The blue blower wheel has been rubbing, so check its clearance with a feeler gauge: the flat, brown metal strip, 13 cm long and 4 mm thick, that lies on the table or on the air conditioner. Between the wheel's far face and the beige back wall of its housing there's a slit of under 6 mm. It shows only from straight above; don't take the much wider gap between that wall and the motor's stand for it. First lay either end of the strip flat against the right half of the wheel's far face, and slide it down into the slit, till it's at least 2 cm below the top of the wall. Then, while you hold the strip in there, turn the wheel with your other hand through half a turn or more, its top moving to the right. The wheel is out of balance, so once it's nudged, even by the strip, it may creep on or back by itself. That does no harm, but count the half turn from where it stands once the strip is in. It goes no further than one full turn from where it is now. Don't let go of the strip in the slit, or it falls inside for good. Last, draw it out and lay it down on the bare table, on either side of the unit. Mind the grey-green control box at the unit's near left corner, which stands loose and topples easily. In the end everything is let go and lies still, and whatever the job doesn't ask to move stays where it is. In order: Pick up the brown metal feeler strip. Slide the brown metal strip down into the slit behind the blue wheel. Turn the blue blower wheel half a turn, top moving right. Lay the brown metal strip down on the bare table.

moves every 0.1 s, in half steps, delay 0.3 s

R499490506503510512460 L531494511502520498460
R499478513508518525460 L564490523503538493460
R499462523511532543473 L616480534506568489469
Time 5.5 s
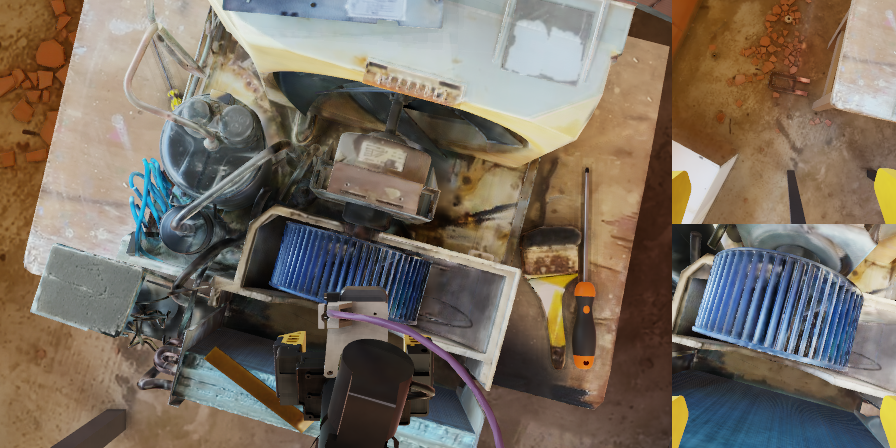C588 R499716227502588547600498500093 L361715227500587549600500499093

R496446530515542556493 L656466539511590483488
R492436530516548570500 L682454527516604478494
R488432527513550579500 L691450511517610476500
R487432525511550588500 L693450494519612473500
R487430523508548592500 L695450483521612473500
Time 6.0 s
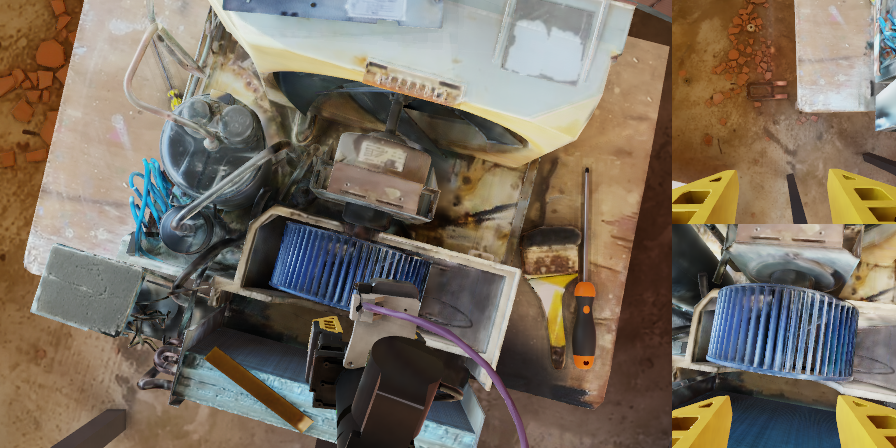C588 R502711231496585553598514485048 L377714233519586547595497468043

R488430521505546597500 L694456469520610471500
R490428521504544600500 L694458459520610469500
R491426516502540602500 L689470448517606466500
R492424512502536600500 L685476440515604464500
R493426508501528596500 L675488430510598463500
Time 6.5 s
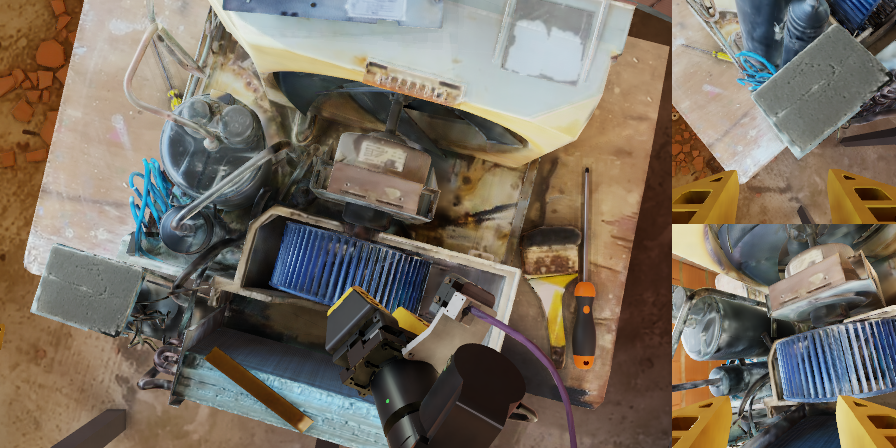C588 R506698238476571566566562457048 L418707234560575526546494411043

R493430504500522590500 L668490428508594461500
R492440500499516578500 L633492434504576464500
R491448498498510566500 L600486443503558469500
R487464495498504548500 L554480459503536475500
R485476495499500533500 L529472473502522479500
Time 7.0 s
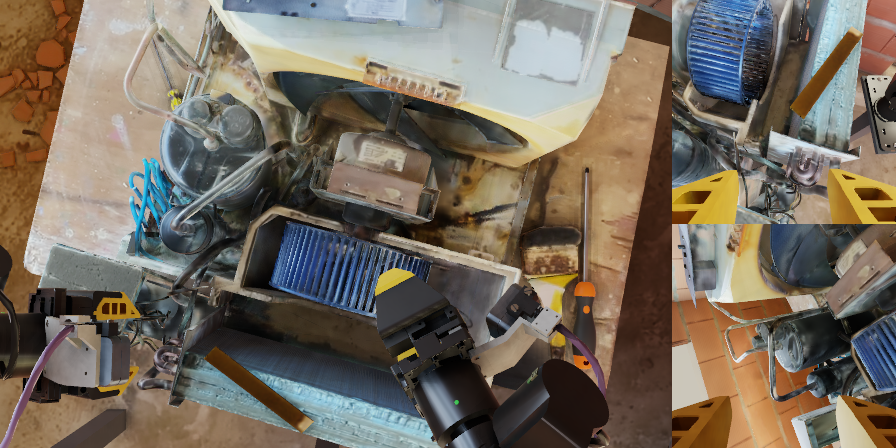C588 R509687241460553575518585450048 L453709224576564487487495401043

R484486493499498523500 L515472484502514483500
R487488495498498517500 L514474489501510485500
R489490494499498515500 L512476489501510487500
R490492494499498513500 L512476489499510488500
R493494495500498510500 L510482490500508490500
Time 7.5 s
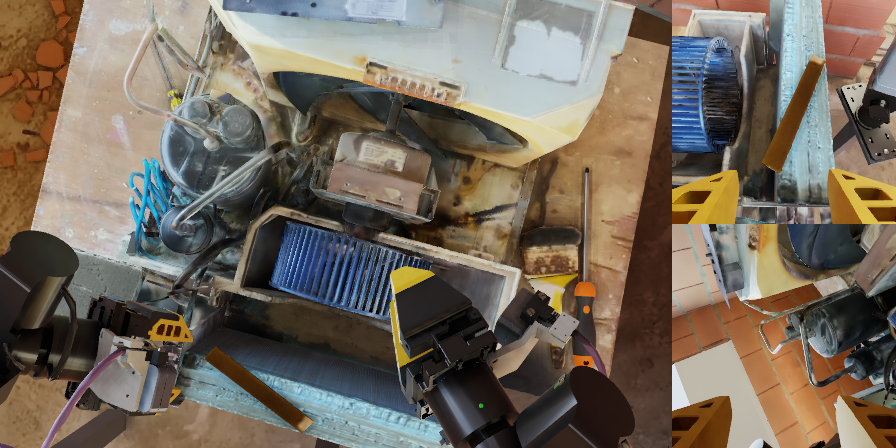C588 R509683241455546576503586449048 L458710221577560479476497403043

R495496497499500506500 L506494490497506495500
L503504493
L502506498
L500508500
L500508500
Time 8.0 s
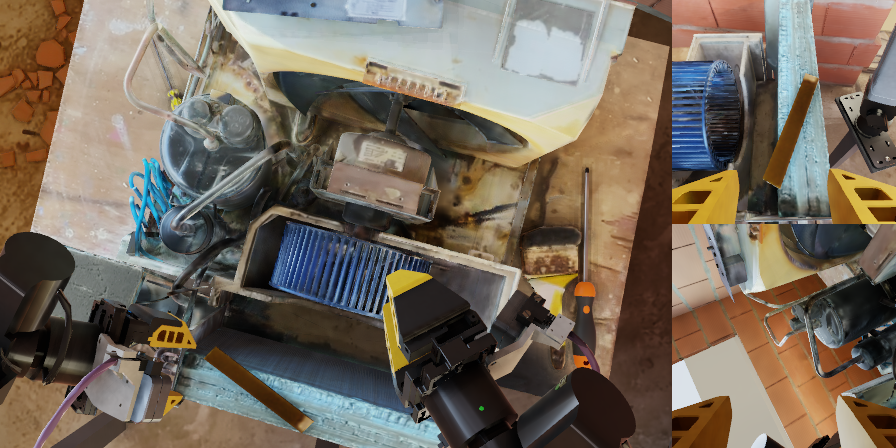C588 R508683240452544576499586449048 L460706219580555476471500404043

L498506500
L498504498
L498504498
L498504498
L498504498
L498504498
L498504498
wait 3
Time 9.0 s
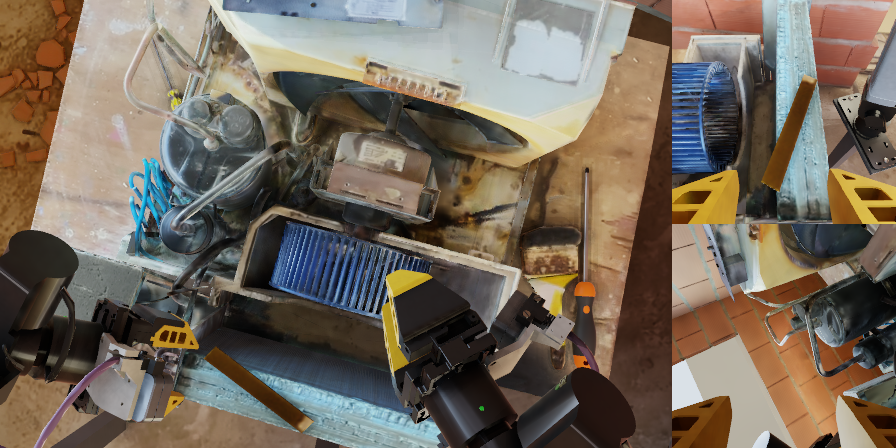C588 R508682240452544576498586449048 L460707219580555475471499404043

hold
L518520496502500508500
L535542492503502516500
L551564489507502523500
L557580498510500526500
L545582510511496524500
L533576521513492520500
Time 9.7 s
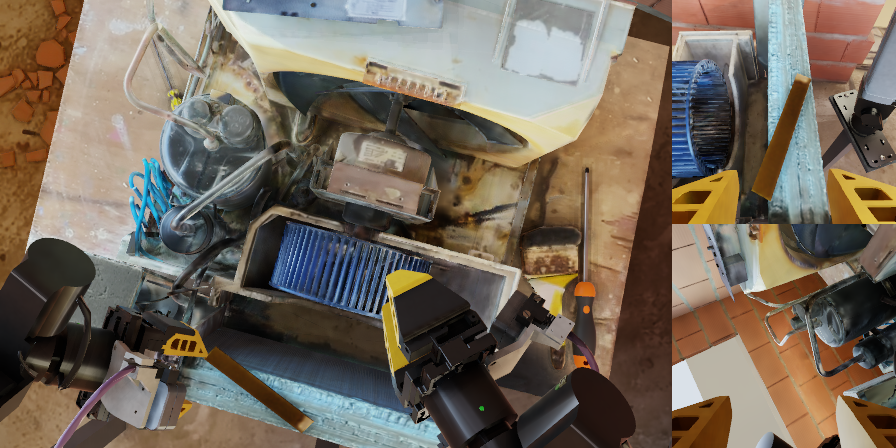C588 R508682240452544576498586449048 L464711215576559472467498406043

L518556527513490511500
L514540528511492506500
L508524525511492504500
L502516518509494504500
L502516518509494504500
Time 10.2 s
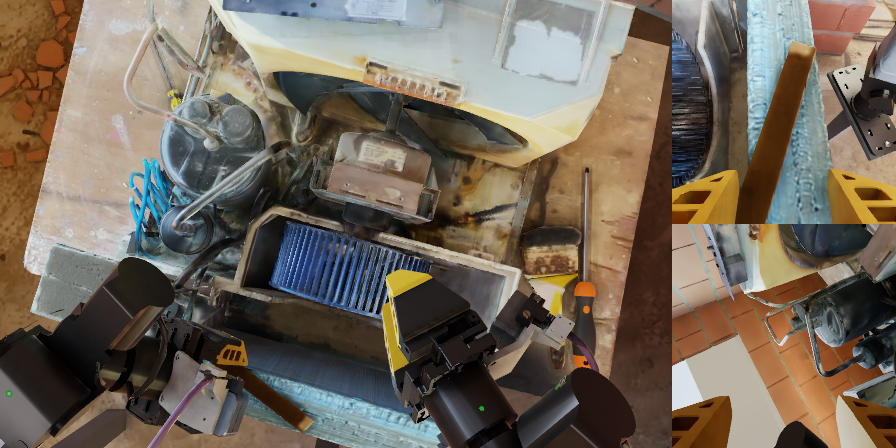C588 R508682240452544576498586449048 L470724214568568473467496406043

L502516518508494507500
L502516518508494507500
L502516518508494507500
L502516518507494505500
L502514516507496505500
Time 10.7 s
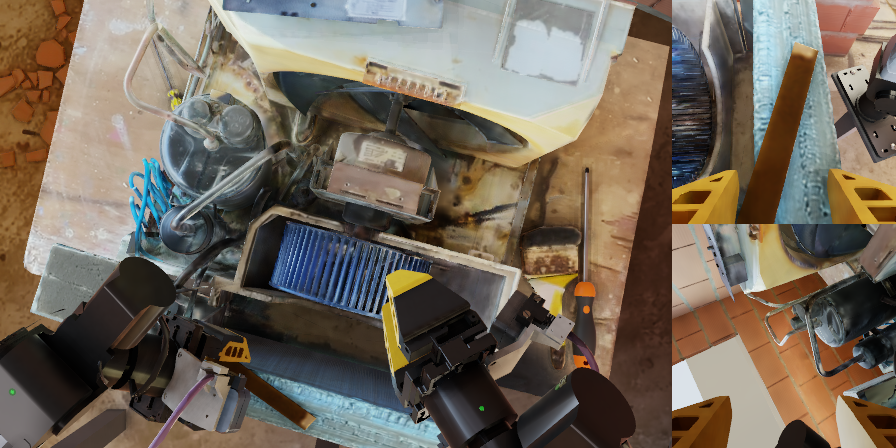C588 R508682240452544576498586449048 L470724214568568473467496406043

L499514515505496505500
L497514513505496505500
L496514511505498505500
L496514511505498505500
L496514511503498505500
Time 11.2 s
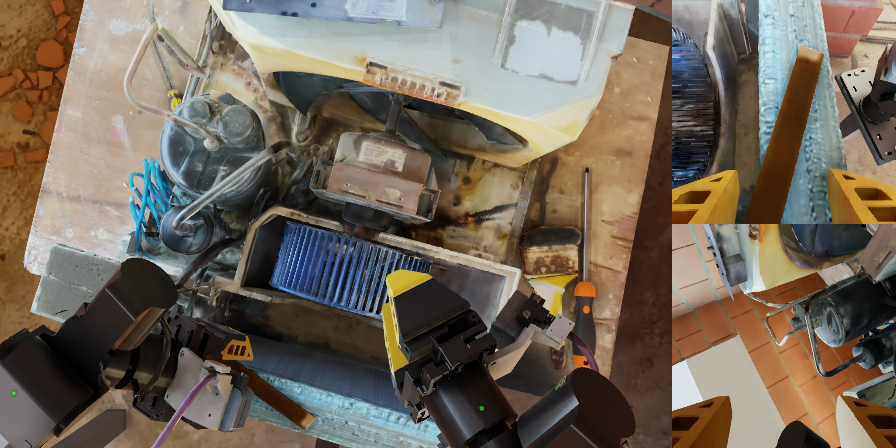C588 R508683240452544576498586449048 L470724214569568475468497405043

L496514511503498505500
L496514511505498505500
L496514511505498505500
L496514511503498505500
L496514511503498505500
L496516511505498505500
L496520511505498505500
L496520511503498505500
L496520511504498507500
L496520511504498507500
L496520511504498507500
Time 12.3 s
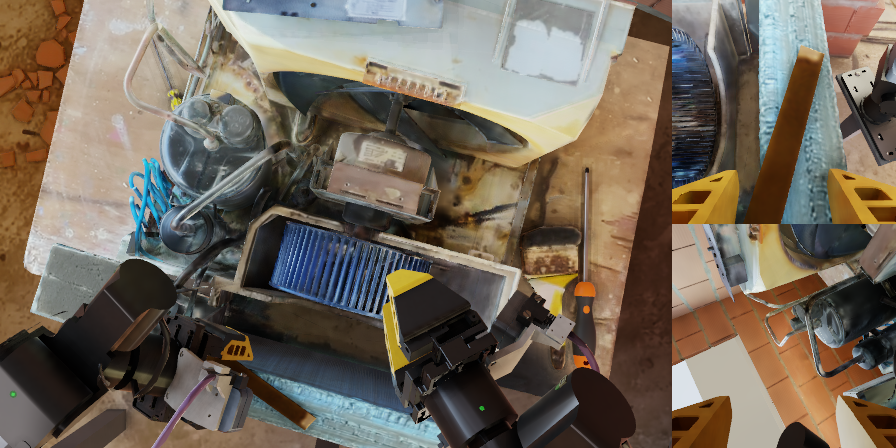C588 R508683240452544576499586449048 L470724214569567475468498405043

L496520511504498507500
L496520511504498507500
L496520511504498507500
L496520511504498507500
L496520511504498507500
L496520511504498507500
L496520511504498507500
L496520511504498507500
L496520511504498507500
L496520511504498507460
L496520511504498507460
L495522513502498508481
L492522508498498509483
L493522506498498509483
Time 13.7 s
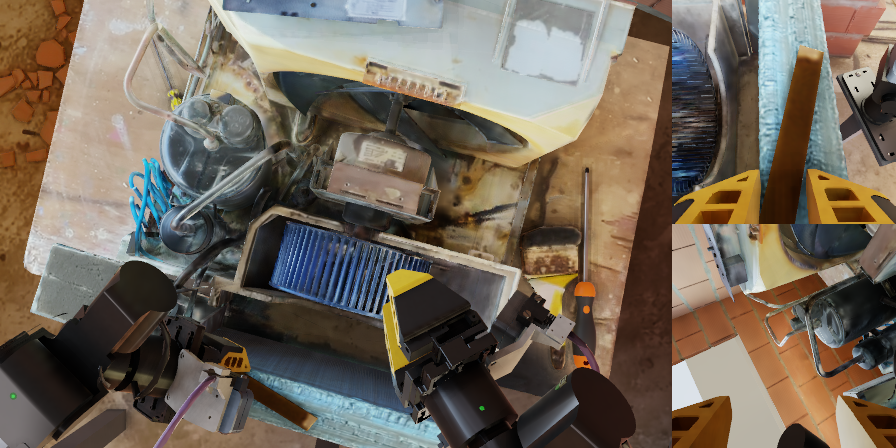C588 R508683240452544576498586449048 L471723215570568477468501405018

L495520503498498509483
L495520503497498507490
L495518505497498507490
L495518505497498507490
L497518505497498507490
L497518505497498507490
L497518505497498507490
L497518505497498507490
L497518503497498507490
L497518503497498507490
L497518503497498507490
L497518505497498507490
L497518505497498507490
L497518505497498507490
L499486504496498501490
L499454506494498493490
L503428516499498486490
L502406518505500474490
L506392538524500460490
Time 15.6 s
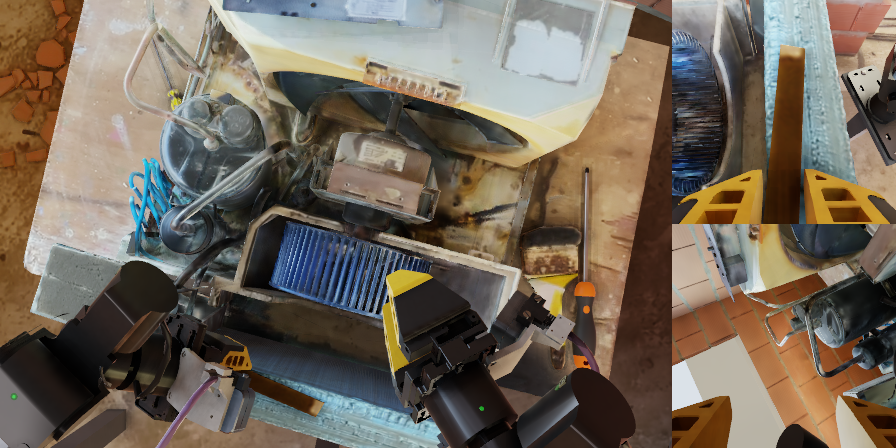C588 R508682240452544576499586449048 L472723216569568477468501405017

L516378554544504447490
L528352582577504432490
L535326603603506418490
R494500499 L526296607622504413490
R485500499501500504500 L516258607635502408490
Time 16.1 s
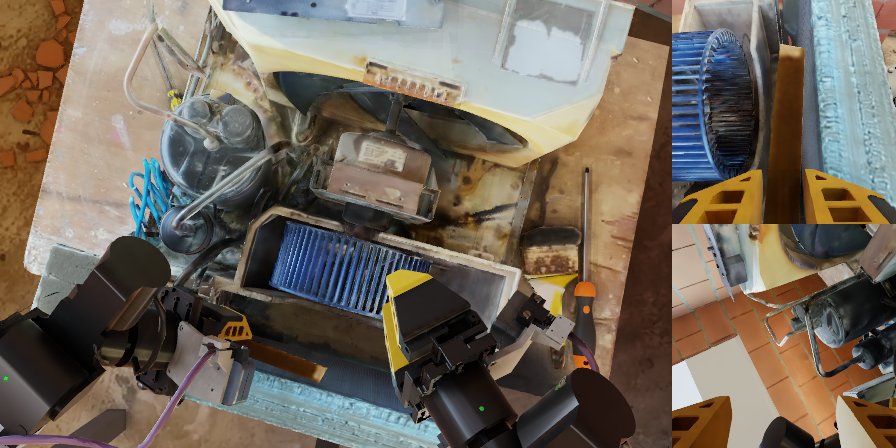C588 R508682240452544576499586449048 L473721227574566489473514405017

R479498497 L505250577625502417490
R475496497503500505500 L496258548611502426490
R473494498505498505500 L492288512582506443490
R475496499505500505500 L491318486560510456490
R484494503505500503500 L488338472545512463490
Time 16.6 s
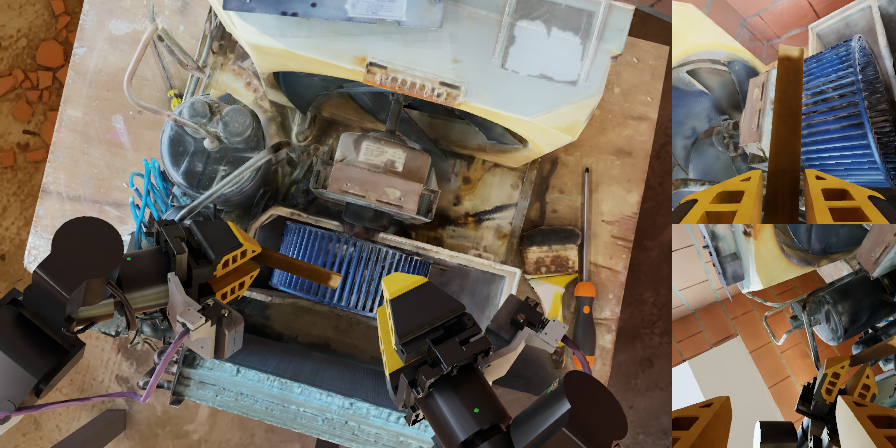C588 R505683239451544576496586448048 L476710250589539523489568427017

R491492506 L484352467536514467490
R497492507 L484360465532514470490
R499496506 L482364463530514471490
R497498505 L484370463529514473490
R497500505 L488390464524514478490
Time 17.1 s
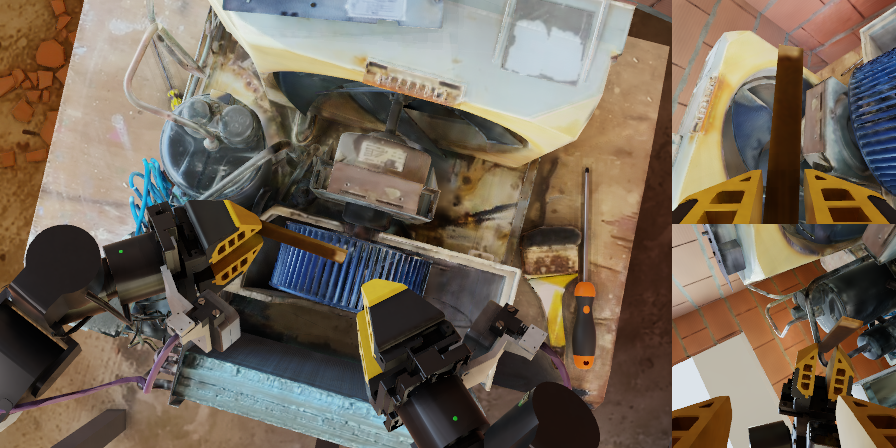C588 R502683239451542577495586450048 L477703253591529529495578438017

R498500502 L496424472517512484490
L503462485508508492490
L505494497
L505510503
L503512505
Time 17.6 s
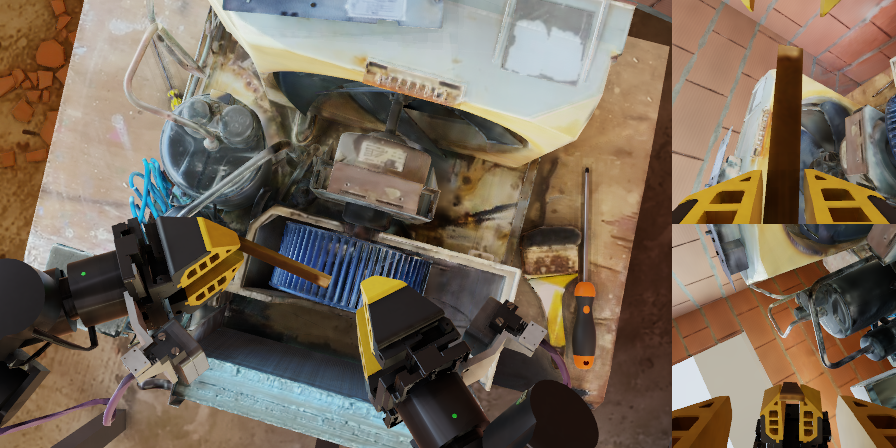C588 R502683239451541577495587451048 L475686249595515527501585448017

L503516505
L503516505
L503518505
L503518505
L503516505
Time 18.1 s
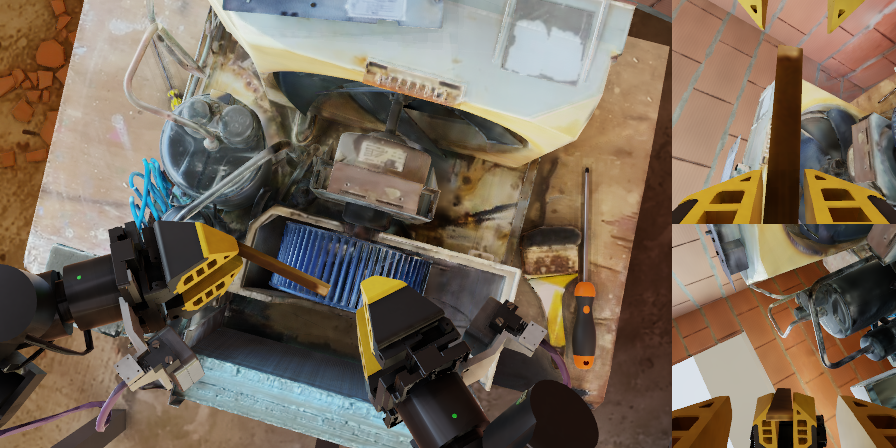C588 R502683239451541577495587451048 L475685248596513526502586449017

L503516505
L503516505
R483502506 L503516505
R466504512500498498500 L503514505
R448504516 L503510503
R444494515504502491500 L500504502
R454488512506506490500
R464484512508510490500
R488488511507512492500
R505492511505512493500
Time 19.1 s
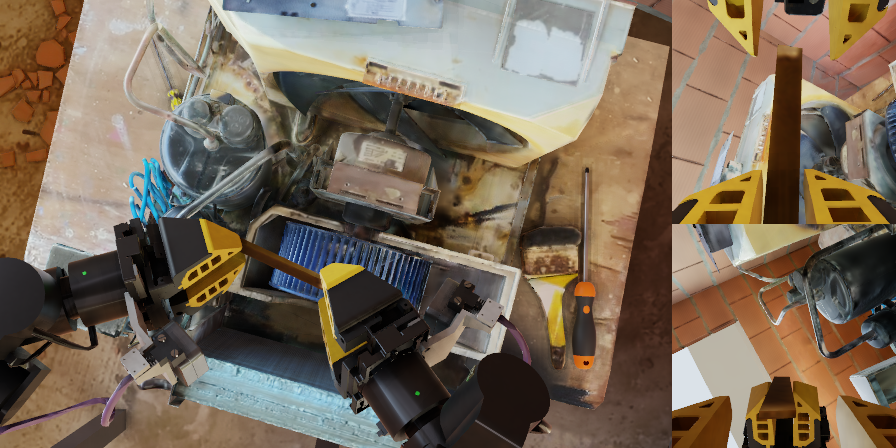C588 R491685241445542573497586448048 L475687249595515526501585448017

R514492509505512493500
R511494506505510493500
R509496504505508493500
R509496502505508493500
R506494501505506493500
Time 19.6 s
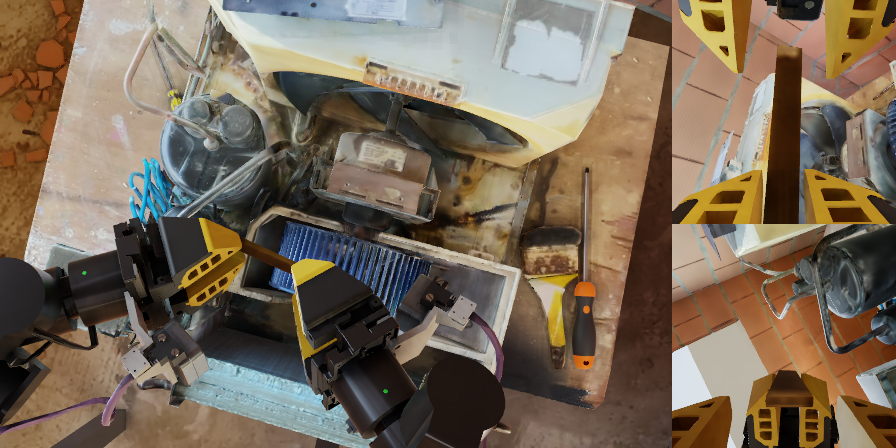C588 R488684243447541574496586449048 L475687249595515526501585448017

R502494500503504495500
hold
hold
R500500500500500500460
R500500500500498500460
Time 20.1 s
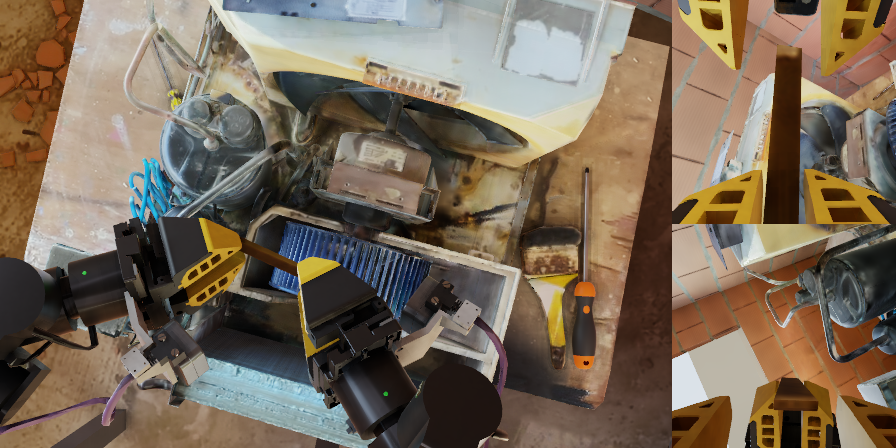C588 R489683243451541577497587451048 L475687249595515526501585448017

R500500498500498500473
R500498500500498500484
R500498500500498500484
R500498500500498502484
hold
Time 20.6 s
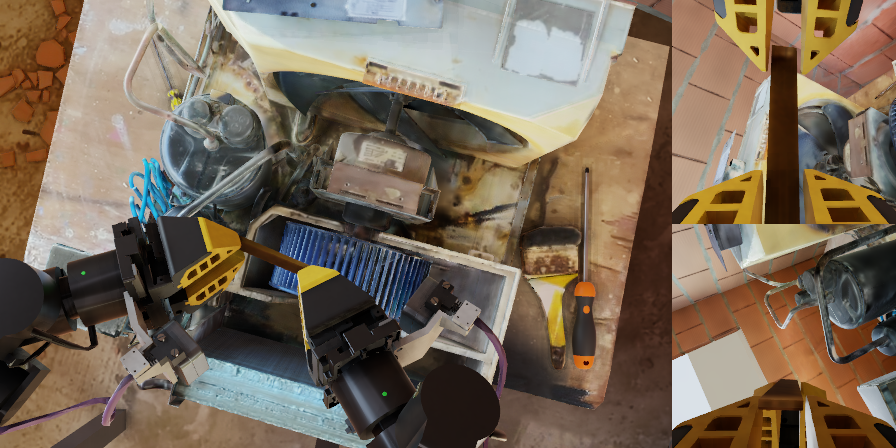C588 R489684243451542577497587451017 L475686249595515527501586448017

hold
hold
R496498499
R496498499
R496498499
hold
hold
R496498499
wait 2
R498498500500498500514
R498498498500498500511
R498498498500498500509
R504506501
R507510503497504497500
R507510503497504497500
R508512507497506497500
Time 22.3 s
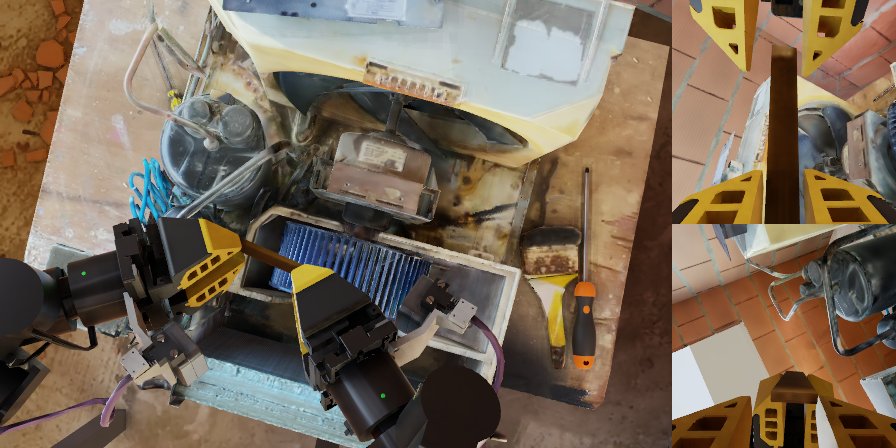C588 R488682243448540576497588452028 L475686249596515526501585448017

R509514512497506497500
R509516514497506497500
R508518517
R508516517
R508516517
R509514514
R509514514
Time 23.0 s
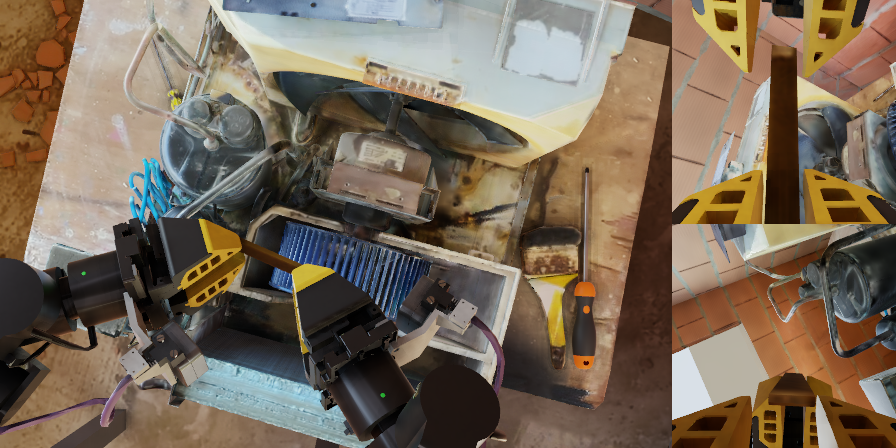C588 R488683243449541576497587452028 L475686249596515526501585448017

R509514514
R509512514
R507510513
R506504509
R503502505
hold
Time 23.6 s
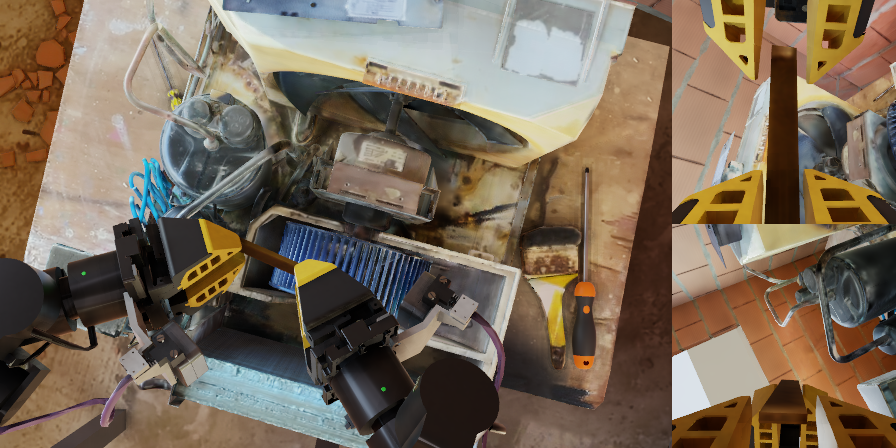C588 R489684244450541576498587451028 L475686249596515526501585448017

hold
hold
hold
R498500498500498502473
R498500498500498502473
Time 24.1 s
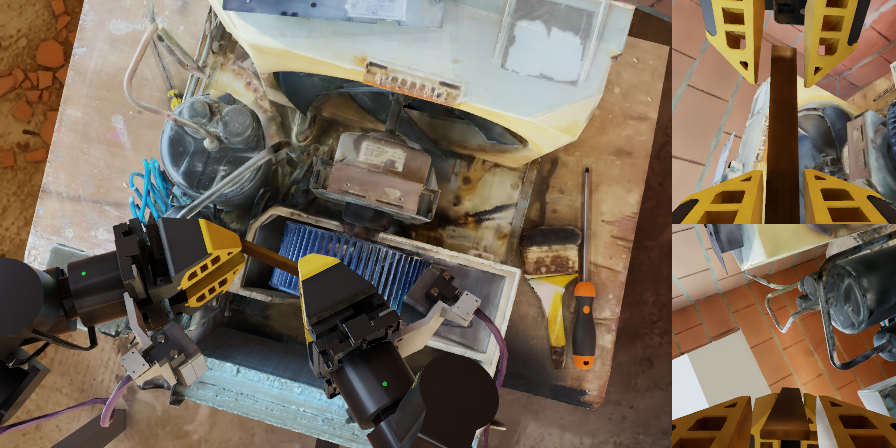C588 R490684245451542577498587451028 L475686249595515526501585448017

R498498498500498502484
R498496498502498502484
R498496498502498502484
R498496498
R500494498
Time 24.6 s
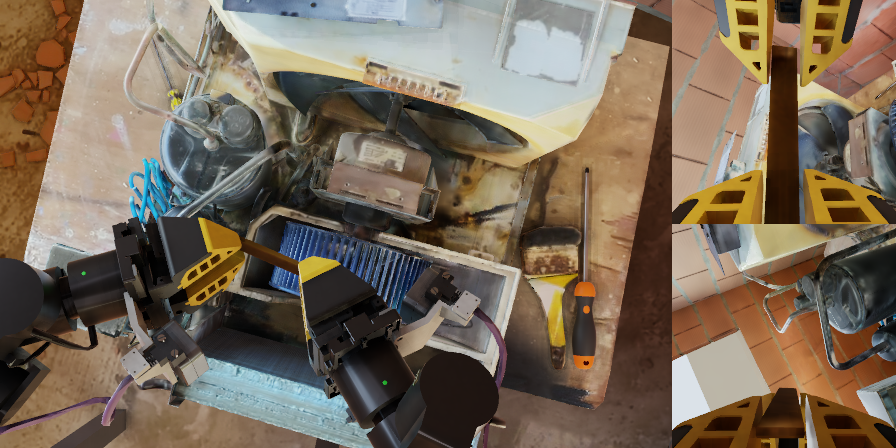C588 R489685245451542576497587450017 L475686249595515527501586449017

R498494498
R498494498
R496494499
R498494498
R498494498
R498494498
R496494499
R496496499
R496496499
R496496499
R498496498
R498496498 L500500500498500498531
R498496498 L500500500498500498531
R498496498 L500500500500500500523
R506506499495504497490
R508510498495506495490 L500498498506502501500
R508510498495506495490 L500500500506502501500
R508510498493506497490 L476496493506502501500
R508508498493506497490 L452490488506502501500
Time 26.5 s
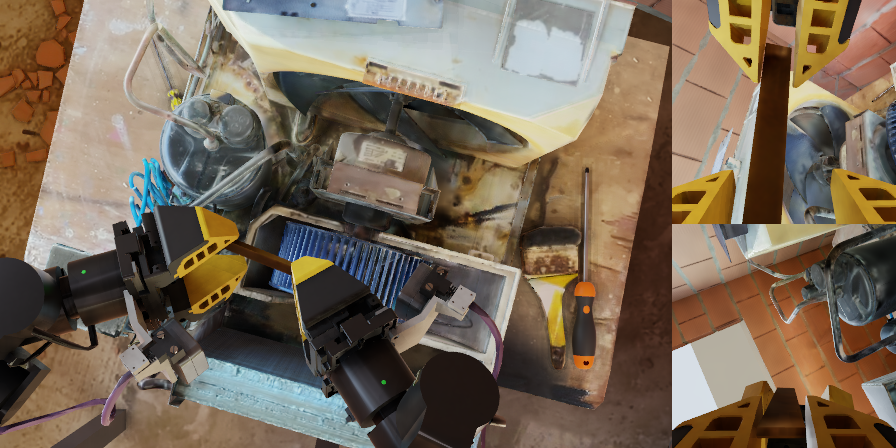C588 R488683245447539576497588453017 L475687249595515526502584446046

R506508499495506497490 L434482482502500500500
R506502501499504496490 L426472480500498498500
R534502515506502480490 L449478474489498496500
R561504527512500462490 L478494474477496497500
R607516540518494434490 L517512476454492496500
R637536543518490416490 L546528477436488498500
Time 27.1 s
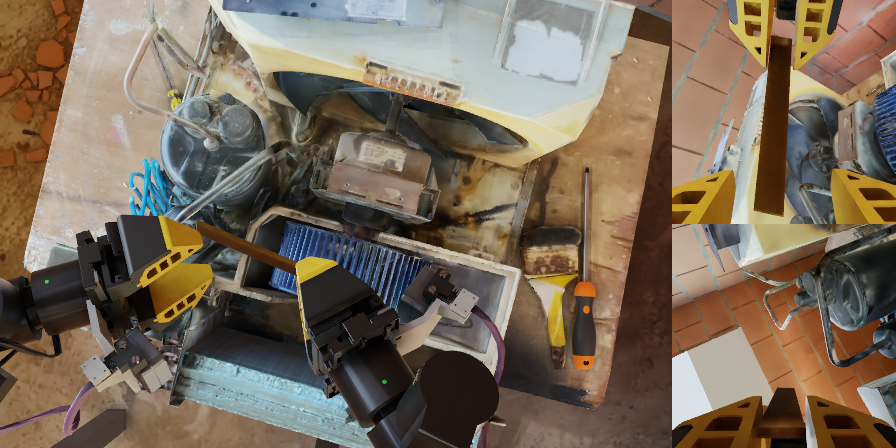C588 R489685245450542576498587451017 L465685246595515527502584446046

R644554523514480405490 L570534474420480497500
R637564500507470400490 L581532478411472495500
R630570475498460400490 L575546504405458497500
R627572462494454401490 L563566525402448499500
R609580457487452413490 L544594552405440505500
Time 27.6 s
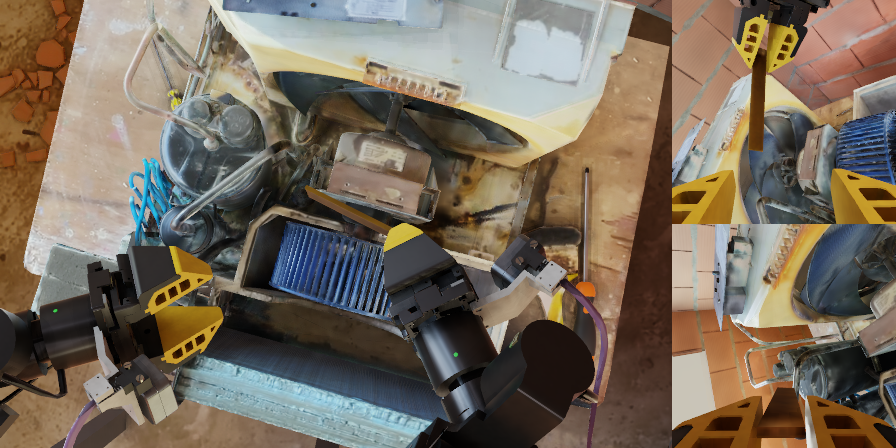C588 R516688252471552580539583460017 L473686237595520524507561421046

R593584457481452424490 L531610565410436508500
R542582476479456449490 L520614563427442512500
R502578491477462470490 L514610554444450515500
R459576509477472489490 L512590536462464515500
R429580524476478503490 L511572524477476515500
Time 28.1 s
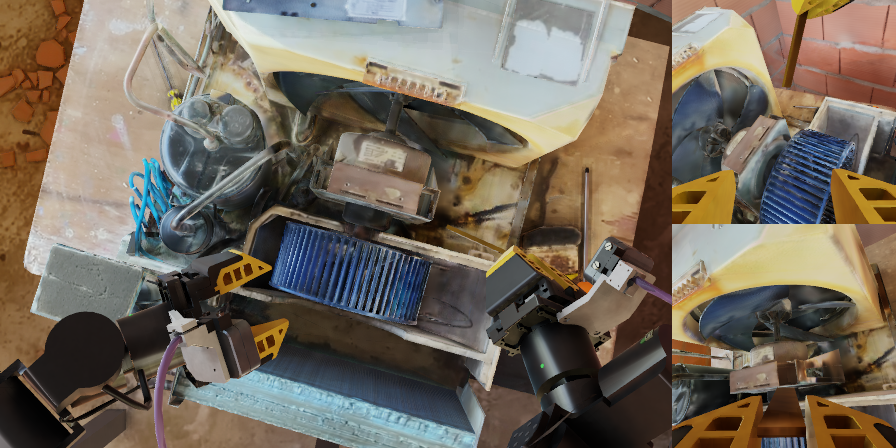C588 R540700247486568572582549470017 L483701241585539534532512406046

R426568525483486506490 L512558516487484515500
R439532520498492498490 L513554513493490514500
R467498507507500494490 L511538514496492511500
R486480503511502493490 L511528514497494507500
R497482503509502496490 L509520514499494504500
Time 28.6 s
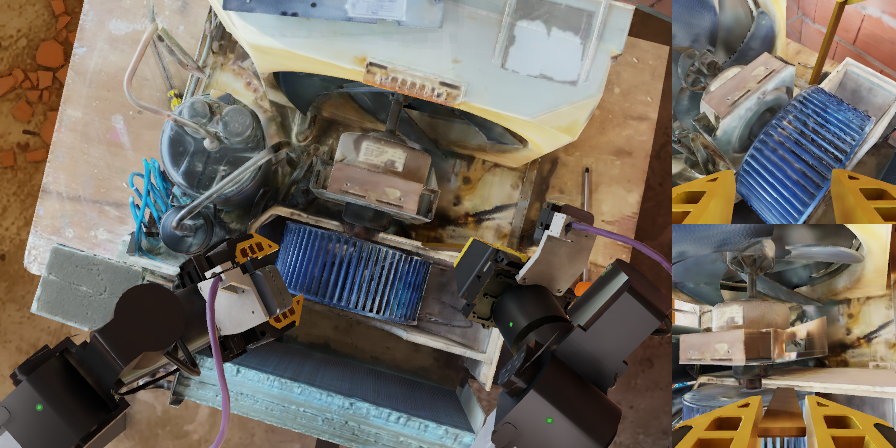C588 R530716250476579557586544474017 L483715243577553537543500410046

R495492503 L509514514501494504500
R494496501 L509514514501496504500
R492496500 L511514514
R491496498 L509512512
R491494498 L506506507
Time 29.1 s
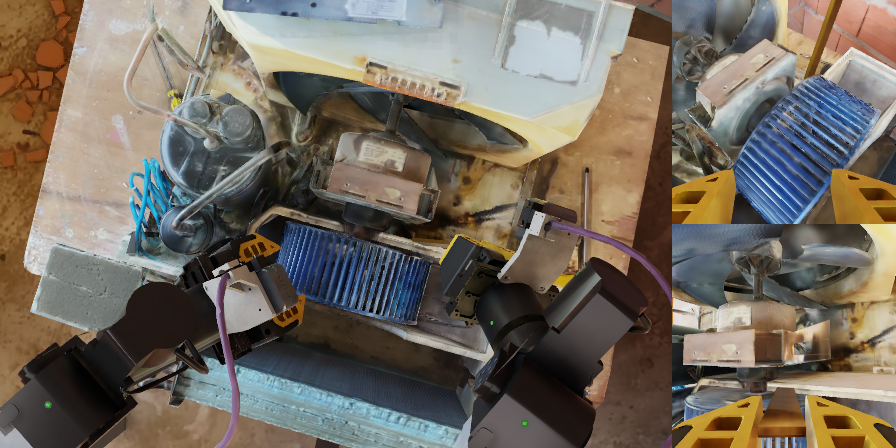C588 R528715251479578559587542475017 L484717243575555537545499411046

R494492499
R496494501 L500492502
L502494500
hold
hold
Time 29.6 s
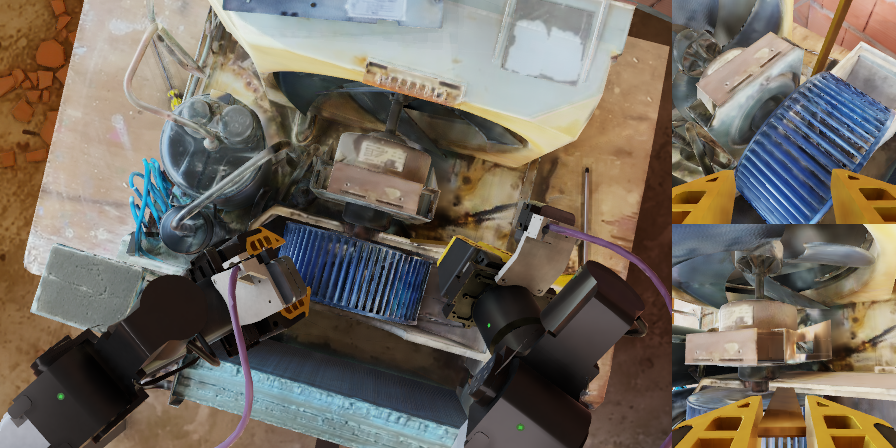C588 R528715250479578560587542475017 L485720245573557538546500411046

hold
R492496493 L500502500500500500460
R485494487502498502490 L500502500500500500460
R484496481 L500502500500500500476
R485500477
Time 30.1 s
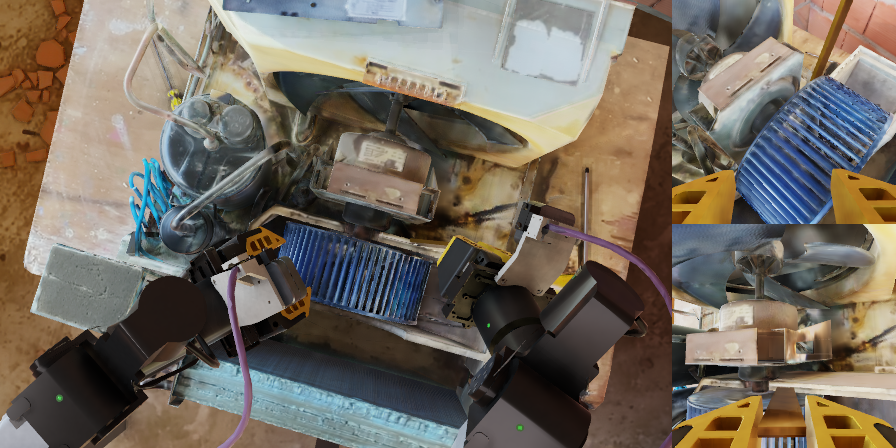C588 R528715250479578560587542475017 L485719245573556538546500411035

R490502482
R495508485
R497516488
R498522490
R498528492
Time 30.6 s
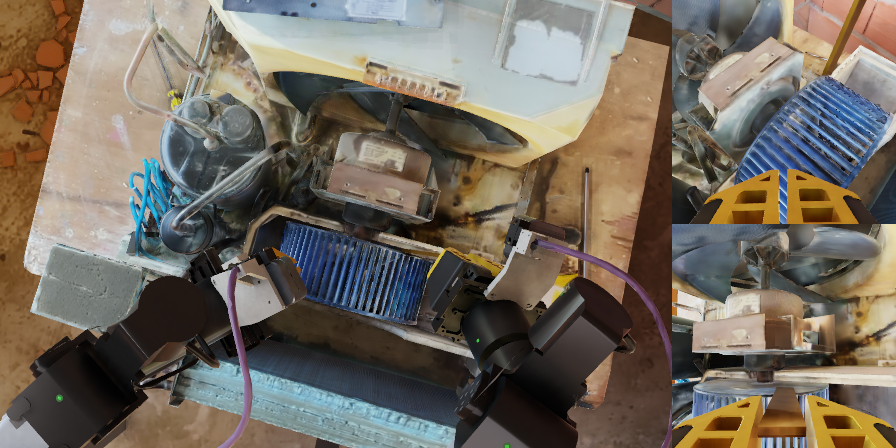C588 R525714247479577561587543476017 L485719245573556538546500411000

R498532492
R498534492 L500512500498500502500
R498536492 L502524498497500505500
R500538492 L500540498494500510500
R500540492500500502490 L498558498493500514500
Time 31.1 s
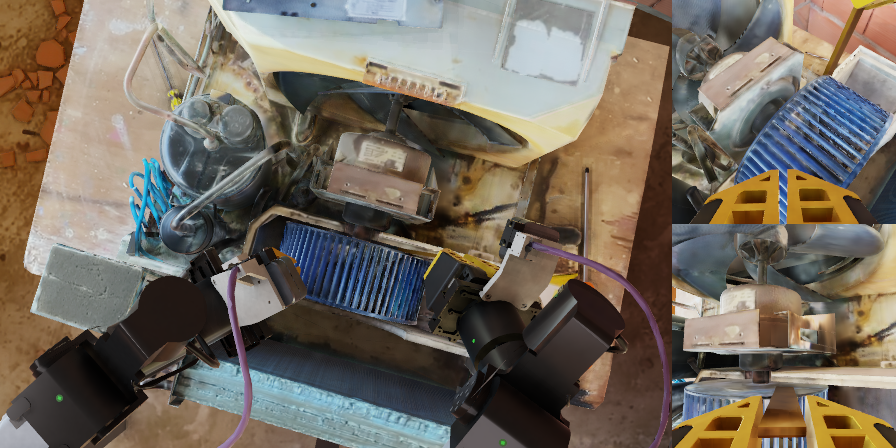C588 R525719247479576561587543476017 L485719245573556538546500411000

R500540492502500502490 L502566498491500516500
R503540493504502499490 L505568497491500516500
R503534495 L509560494493500514500
R505532495 L508550492494500511500
R507526496502504500490 L507542492496500509500
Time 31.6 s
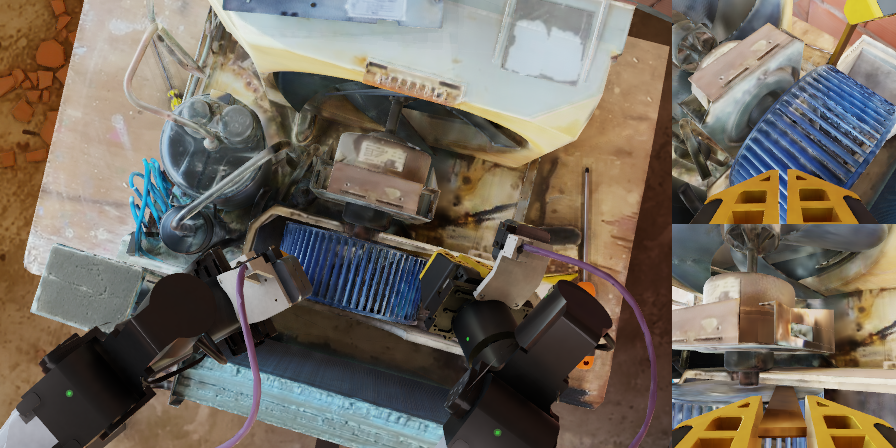C588 R524725247479576562587543477017 L485723245572559537546500411000

R507524496 L505538497496500509500
R507514496 L502532500495498507500
R508506498 L500530500495498507500
R508502498 L500528500495500507500
R507502496 L500528500495500507500
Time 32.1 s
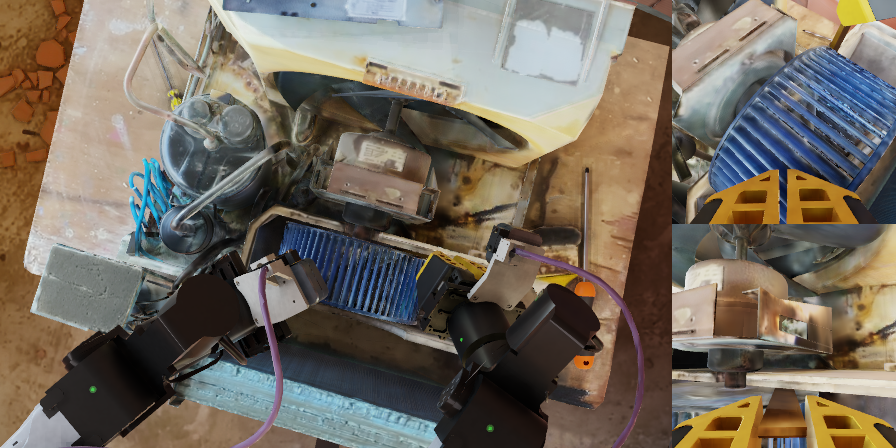C588 R524731246479575563587543477017 L488728243570562536546501411000

R507502496 L502528498495500505500
R507502496 L500528500495500505500
R505502497 L502528498495500505500
R505502497 L502528498495500505500
R503502497 L502526498495500505500
L502526498495502505500
L502524498495502505500
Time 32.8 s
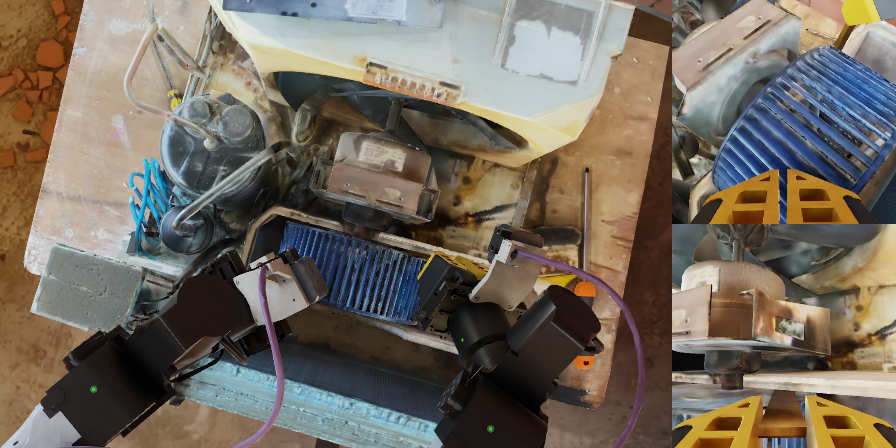C588 R524731246480575563587543477016 L487728244569562537547501412000

L501524496495502505500
L501524496495502505500
L501524496495502505500
L501524496495502505500
L501524496495502505500
L501524496495502505500
L501524496495502505500
L513518493496502501500
L525510490500502498500
L536506488499502496500
L543504482501504496500
L548504477499504496500
L550508475497504497500
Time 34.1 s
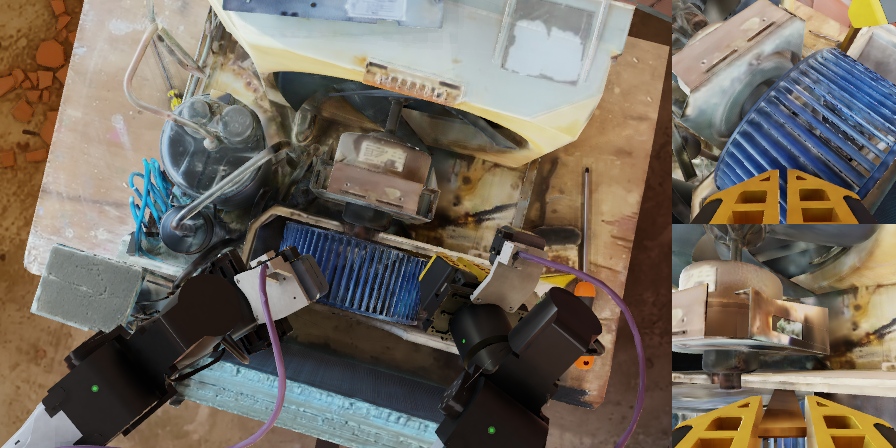C588 R525731246480575563587543476016 L488728244569561539548502412000

L548514475
L542520478496504501500
L534526480495502503500
L527528482495500505500
L525530484493498508500
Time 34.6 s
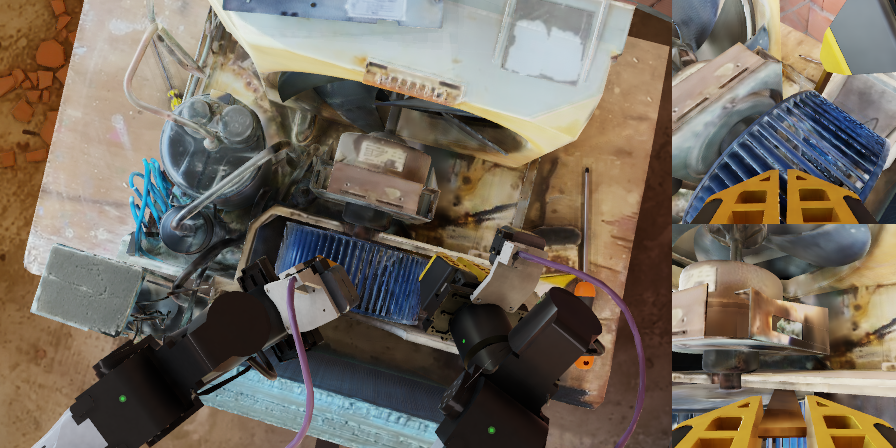C588 R525731246480575563587543476016 L499725242574555539546501411000

L523530485493498508500
L523528485493498508500
L521528485493498508500
L514512489495498505500
L508498490496496501500
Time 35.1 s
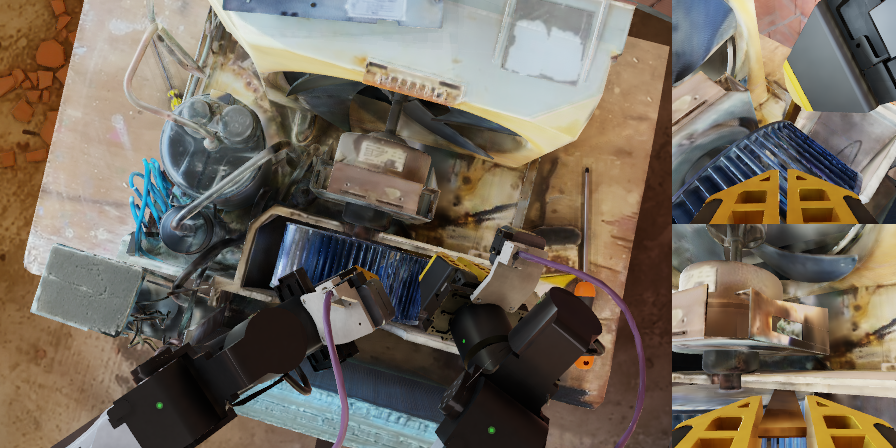C588 R525731246480575564587543476016 L507725240576552539545502411000

L501466494502496491500
L499436496506496482500
L480398504512496473500
L464362512517496466500
L409368524511496477500
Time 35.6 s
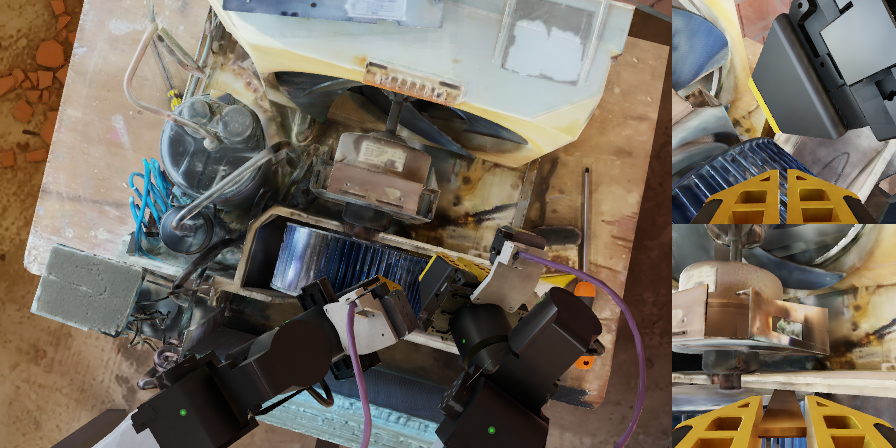C588 R525731246480575564587543476016 L512726237577551538544501410000

L362374535506496489500
L342406543502496500500
L345444539498498511500
L400488510497504515500
L448518485496510517500
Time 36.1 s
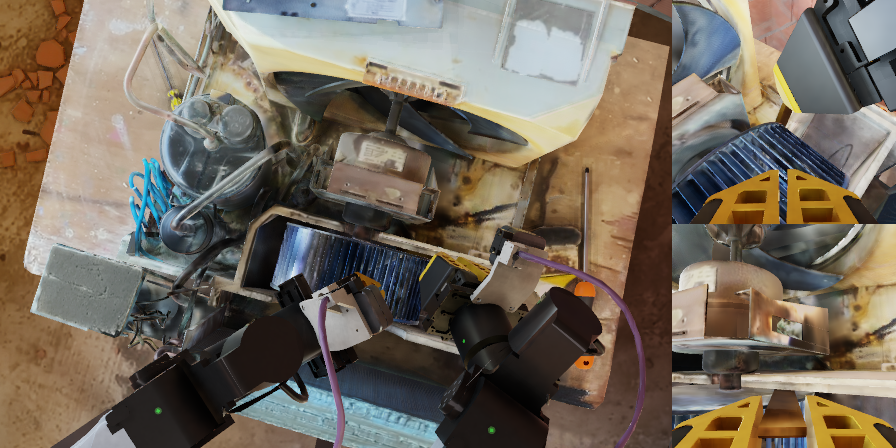C588 R525731246480575564587543476016 L503724240577550539546498411000

L482516475497510513500
L499504478502508508500
L503508477500508508500
L507514476498508509500
L505514476497508507500
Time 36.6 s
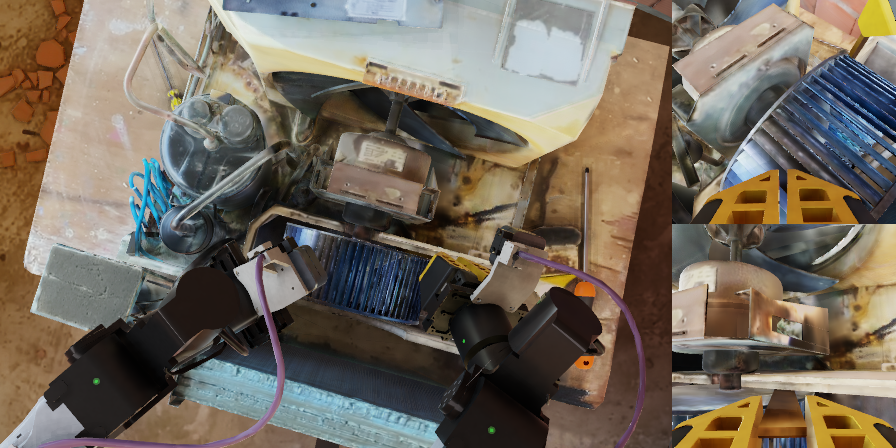C588 R525731246480575564587543476016 L488728246570560539549499413000

L505514476497508507500
L503514477497508507500
L503514477497508507500
L503514477497508507500
L503514477497508507500
L503514477497508507500
L503514477497508507500
L503514477497508507500
L503514477497508507500
L503514477497508507500
L503514477497508507500
L503514477497508507500
L515512474497508505500
L526508472498508502500
L536504469500508502500
L542504468500508500500
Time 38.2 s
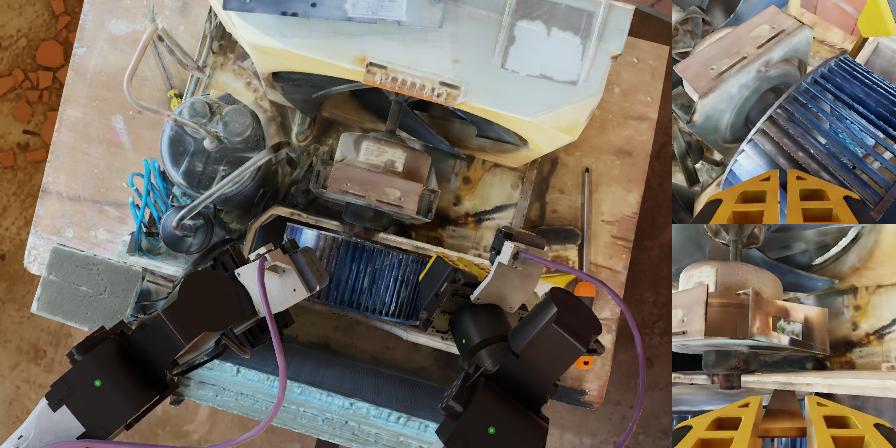C588 R525731246480575564587543476016 L488728246569560540550500413000

L544508468498508500500
L542514468496508501500
L539518471494506501500
L535522472493504504500
L531526473491504506500
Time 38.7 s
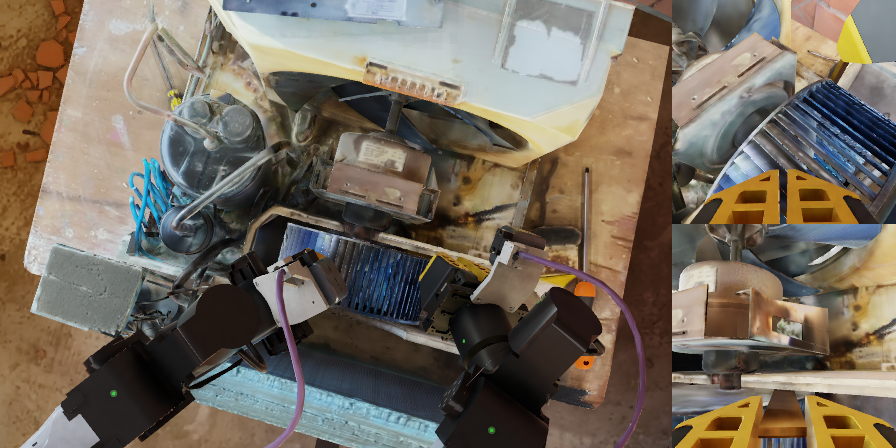C588 R525731246480575564587543476016 L495725244572556541548503412000

L527530475492502508500
L523530476492502508500
L521528477492500508500
L520528479492500510500
L518526482494498510500
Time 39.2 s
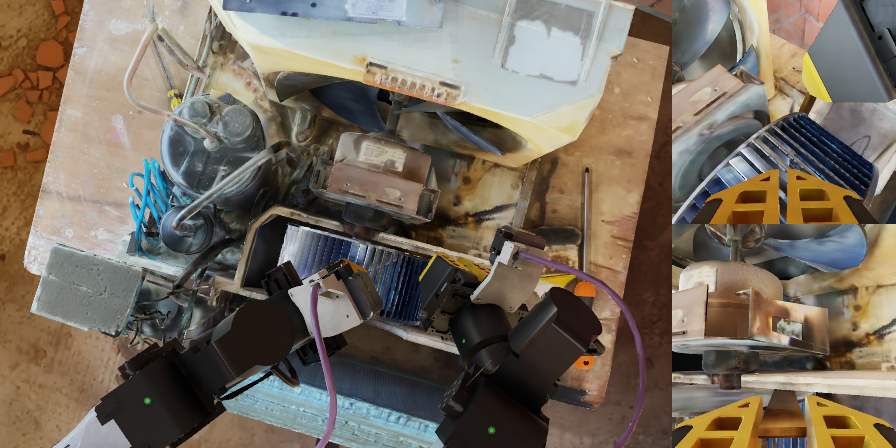C588 R525731246480575564587543476016 L503725242575553540546502411000

L513512485495498505500
L505496487496496501500
L500464492502496491500
L499432496508496480500
L480396504512496473500
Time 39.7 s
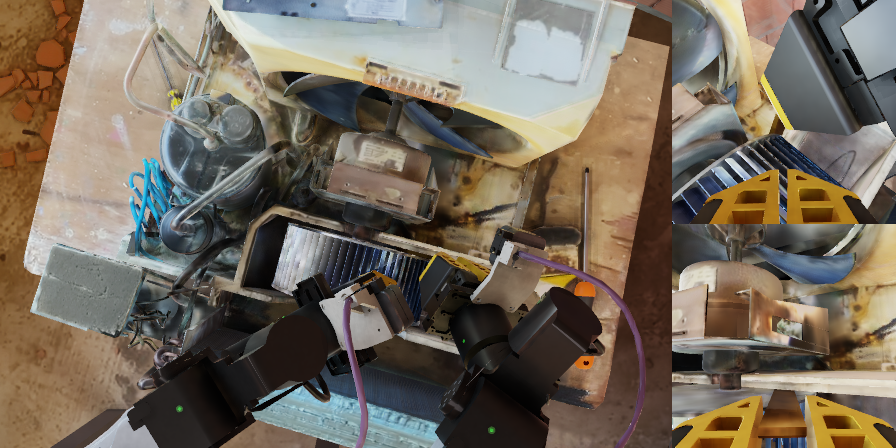C588 R525731246480575564587543476016 L511726238577551539544501410000

L464360512517496466500
L407364525511496477500
L360370535506496489500
L340402546502496500500
L345440541498498511500
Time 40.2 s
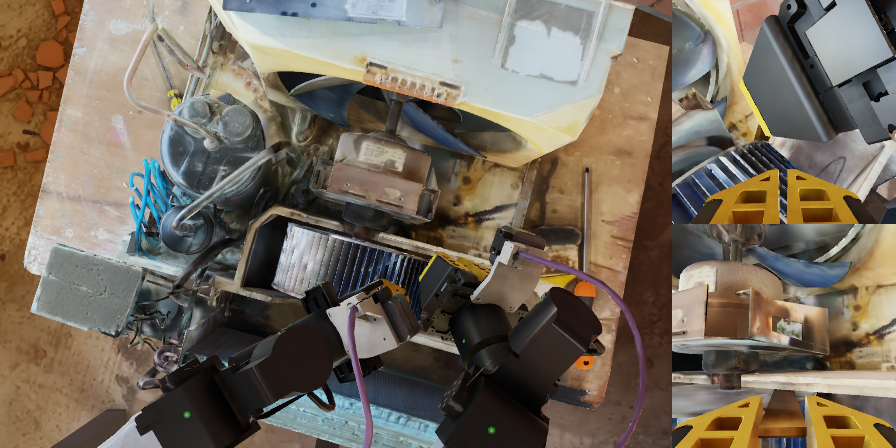C588 R525731246480575564587543476016 L512726237578549539544500410000

L399486508497504515500
L448520485496510517500
L484518473499510513500
L501502477501510506500
L505504476501508506500
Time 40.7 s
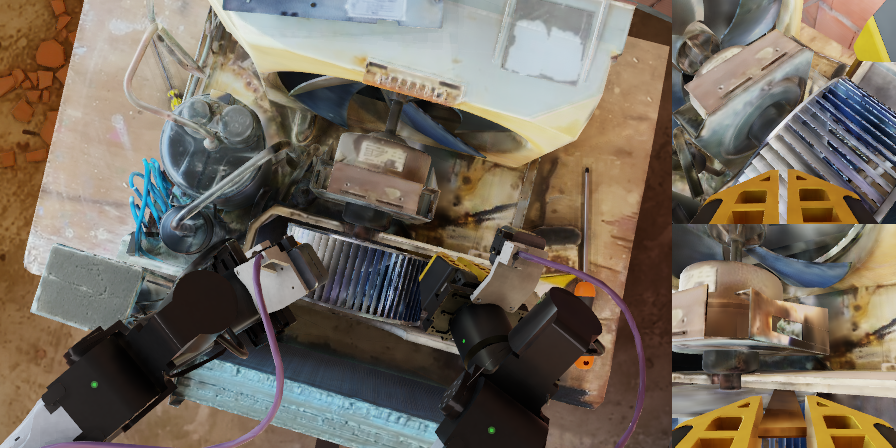C588 R525731246480575564587543476016 L489727247571559540550498414000

L507508476499508506500
L507508478499508506500
L507508476499508504500
L507508478499508504500
L507508476499508504500
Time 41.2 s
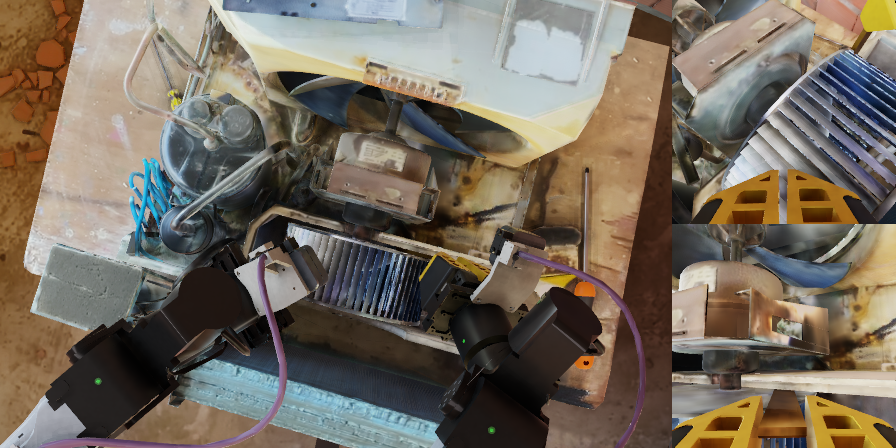C588 R525731246480575564587543476016 L488729246569561539550500413000

L507508476499508504500
L507508476499508504500
L507508476499508504500
L507508476499508504500
L505508476499508504500
L507508476497510505500
L507508476497510505500
L507508476497510505500
L507508476497510505500
L517506474498510502500
L528506471498508500500
L536502469500508500500
L544502468498508498500
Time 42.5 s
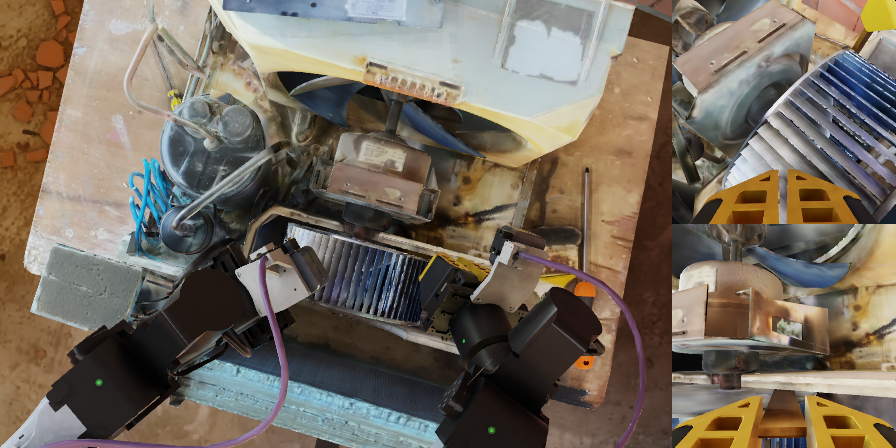C588 R525731246480575564587543476016 L488729246569561540550501413000

L546506467497508497500
L544510470495506497500
L541518470494506499500
L536522476492502502500
L529526481491500504500
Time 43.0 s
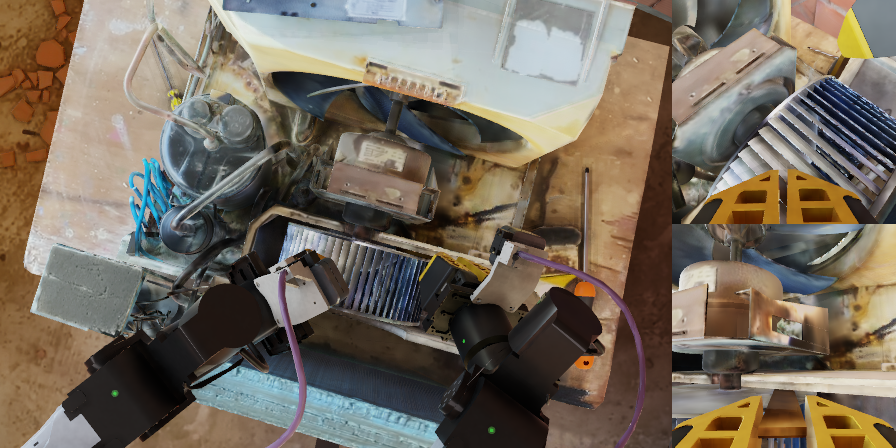C588 R525731246480575564587543476016 L495726243572557541547504412000

L524528489491498504500
L519528494491496506500
L514526497491494506500
L512526499493492506500
L513522501493490506500
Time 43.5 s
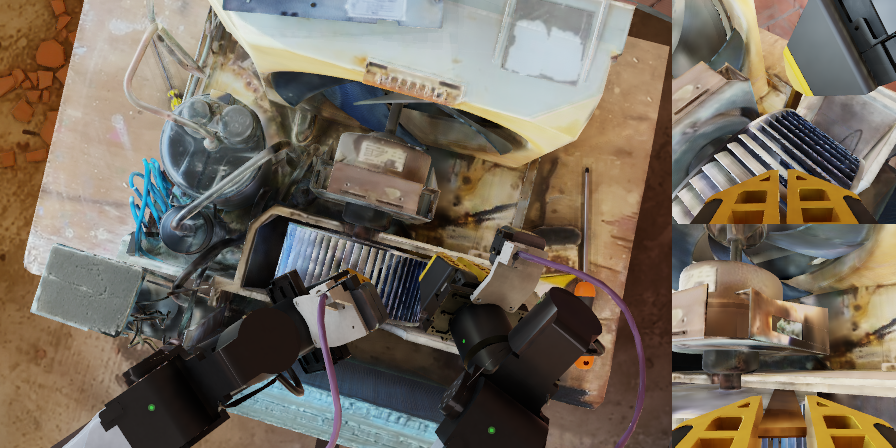C588 R525731246480575564587543476016 L504726239575554538543503410000

L501520506493490506500
L492520510491490506500
L479518515492490508500
L475518518492490508500
L475518518493490508500
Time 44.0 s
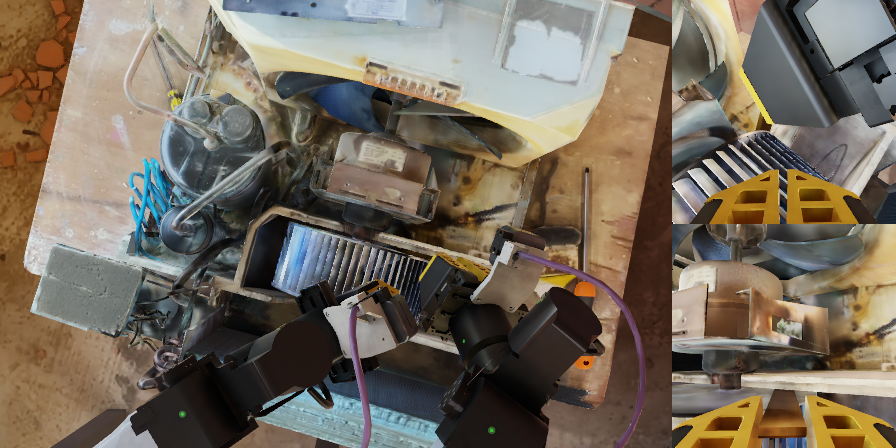C588 R525731246480575564587543476016 L511727236577553537542502409000

L475518518493490508500
L479516515493490506500
L482514510493492506500
L484514510495494505500
L484514510495494507500
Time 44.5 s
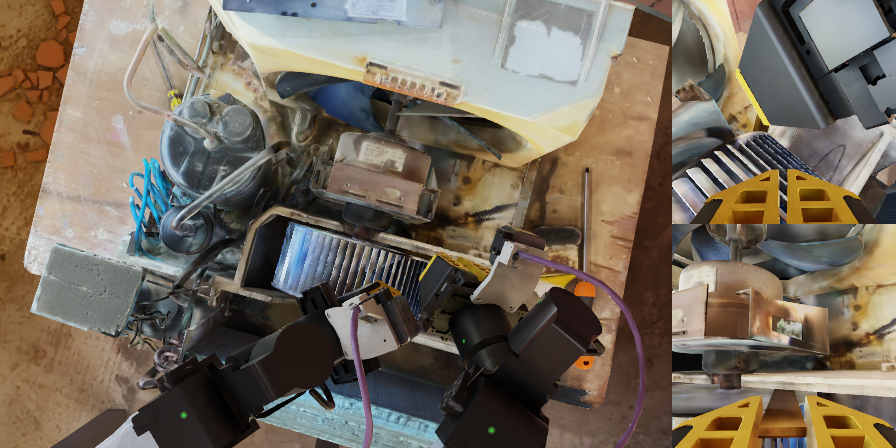C588 R525731246480575564587543476016 L511727236577553537542501409000

L483514508495496507500
L483514508495496507500
L485516507497496507500
L487514507497496507500
L487514507497496507500
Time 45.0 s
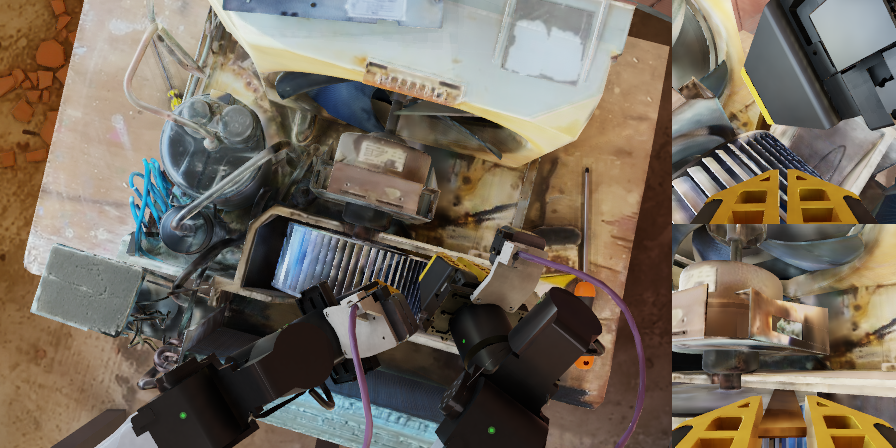C588 R525731246480575564587543476016 L511727236576553537544500410000

L487514507497498507500
L487514507497498507500
L489514507497498505500
L489514505497498505500
L489514505497498505500
L489514507497498505500
L489516505497498505500
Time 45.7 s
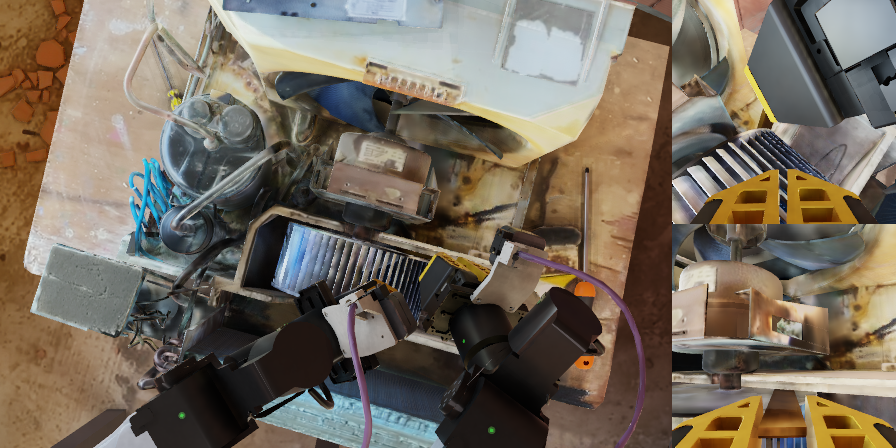C588 R525731246480575564587543476016 L511727236576554537544500410000

L489514505
R500476500 L491516504497498505500
R502450500 L489514505
R506424499 L497486505503498495500
R510416500 L505458503509498486500
R515438501495500505490 L495426507511498477500
R517458504492498508490 L488394509516498470500
R517474504490496508490 L464374514522502469500
R515476505490494508490 L447350518526504468500
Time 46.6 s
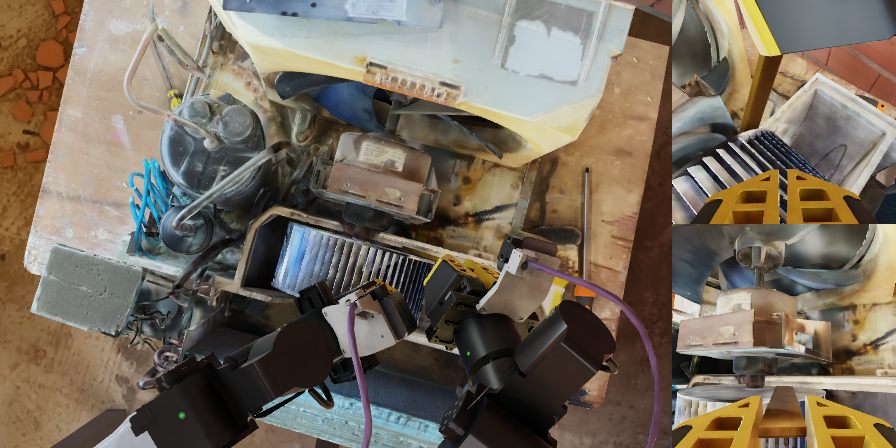C588 R526715246483572567588541477016 L510727236576553538545500411000

R509476504492498510490 L431336521543514470500
R503474503493500514490 L425324523558524475500
R488476501495508522490 L421314511584540479500
R480478500496514530490 L425298502605552483500
R458474497498530548490 L423288493626560484500
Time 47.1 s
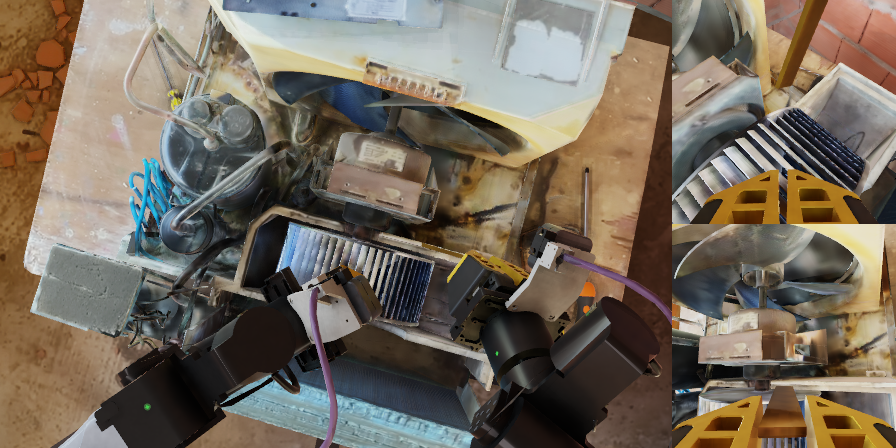C588 R530707247483574565587542475016 L500725241574554540547501412000

R444460498503542561490 L426272492644566482500
R425438492508554574490 L431274487648562482500
R413418489514560581490 L439276485648558482500
R410406489519556586490 L466292483631548479500
R414408492520554590490 L488306484614540477500
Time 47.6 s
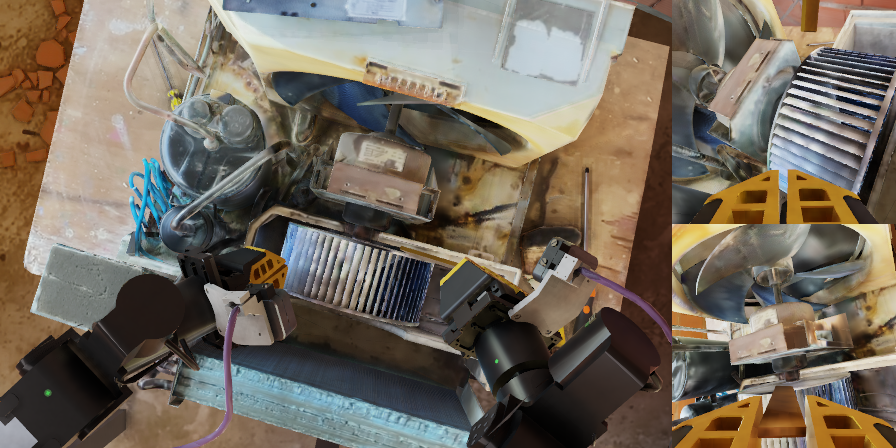C588 R524702243479572566567560456016 L478718246578549538516544411000

R434428500515540579490 L520328487590530474500
R450444507512530565490 L537344490571522470500
R475462518510516543490 L535350490561518468500
R491478523508508525490 L531352491554514466500
R497484523507502513490 L524352489550514466500
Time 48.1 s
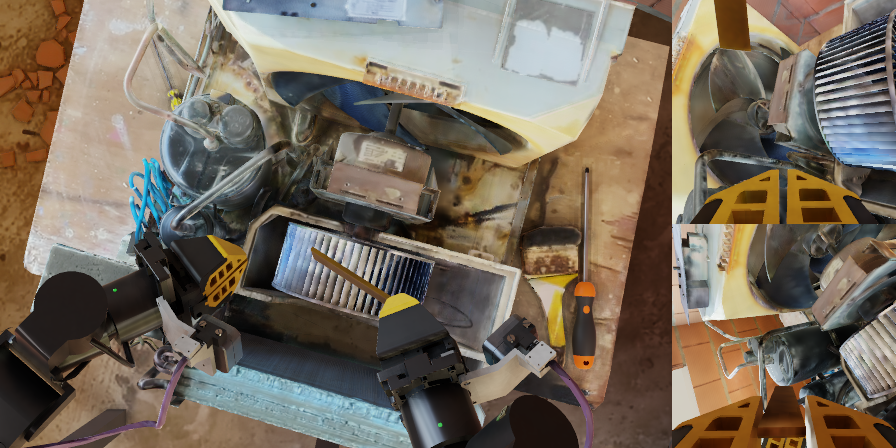C588 R509689237474556578521582448016 L473711247583540539498572431000

R498488521508498507490 L521348485549514464500
R496490519507496503490 L521348485548512465500
R496490519509494502490 L523350485548512465500
R498492517506496501490 L519358485544512466500
R501496514 L513378487538508469500
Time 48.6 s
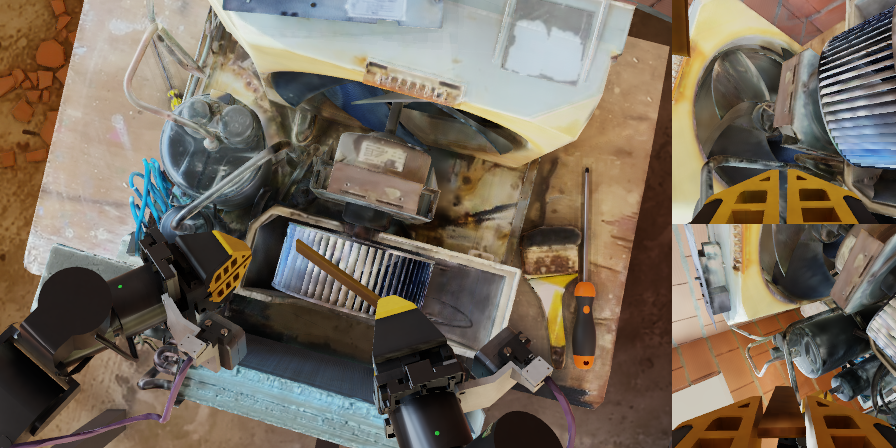C588 R507687237473552581505585447016 L474710248584538539496576435000

R504500509 L505402493529504475500
R504504507 L501420496524502478500
R505504505 L500434498518500482500
L500450500515500486500
L500468502510498490500
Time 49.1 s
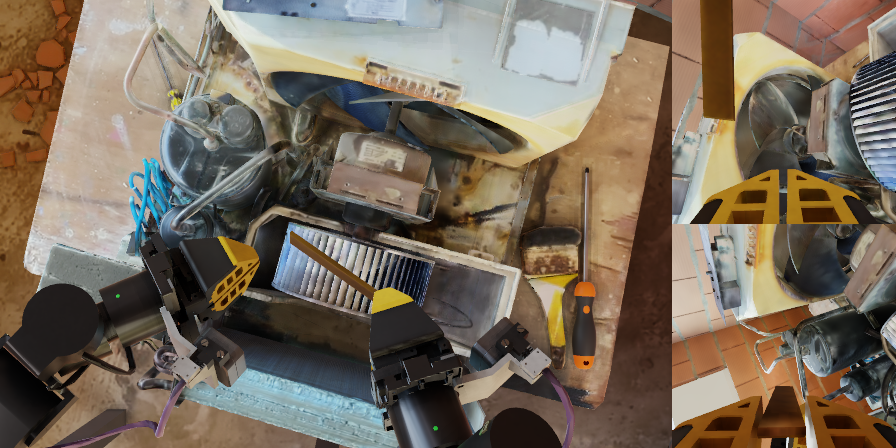C588 R506685239471549582506587450016 L477699247589526538499584445000

L501484504505498495500
L501496504
L501504504
L501506504
L501506504
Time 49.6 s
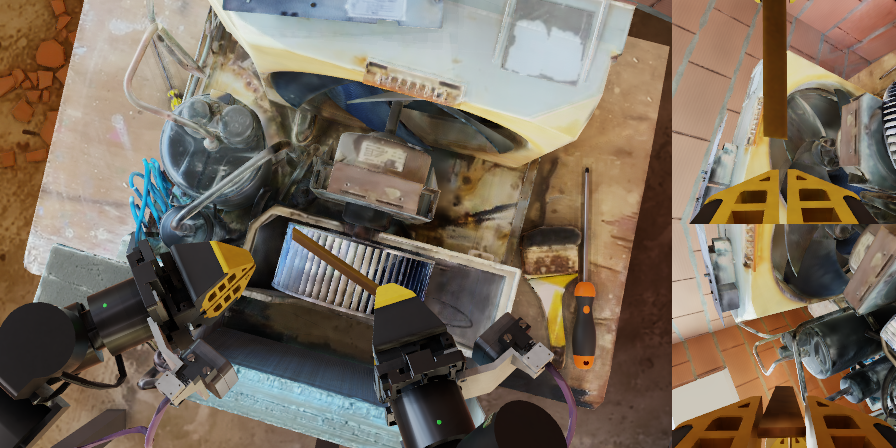C588 R507686239471549582505586450016 L477692247590517539505587451000

L499506504
L499506504
L499506504
L499506504
L499506504
L500506502
L500506502
L500506502
L500506502
L522502507498502500540
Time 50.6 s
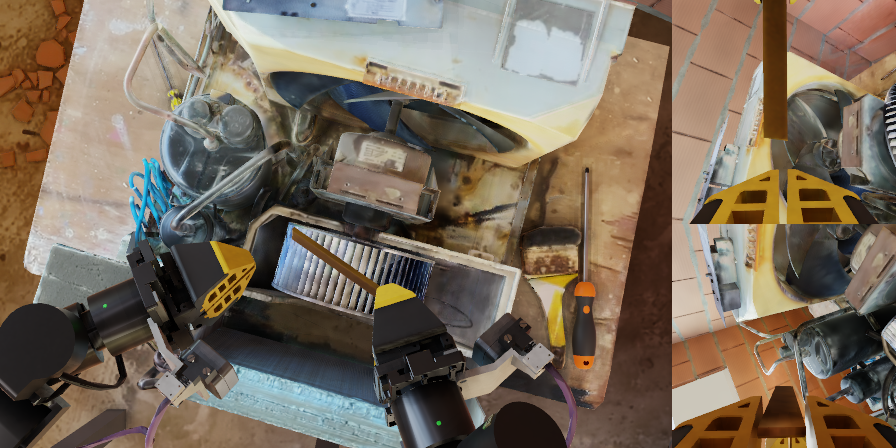C588 R507685239471549582506587450016 L477692247590517539505587451000

L542498513498502500540
L564504519498504502530
L577532524493504508508
L573556525488504511500
L567564524489502513500
L543560519489500513500
L523550513490500510500
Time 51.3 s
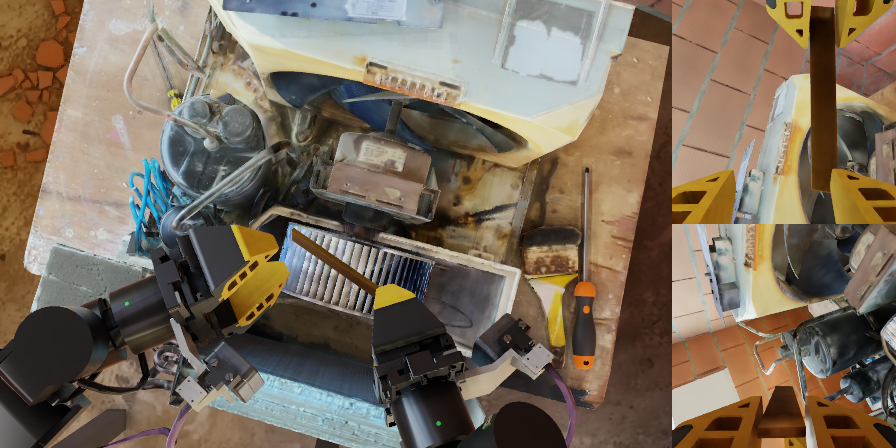C588 R506685239471549582505586450016 L487683248592510537508589456046

L511546512490498510500
L509546512492498510500
L509544512492498510500
L510544510492500508500
L510542510492500508500
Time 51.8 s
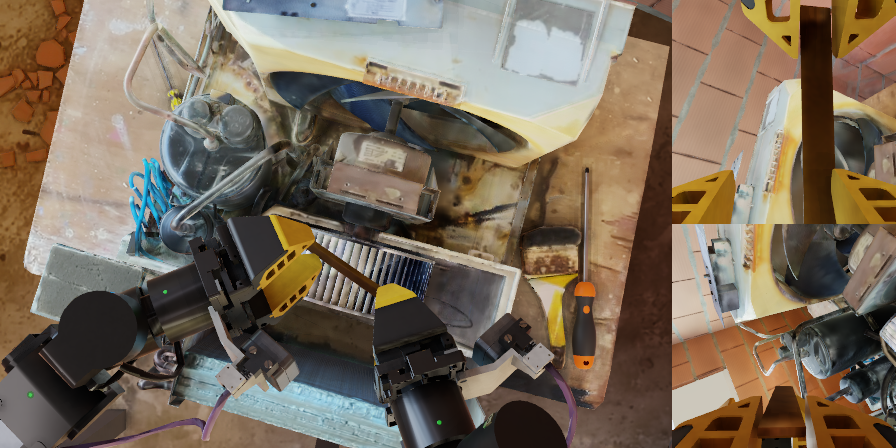C588 R507686239471550582505586450016 L491686249592512537507589455046

L508542510493500508500
R496498499 L506538509493500508500
R493494497 L504532507495500507500
R491494496 L501526506495500505500
R491492496504496501490 L501522506497500505500
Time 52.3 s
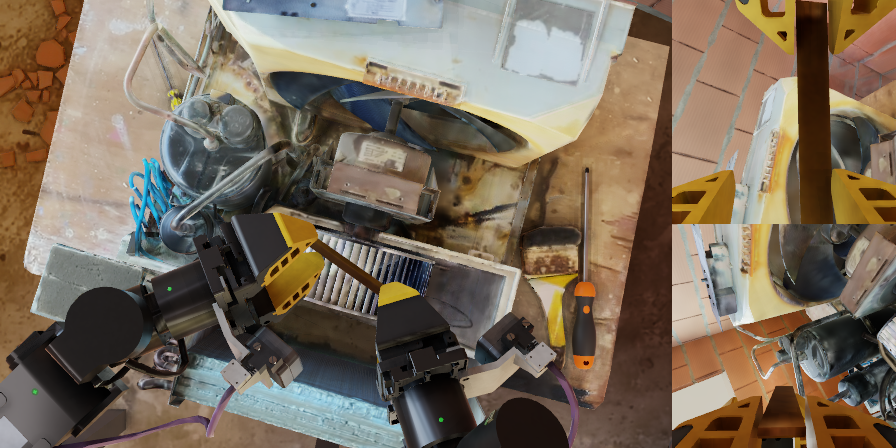C588 R508687240473551582505586448016 L492687250592513537506588453046

R491494496 L501518504
R497498497 L498496498
L494476493505500495500
R504502499 L494470493507500494500
R507506503 L494472493507500494500
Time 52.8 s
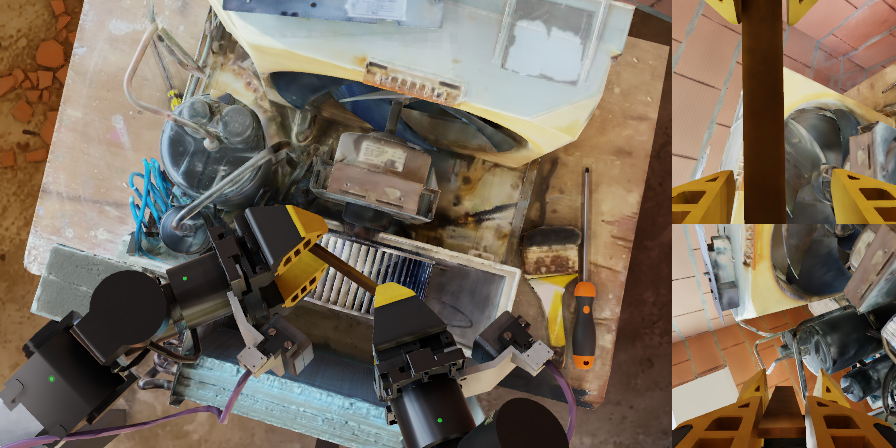C588 R506685239470549582505586450016 L494695251591520536501586449046

R507508505 L492470493507500494500
R507508505 L492470493507500494500
R507506505 L492468493507500494500
R507504505 L494466493507500492500
R507502505 L494468493507500494500
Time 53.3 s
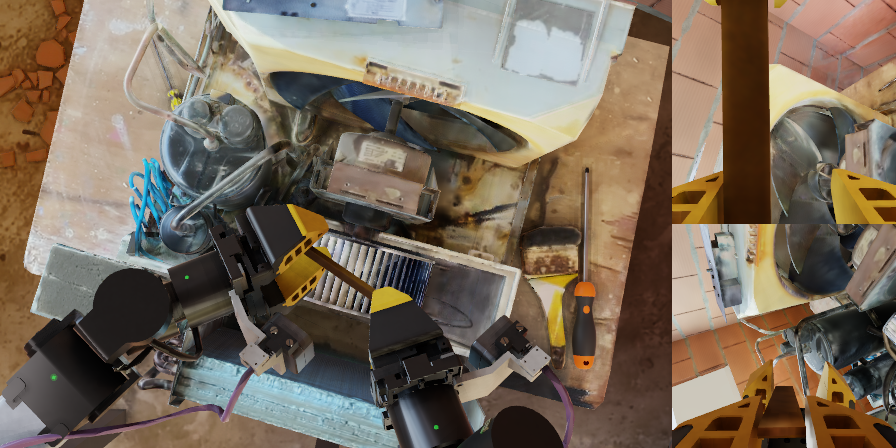C588 R506685239470549582505587450016 L494696251591521536501586449046

R507502503 L495476495505500495500
R505502503 L498488498
R504502501
R502502502 L502508502
L502508502
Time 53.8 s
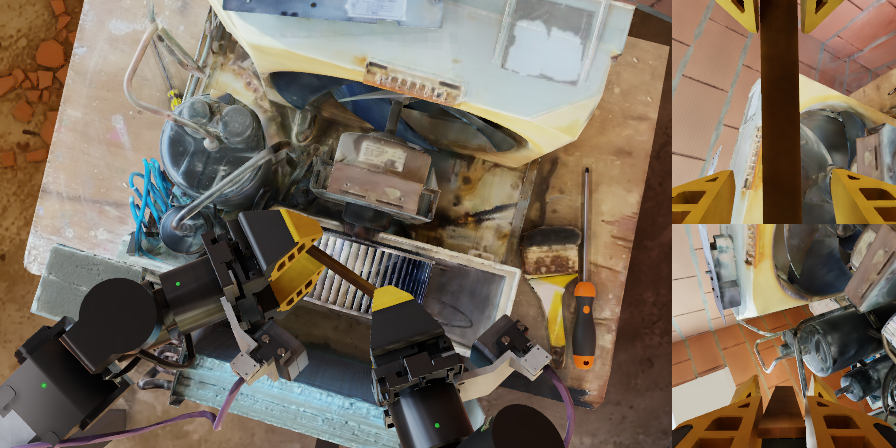C588 R506685239471549582506587450016 L492690250592516537504588452046

L502510502
L502508502
L502508502
L503506503
L502506502
L502506502
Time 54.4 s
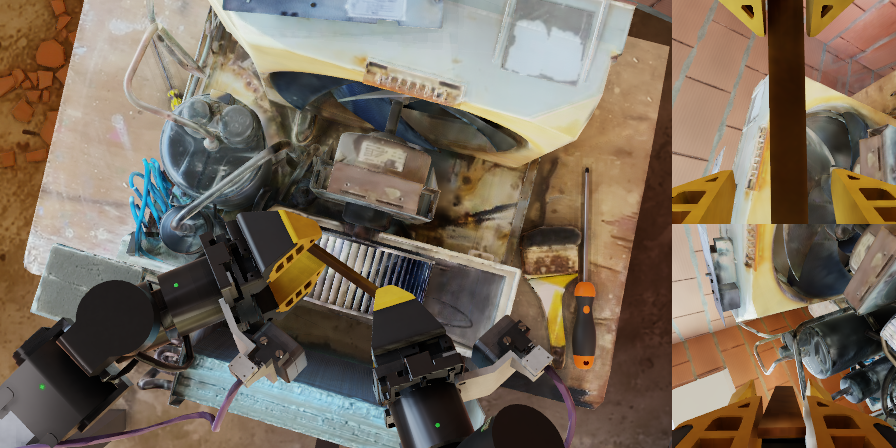C588 R506685239471549582506587450016 L492691250592516537504588452046

L502506502
L501506504498500500460
L500506502498500500460
L502506502498500500474
L502502502500500500484
L502502502500500500484
L502502502500500500484
hold
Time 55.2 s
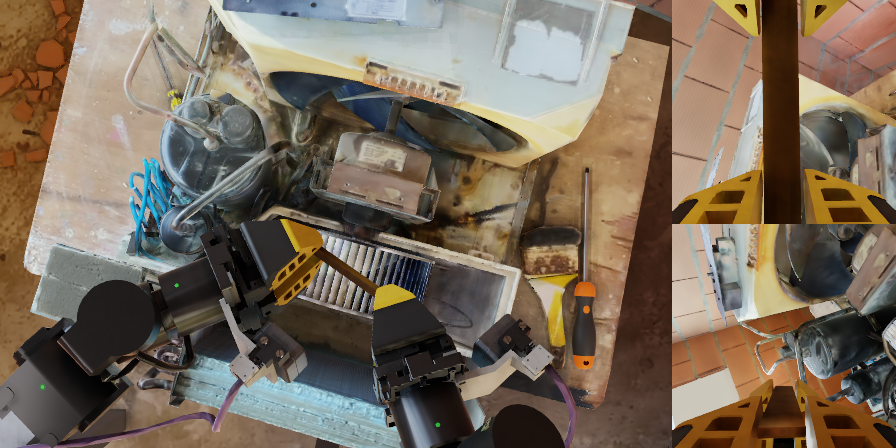C588 R506685239471549583506587451016 L493691250592517536503587451017

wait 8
R500502500498500500531
R500502500498500500531
R500502500498500502524
hold
R498498498
R498496498 L500496500
R506488489502498500500 L500496500
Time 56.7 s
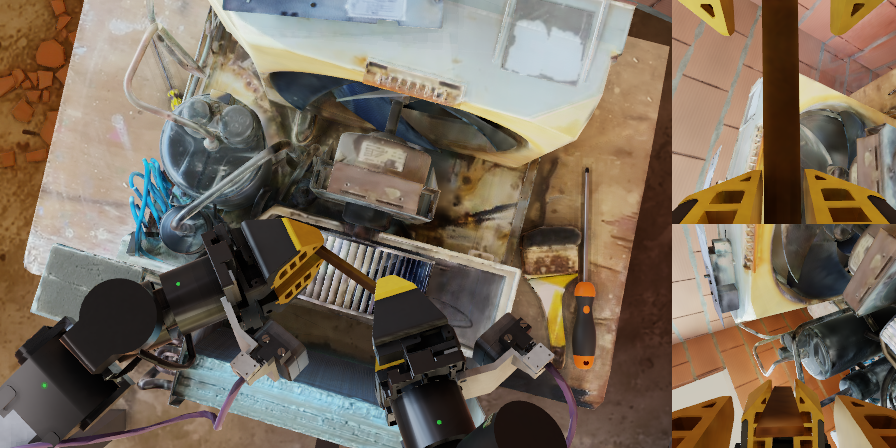C588 R507686239471550582506586450046 L493692250591517537503587451017

R512480481503498497500 L500496500
R517470474505498495500 L500496498
R513462468507496494500 L500496500
R505464466507494494500 L467496491493498508490
R501470467507490494500 L435496484485494516490
R499474467507490494500 L384498475472486523490
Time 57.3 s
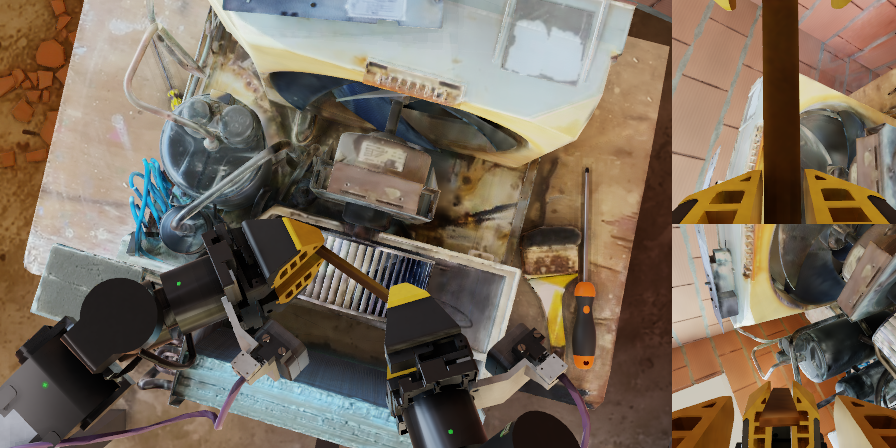C588 R510684237474551582506586449046 L493692250591517537503587451017

R499476467507490494500 L335490469461478529490
R492484475504488491500 L303476490455462518490
R488492482503486485500 L298476514451448509490
R485500487502484483500 L309496543448436497490
R487504489502484481500 L319520561445430492490
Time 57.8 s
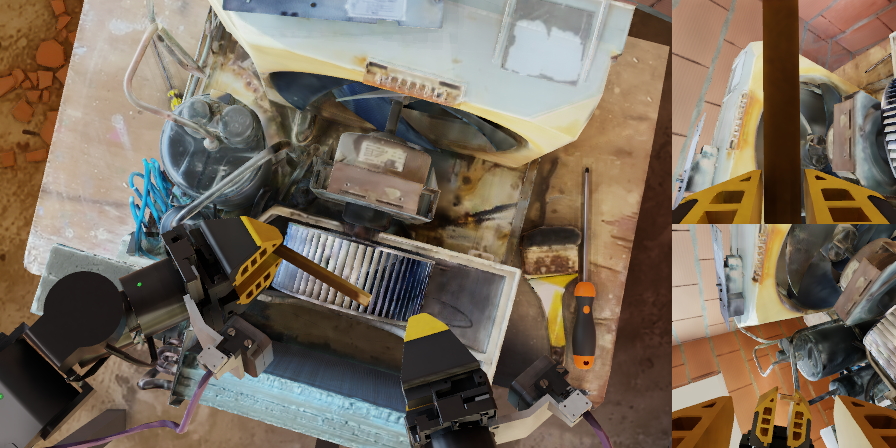C588 R514680231476551583513586451046 L476691251585530542500581441017

R485516495500482471500 L325530572445426484490
R484526502496480464500 L327528571448422479490
R482538504495478458500 L334544566447422475490
R482542504493476452500 L342560562447424473490
R484542500494474446500 L369600556443434476490
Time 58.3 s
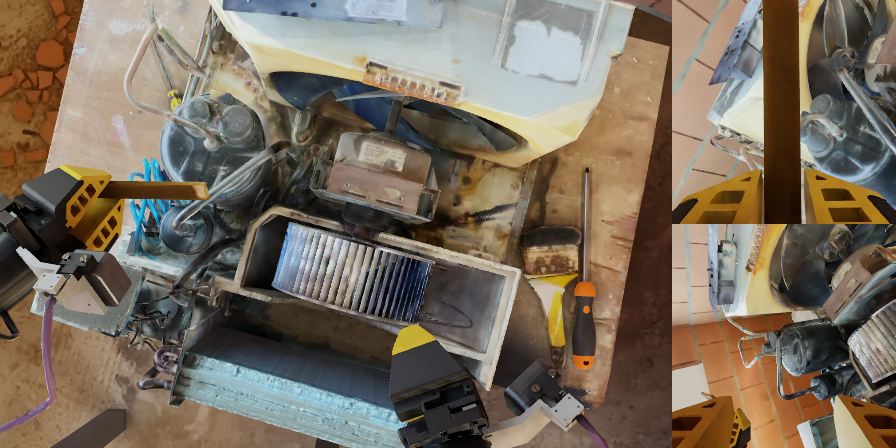C588 R512682230475555580528583452046 L441688268563538568535564432017

R484538500497470439500 L391642555438440481490
R485538497498468437500 L426692545429454487490
R487538497500466434500 L449720536425462492490
R490538494500466436500 L462728515425470496490
R493538495498464437500 L469716499430474497490
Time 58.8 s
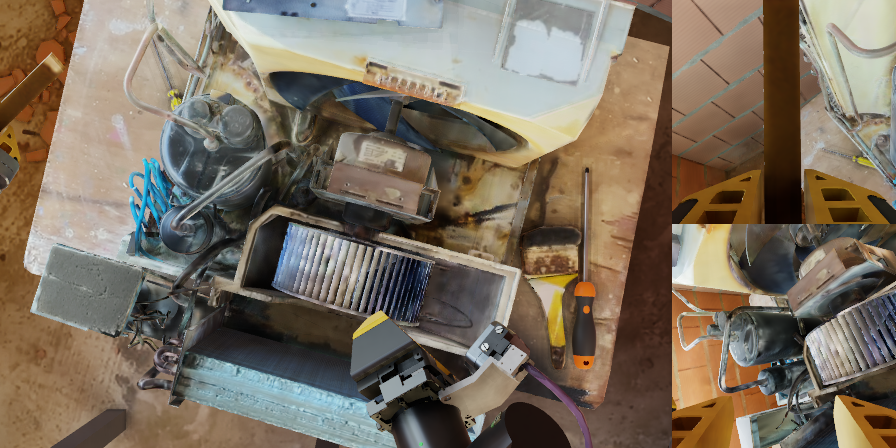C588 R506694231476569568557567452046 L416701282539550578569540440017

R497536495498464437500 L469708482434478498490
R497536495498462437500 L470702474436478498490
R500536492497462441500 L470698466440480499490
R500532492498464445500 L473692461444480498490
R503530493497464448500 L477664460456484497490
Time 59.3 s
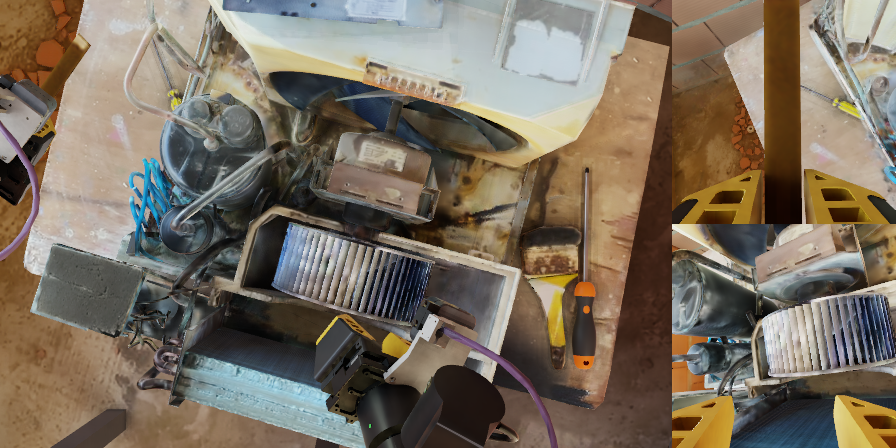C588 R502705230484581557585540467046 L412741287529576558578516440017

R502530491497464448500 L483634469469488497490
R505520495501470457500 L489608478481492496490
R507512494502476465500 L493598485489494496490
R510504498506482470500 L493590485493496495490
R506502499504484472500 L492584483493496495490
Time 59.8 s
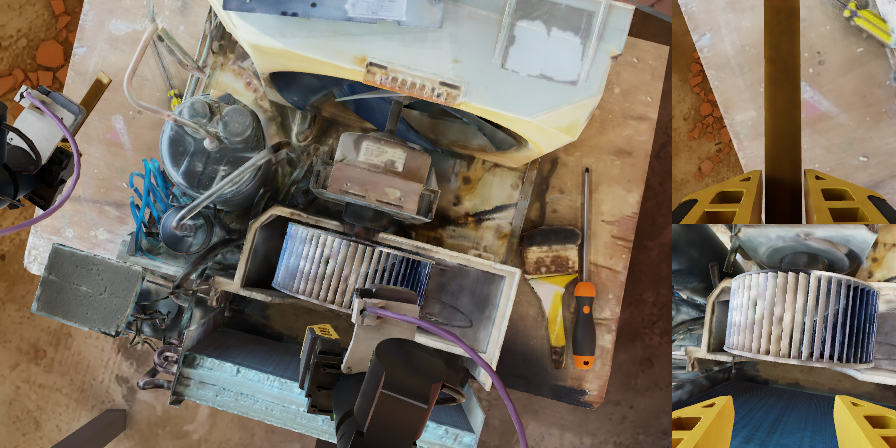C588 R499715228493588546598514489046 L409771282524588540583504444017

R504498499506488480500 L493570485493496495490
R506490501507494486500 L493560487493496495490
R507488503508498490500 L493542487493496495490
R505486503508500492500 L492532483491496496490
R505486503509500494500 L491524479489498496490
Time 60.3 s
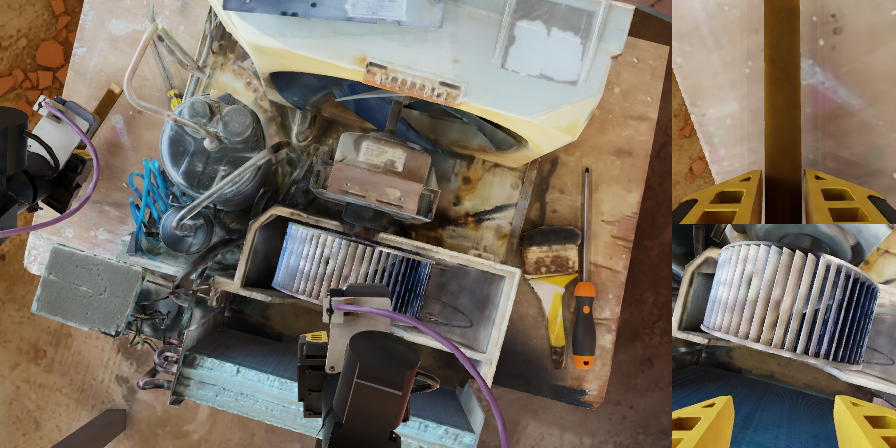C588 R499718227499590543600502499046 L409784282524588541583503444017

R503486503509500494500 L491524477489498496490
R502488502509500496500 L490524475487498497490
R502492502505500497500 L492526473487498497490
L492522475487498499490
L497518478489498498490
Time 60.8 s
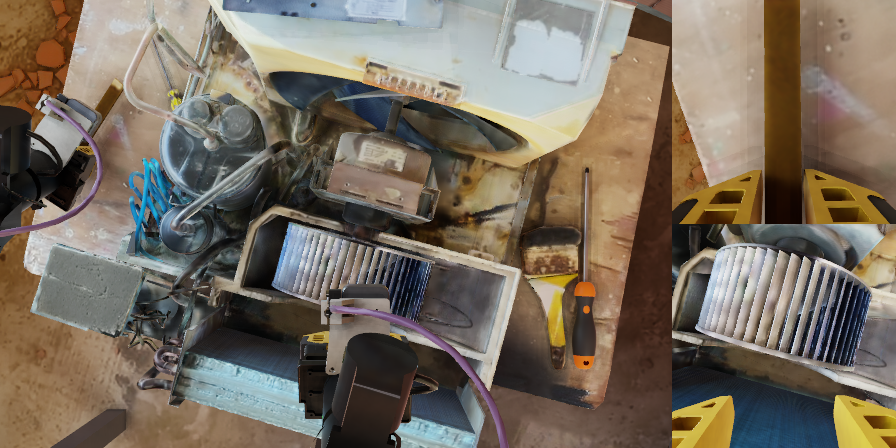C588 R499716227501589546600499500046 L409785283524587542583504445017

L501510485494500499490
L499508488494500499490
L500504490
L498504492
L498504492
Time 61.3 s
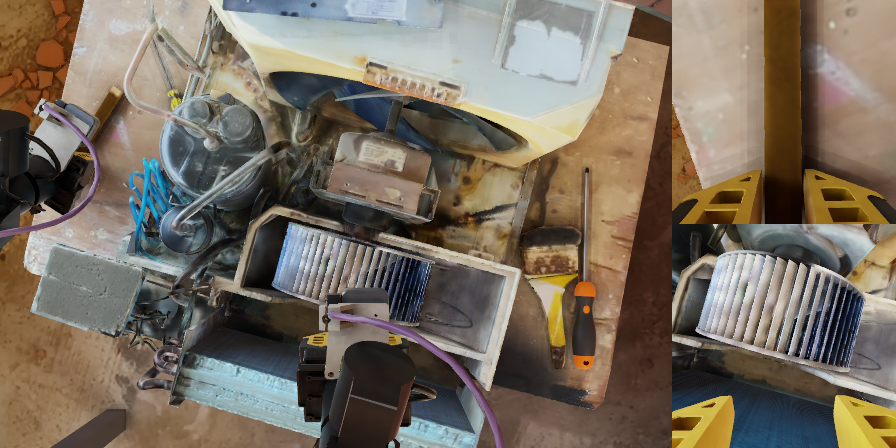C588 R500716227502588547600498500046 L408788281525588540584501445017

L498504492
L498504492
L498502492
L499502494
L499502494
L499502496
L499502496
hold
hold
hold
L499502496
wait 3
L499502496498500500530
L499500496498500500530
L499502496498500500523
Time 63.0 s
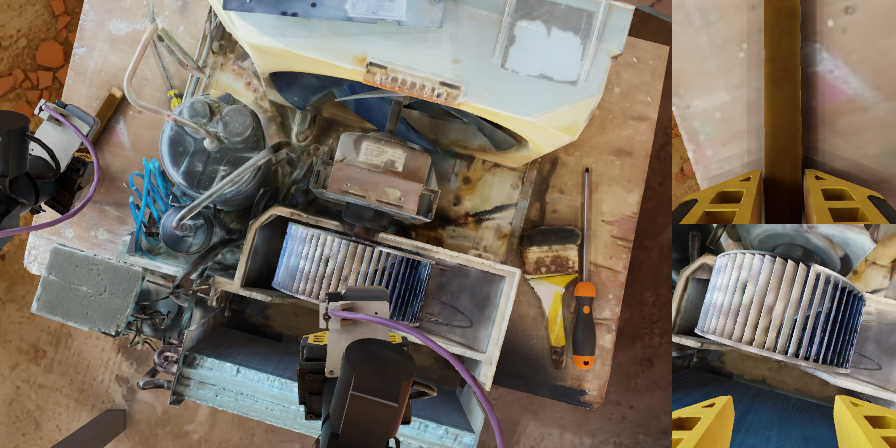C588 R500716227502588547600498500046 L408788281525588539584501445017

hold
L504502499
hold
hold
hold
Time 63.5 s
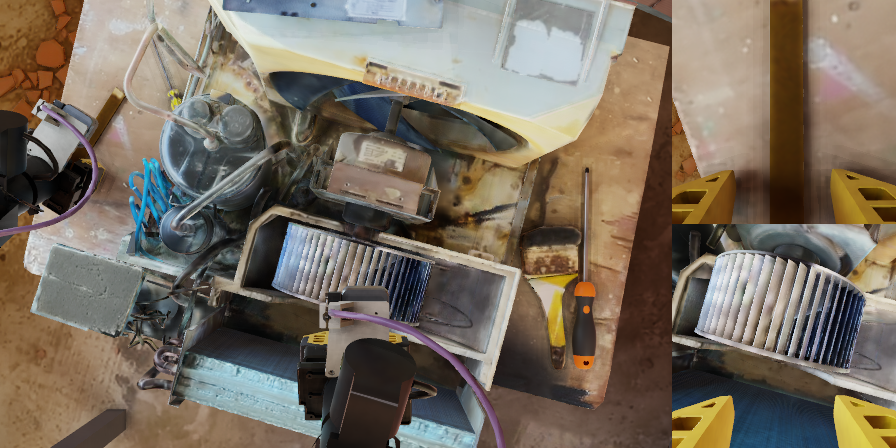C588 R500716227502588547600498500046 L407788281525589539584500446046

L500476500
L500452500
L497426497
L496400501506500499500
L492364502514500497500
L491330506521500495500
L491324514527500494500
L489338517529500493500
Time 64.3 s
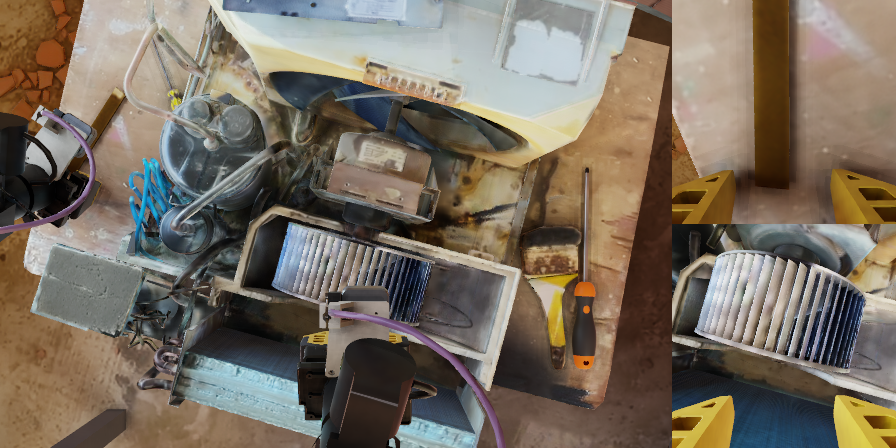C588 R500716227502588547600498500046 L406786273522594526584496446046

L490384519525500494500
L493422522521500495500
L498438529521502495500
L502438534523502495500
L500438539525502494500
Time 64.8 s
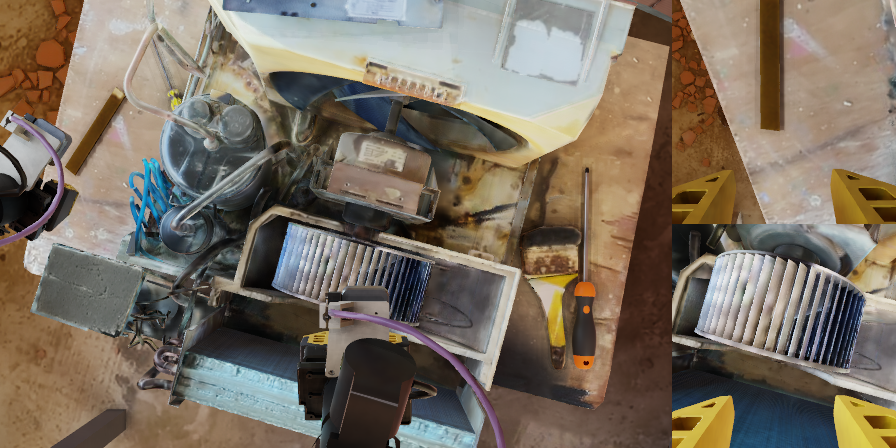C588 R500716227502588547600498500046 L404769270522593528584496446046

L501436541527502494500
L502440538525502494500
L503448534523500495500
L507462529518500496500
L504482520512500497500
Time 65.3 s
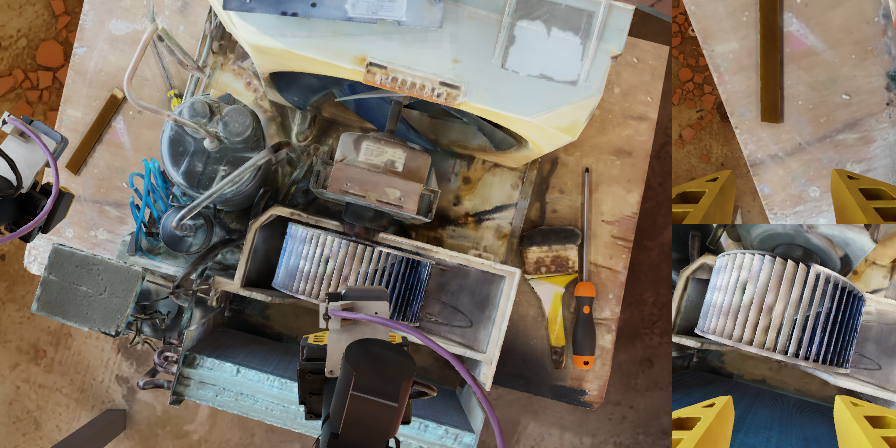C588 R500716227502588547600498500046 L404767271523593529584496446046

L502498510
L501506504
L500508498
L499508496
L499510496
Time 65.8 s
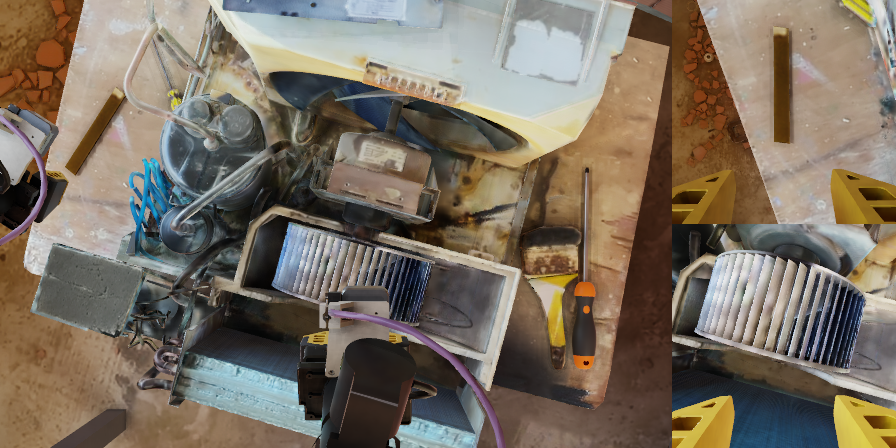C588 R500716227502588547600498500046 L404761275525589538584500446046

L499510494
L499510494
L499510494
L499510494
L499508496
L499506496
L500504498
L500504498
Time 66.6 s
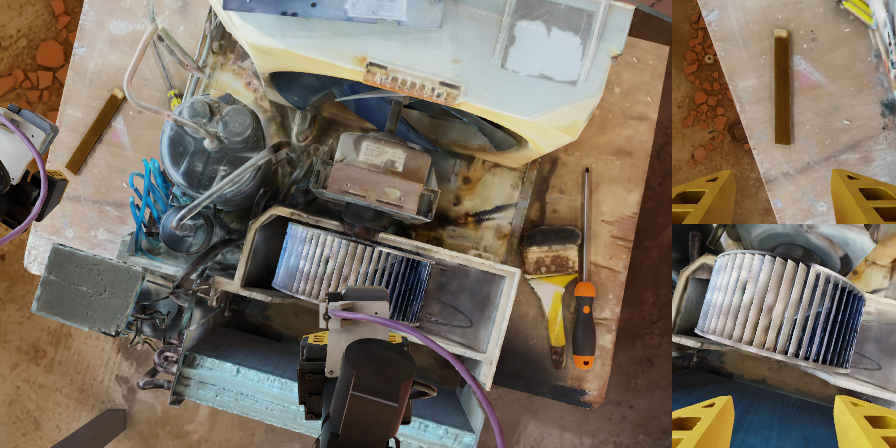C588 R500716227502588547600498500046 L404761275525589538584500446046

L500504498
L500504498
L500504498
hold
hold
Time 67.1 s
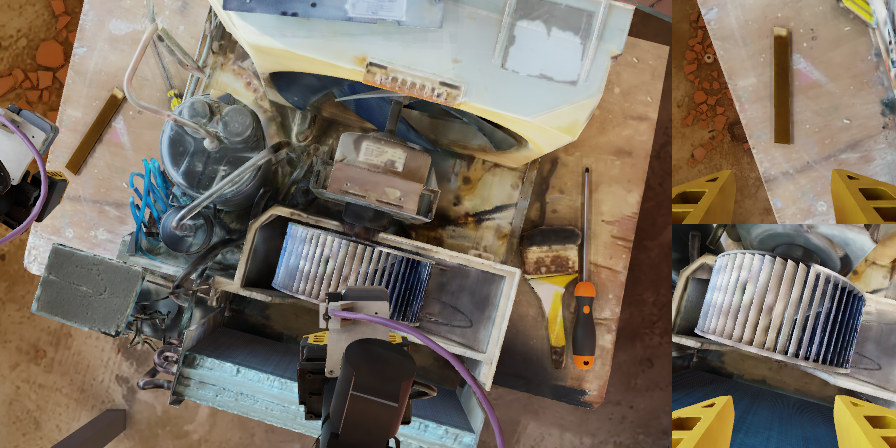C588 R500716227502588547600498500046 L404761275525589538584500446046

hold
hold
hold
hold
hold
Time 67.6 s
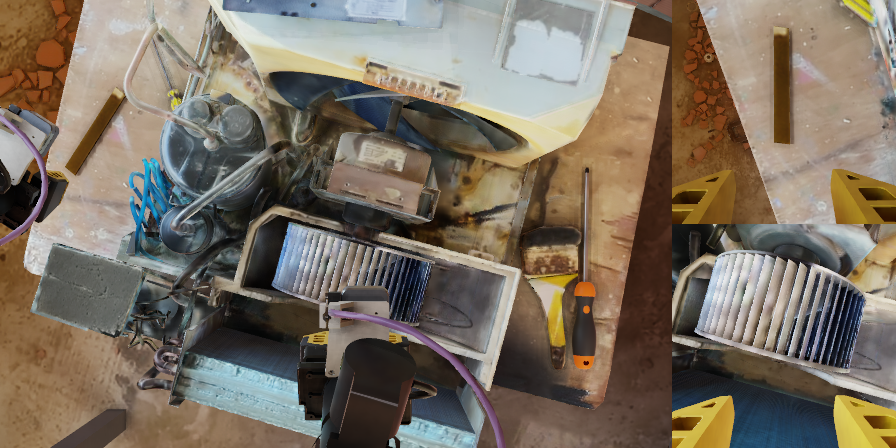C588 R500716227502588547600498500046 L404761275525589538584500446046

hold
hold
hold
hold
hold
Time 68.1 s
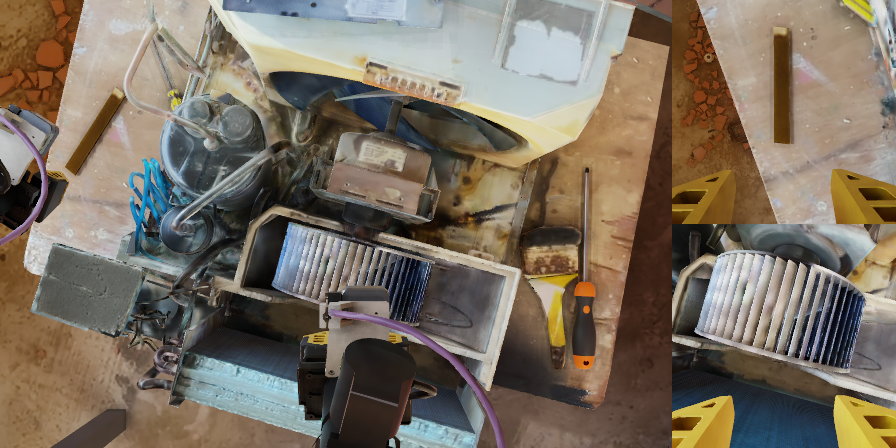C588 R500716227502588547600498500046 L404761275525589538584500446046

done
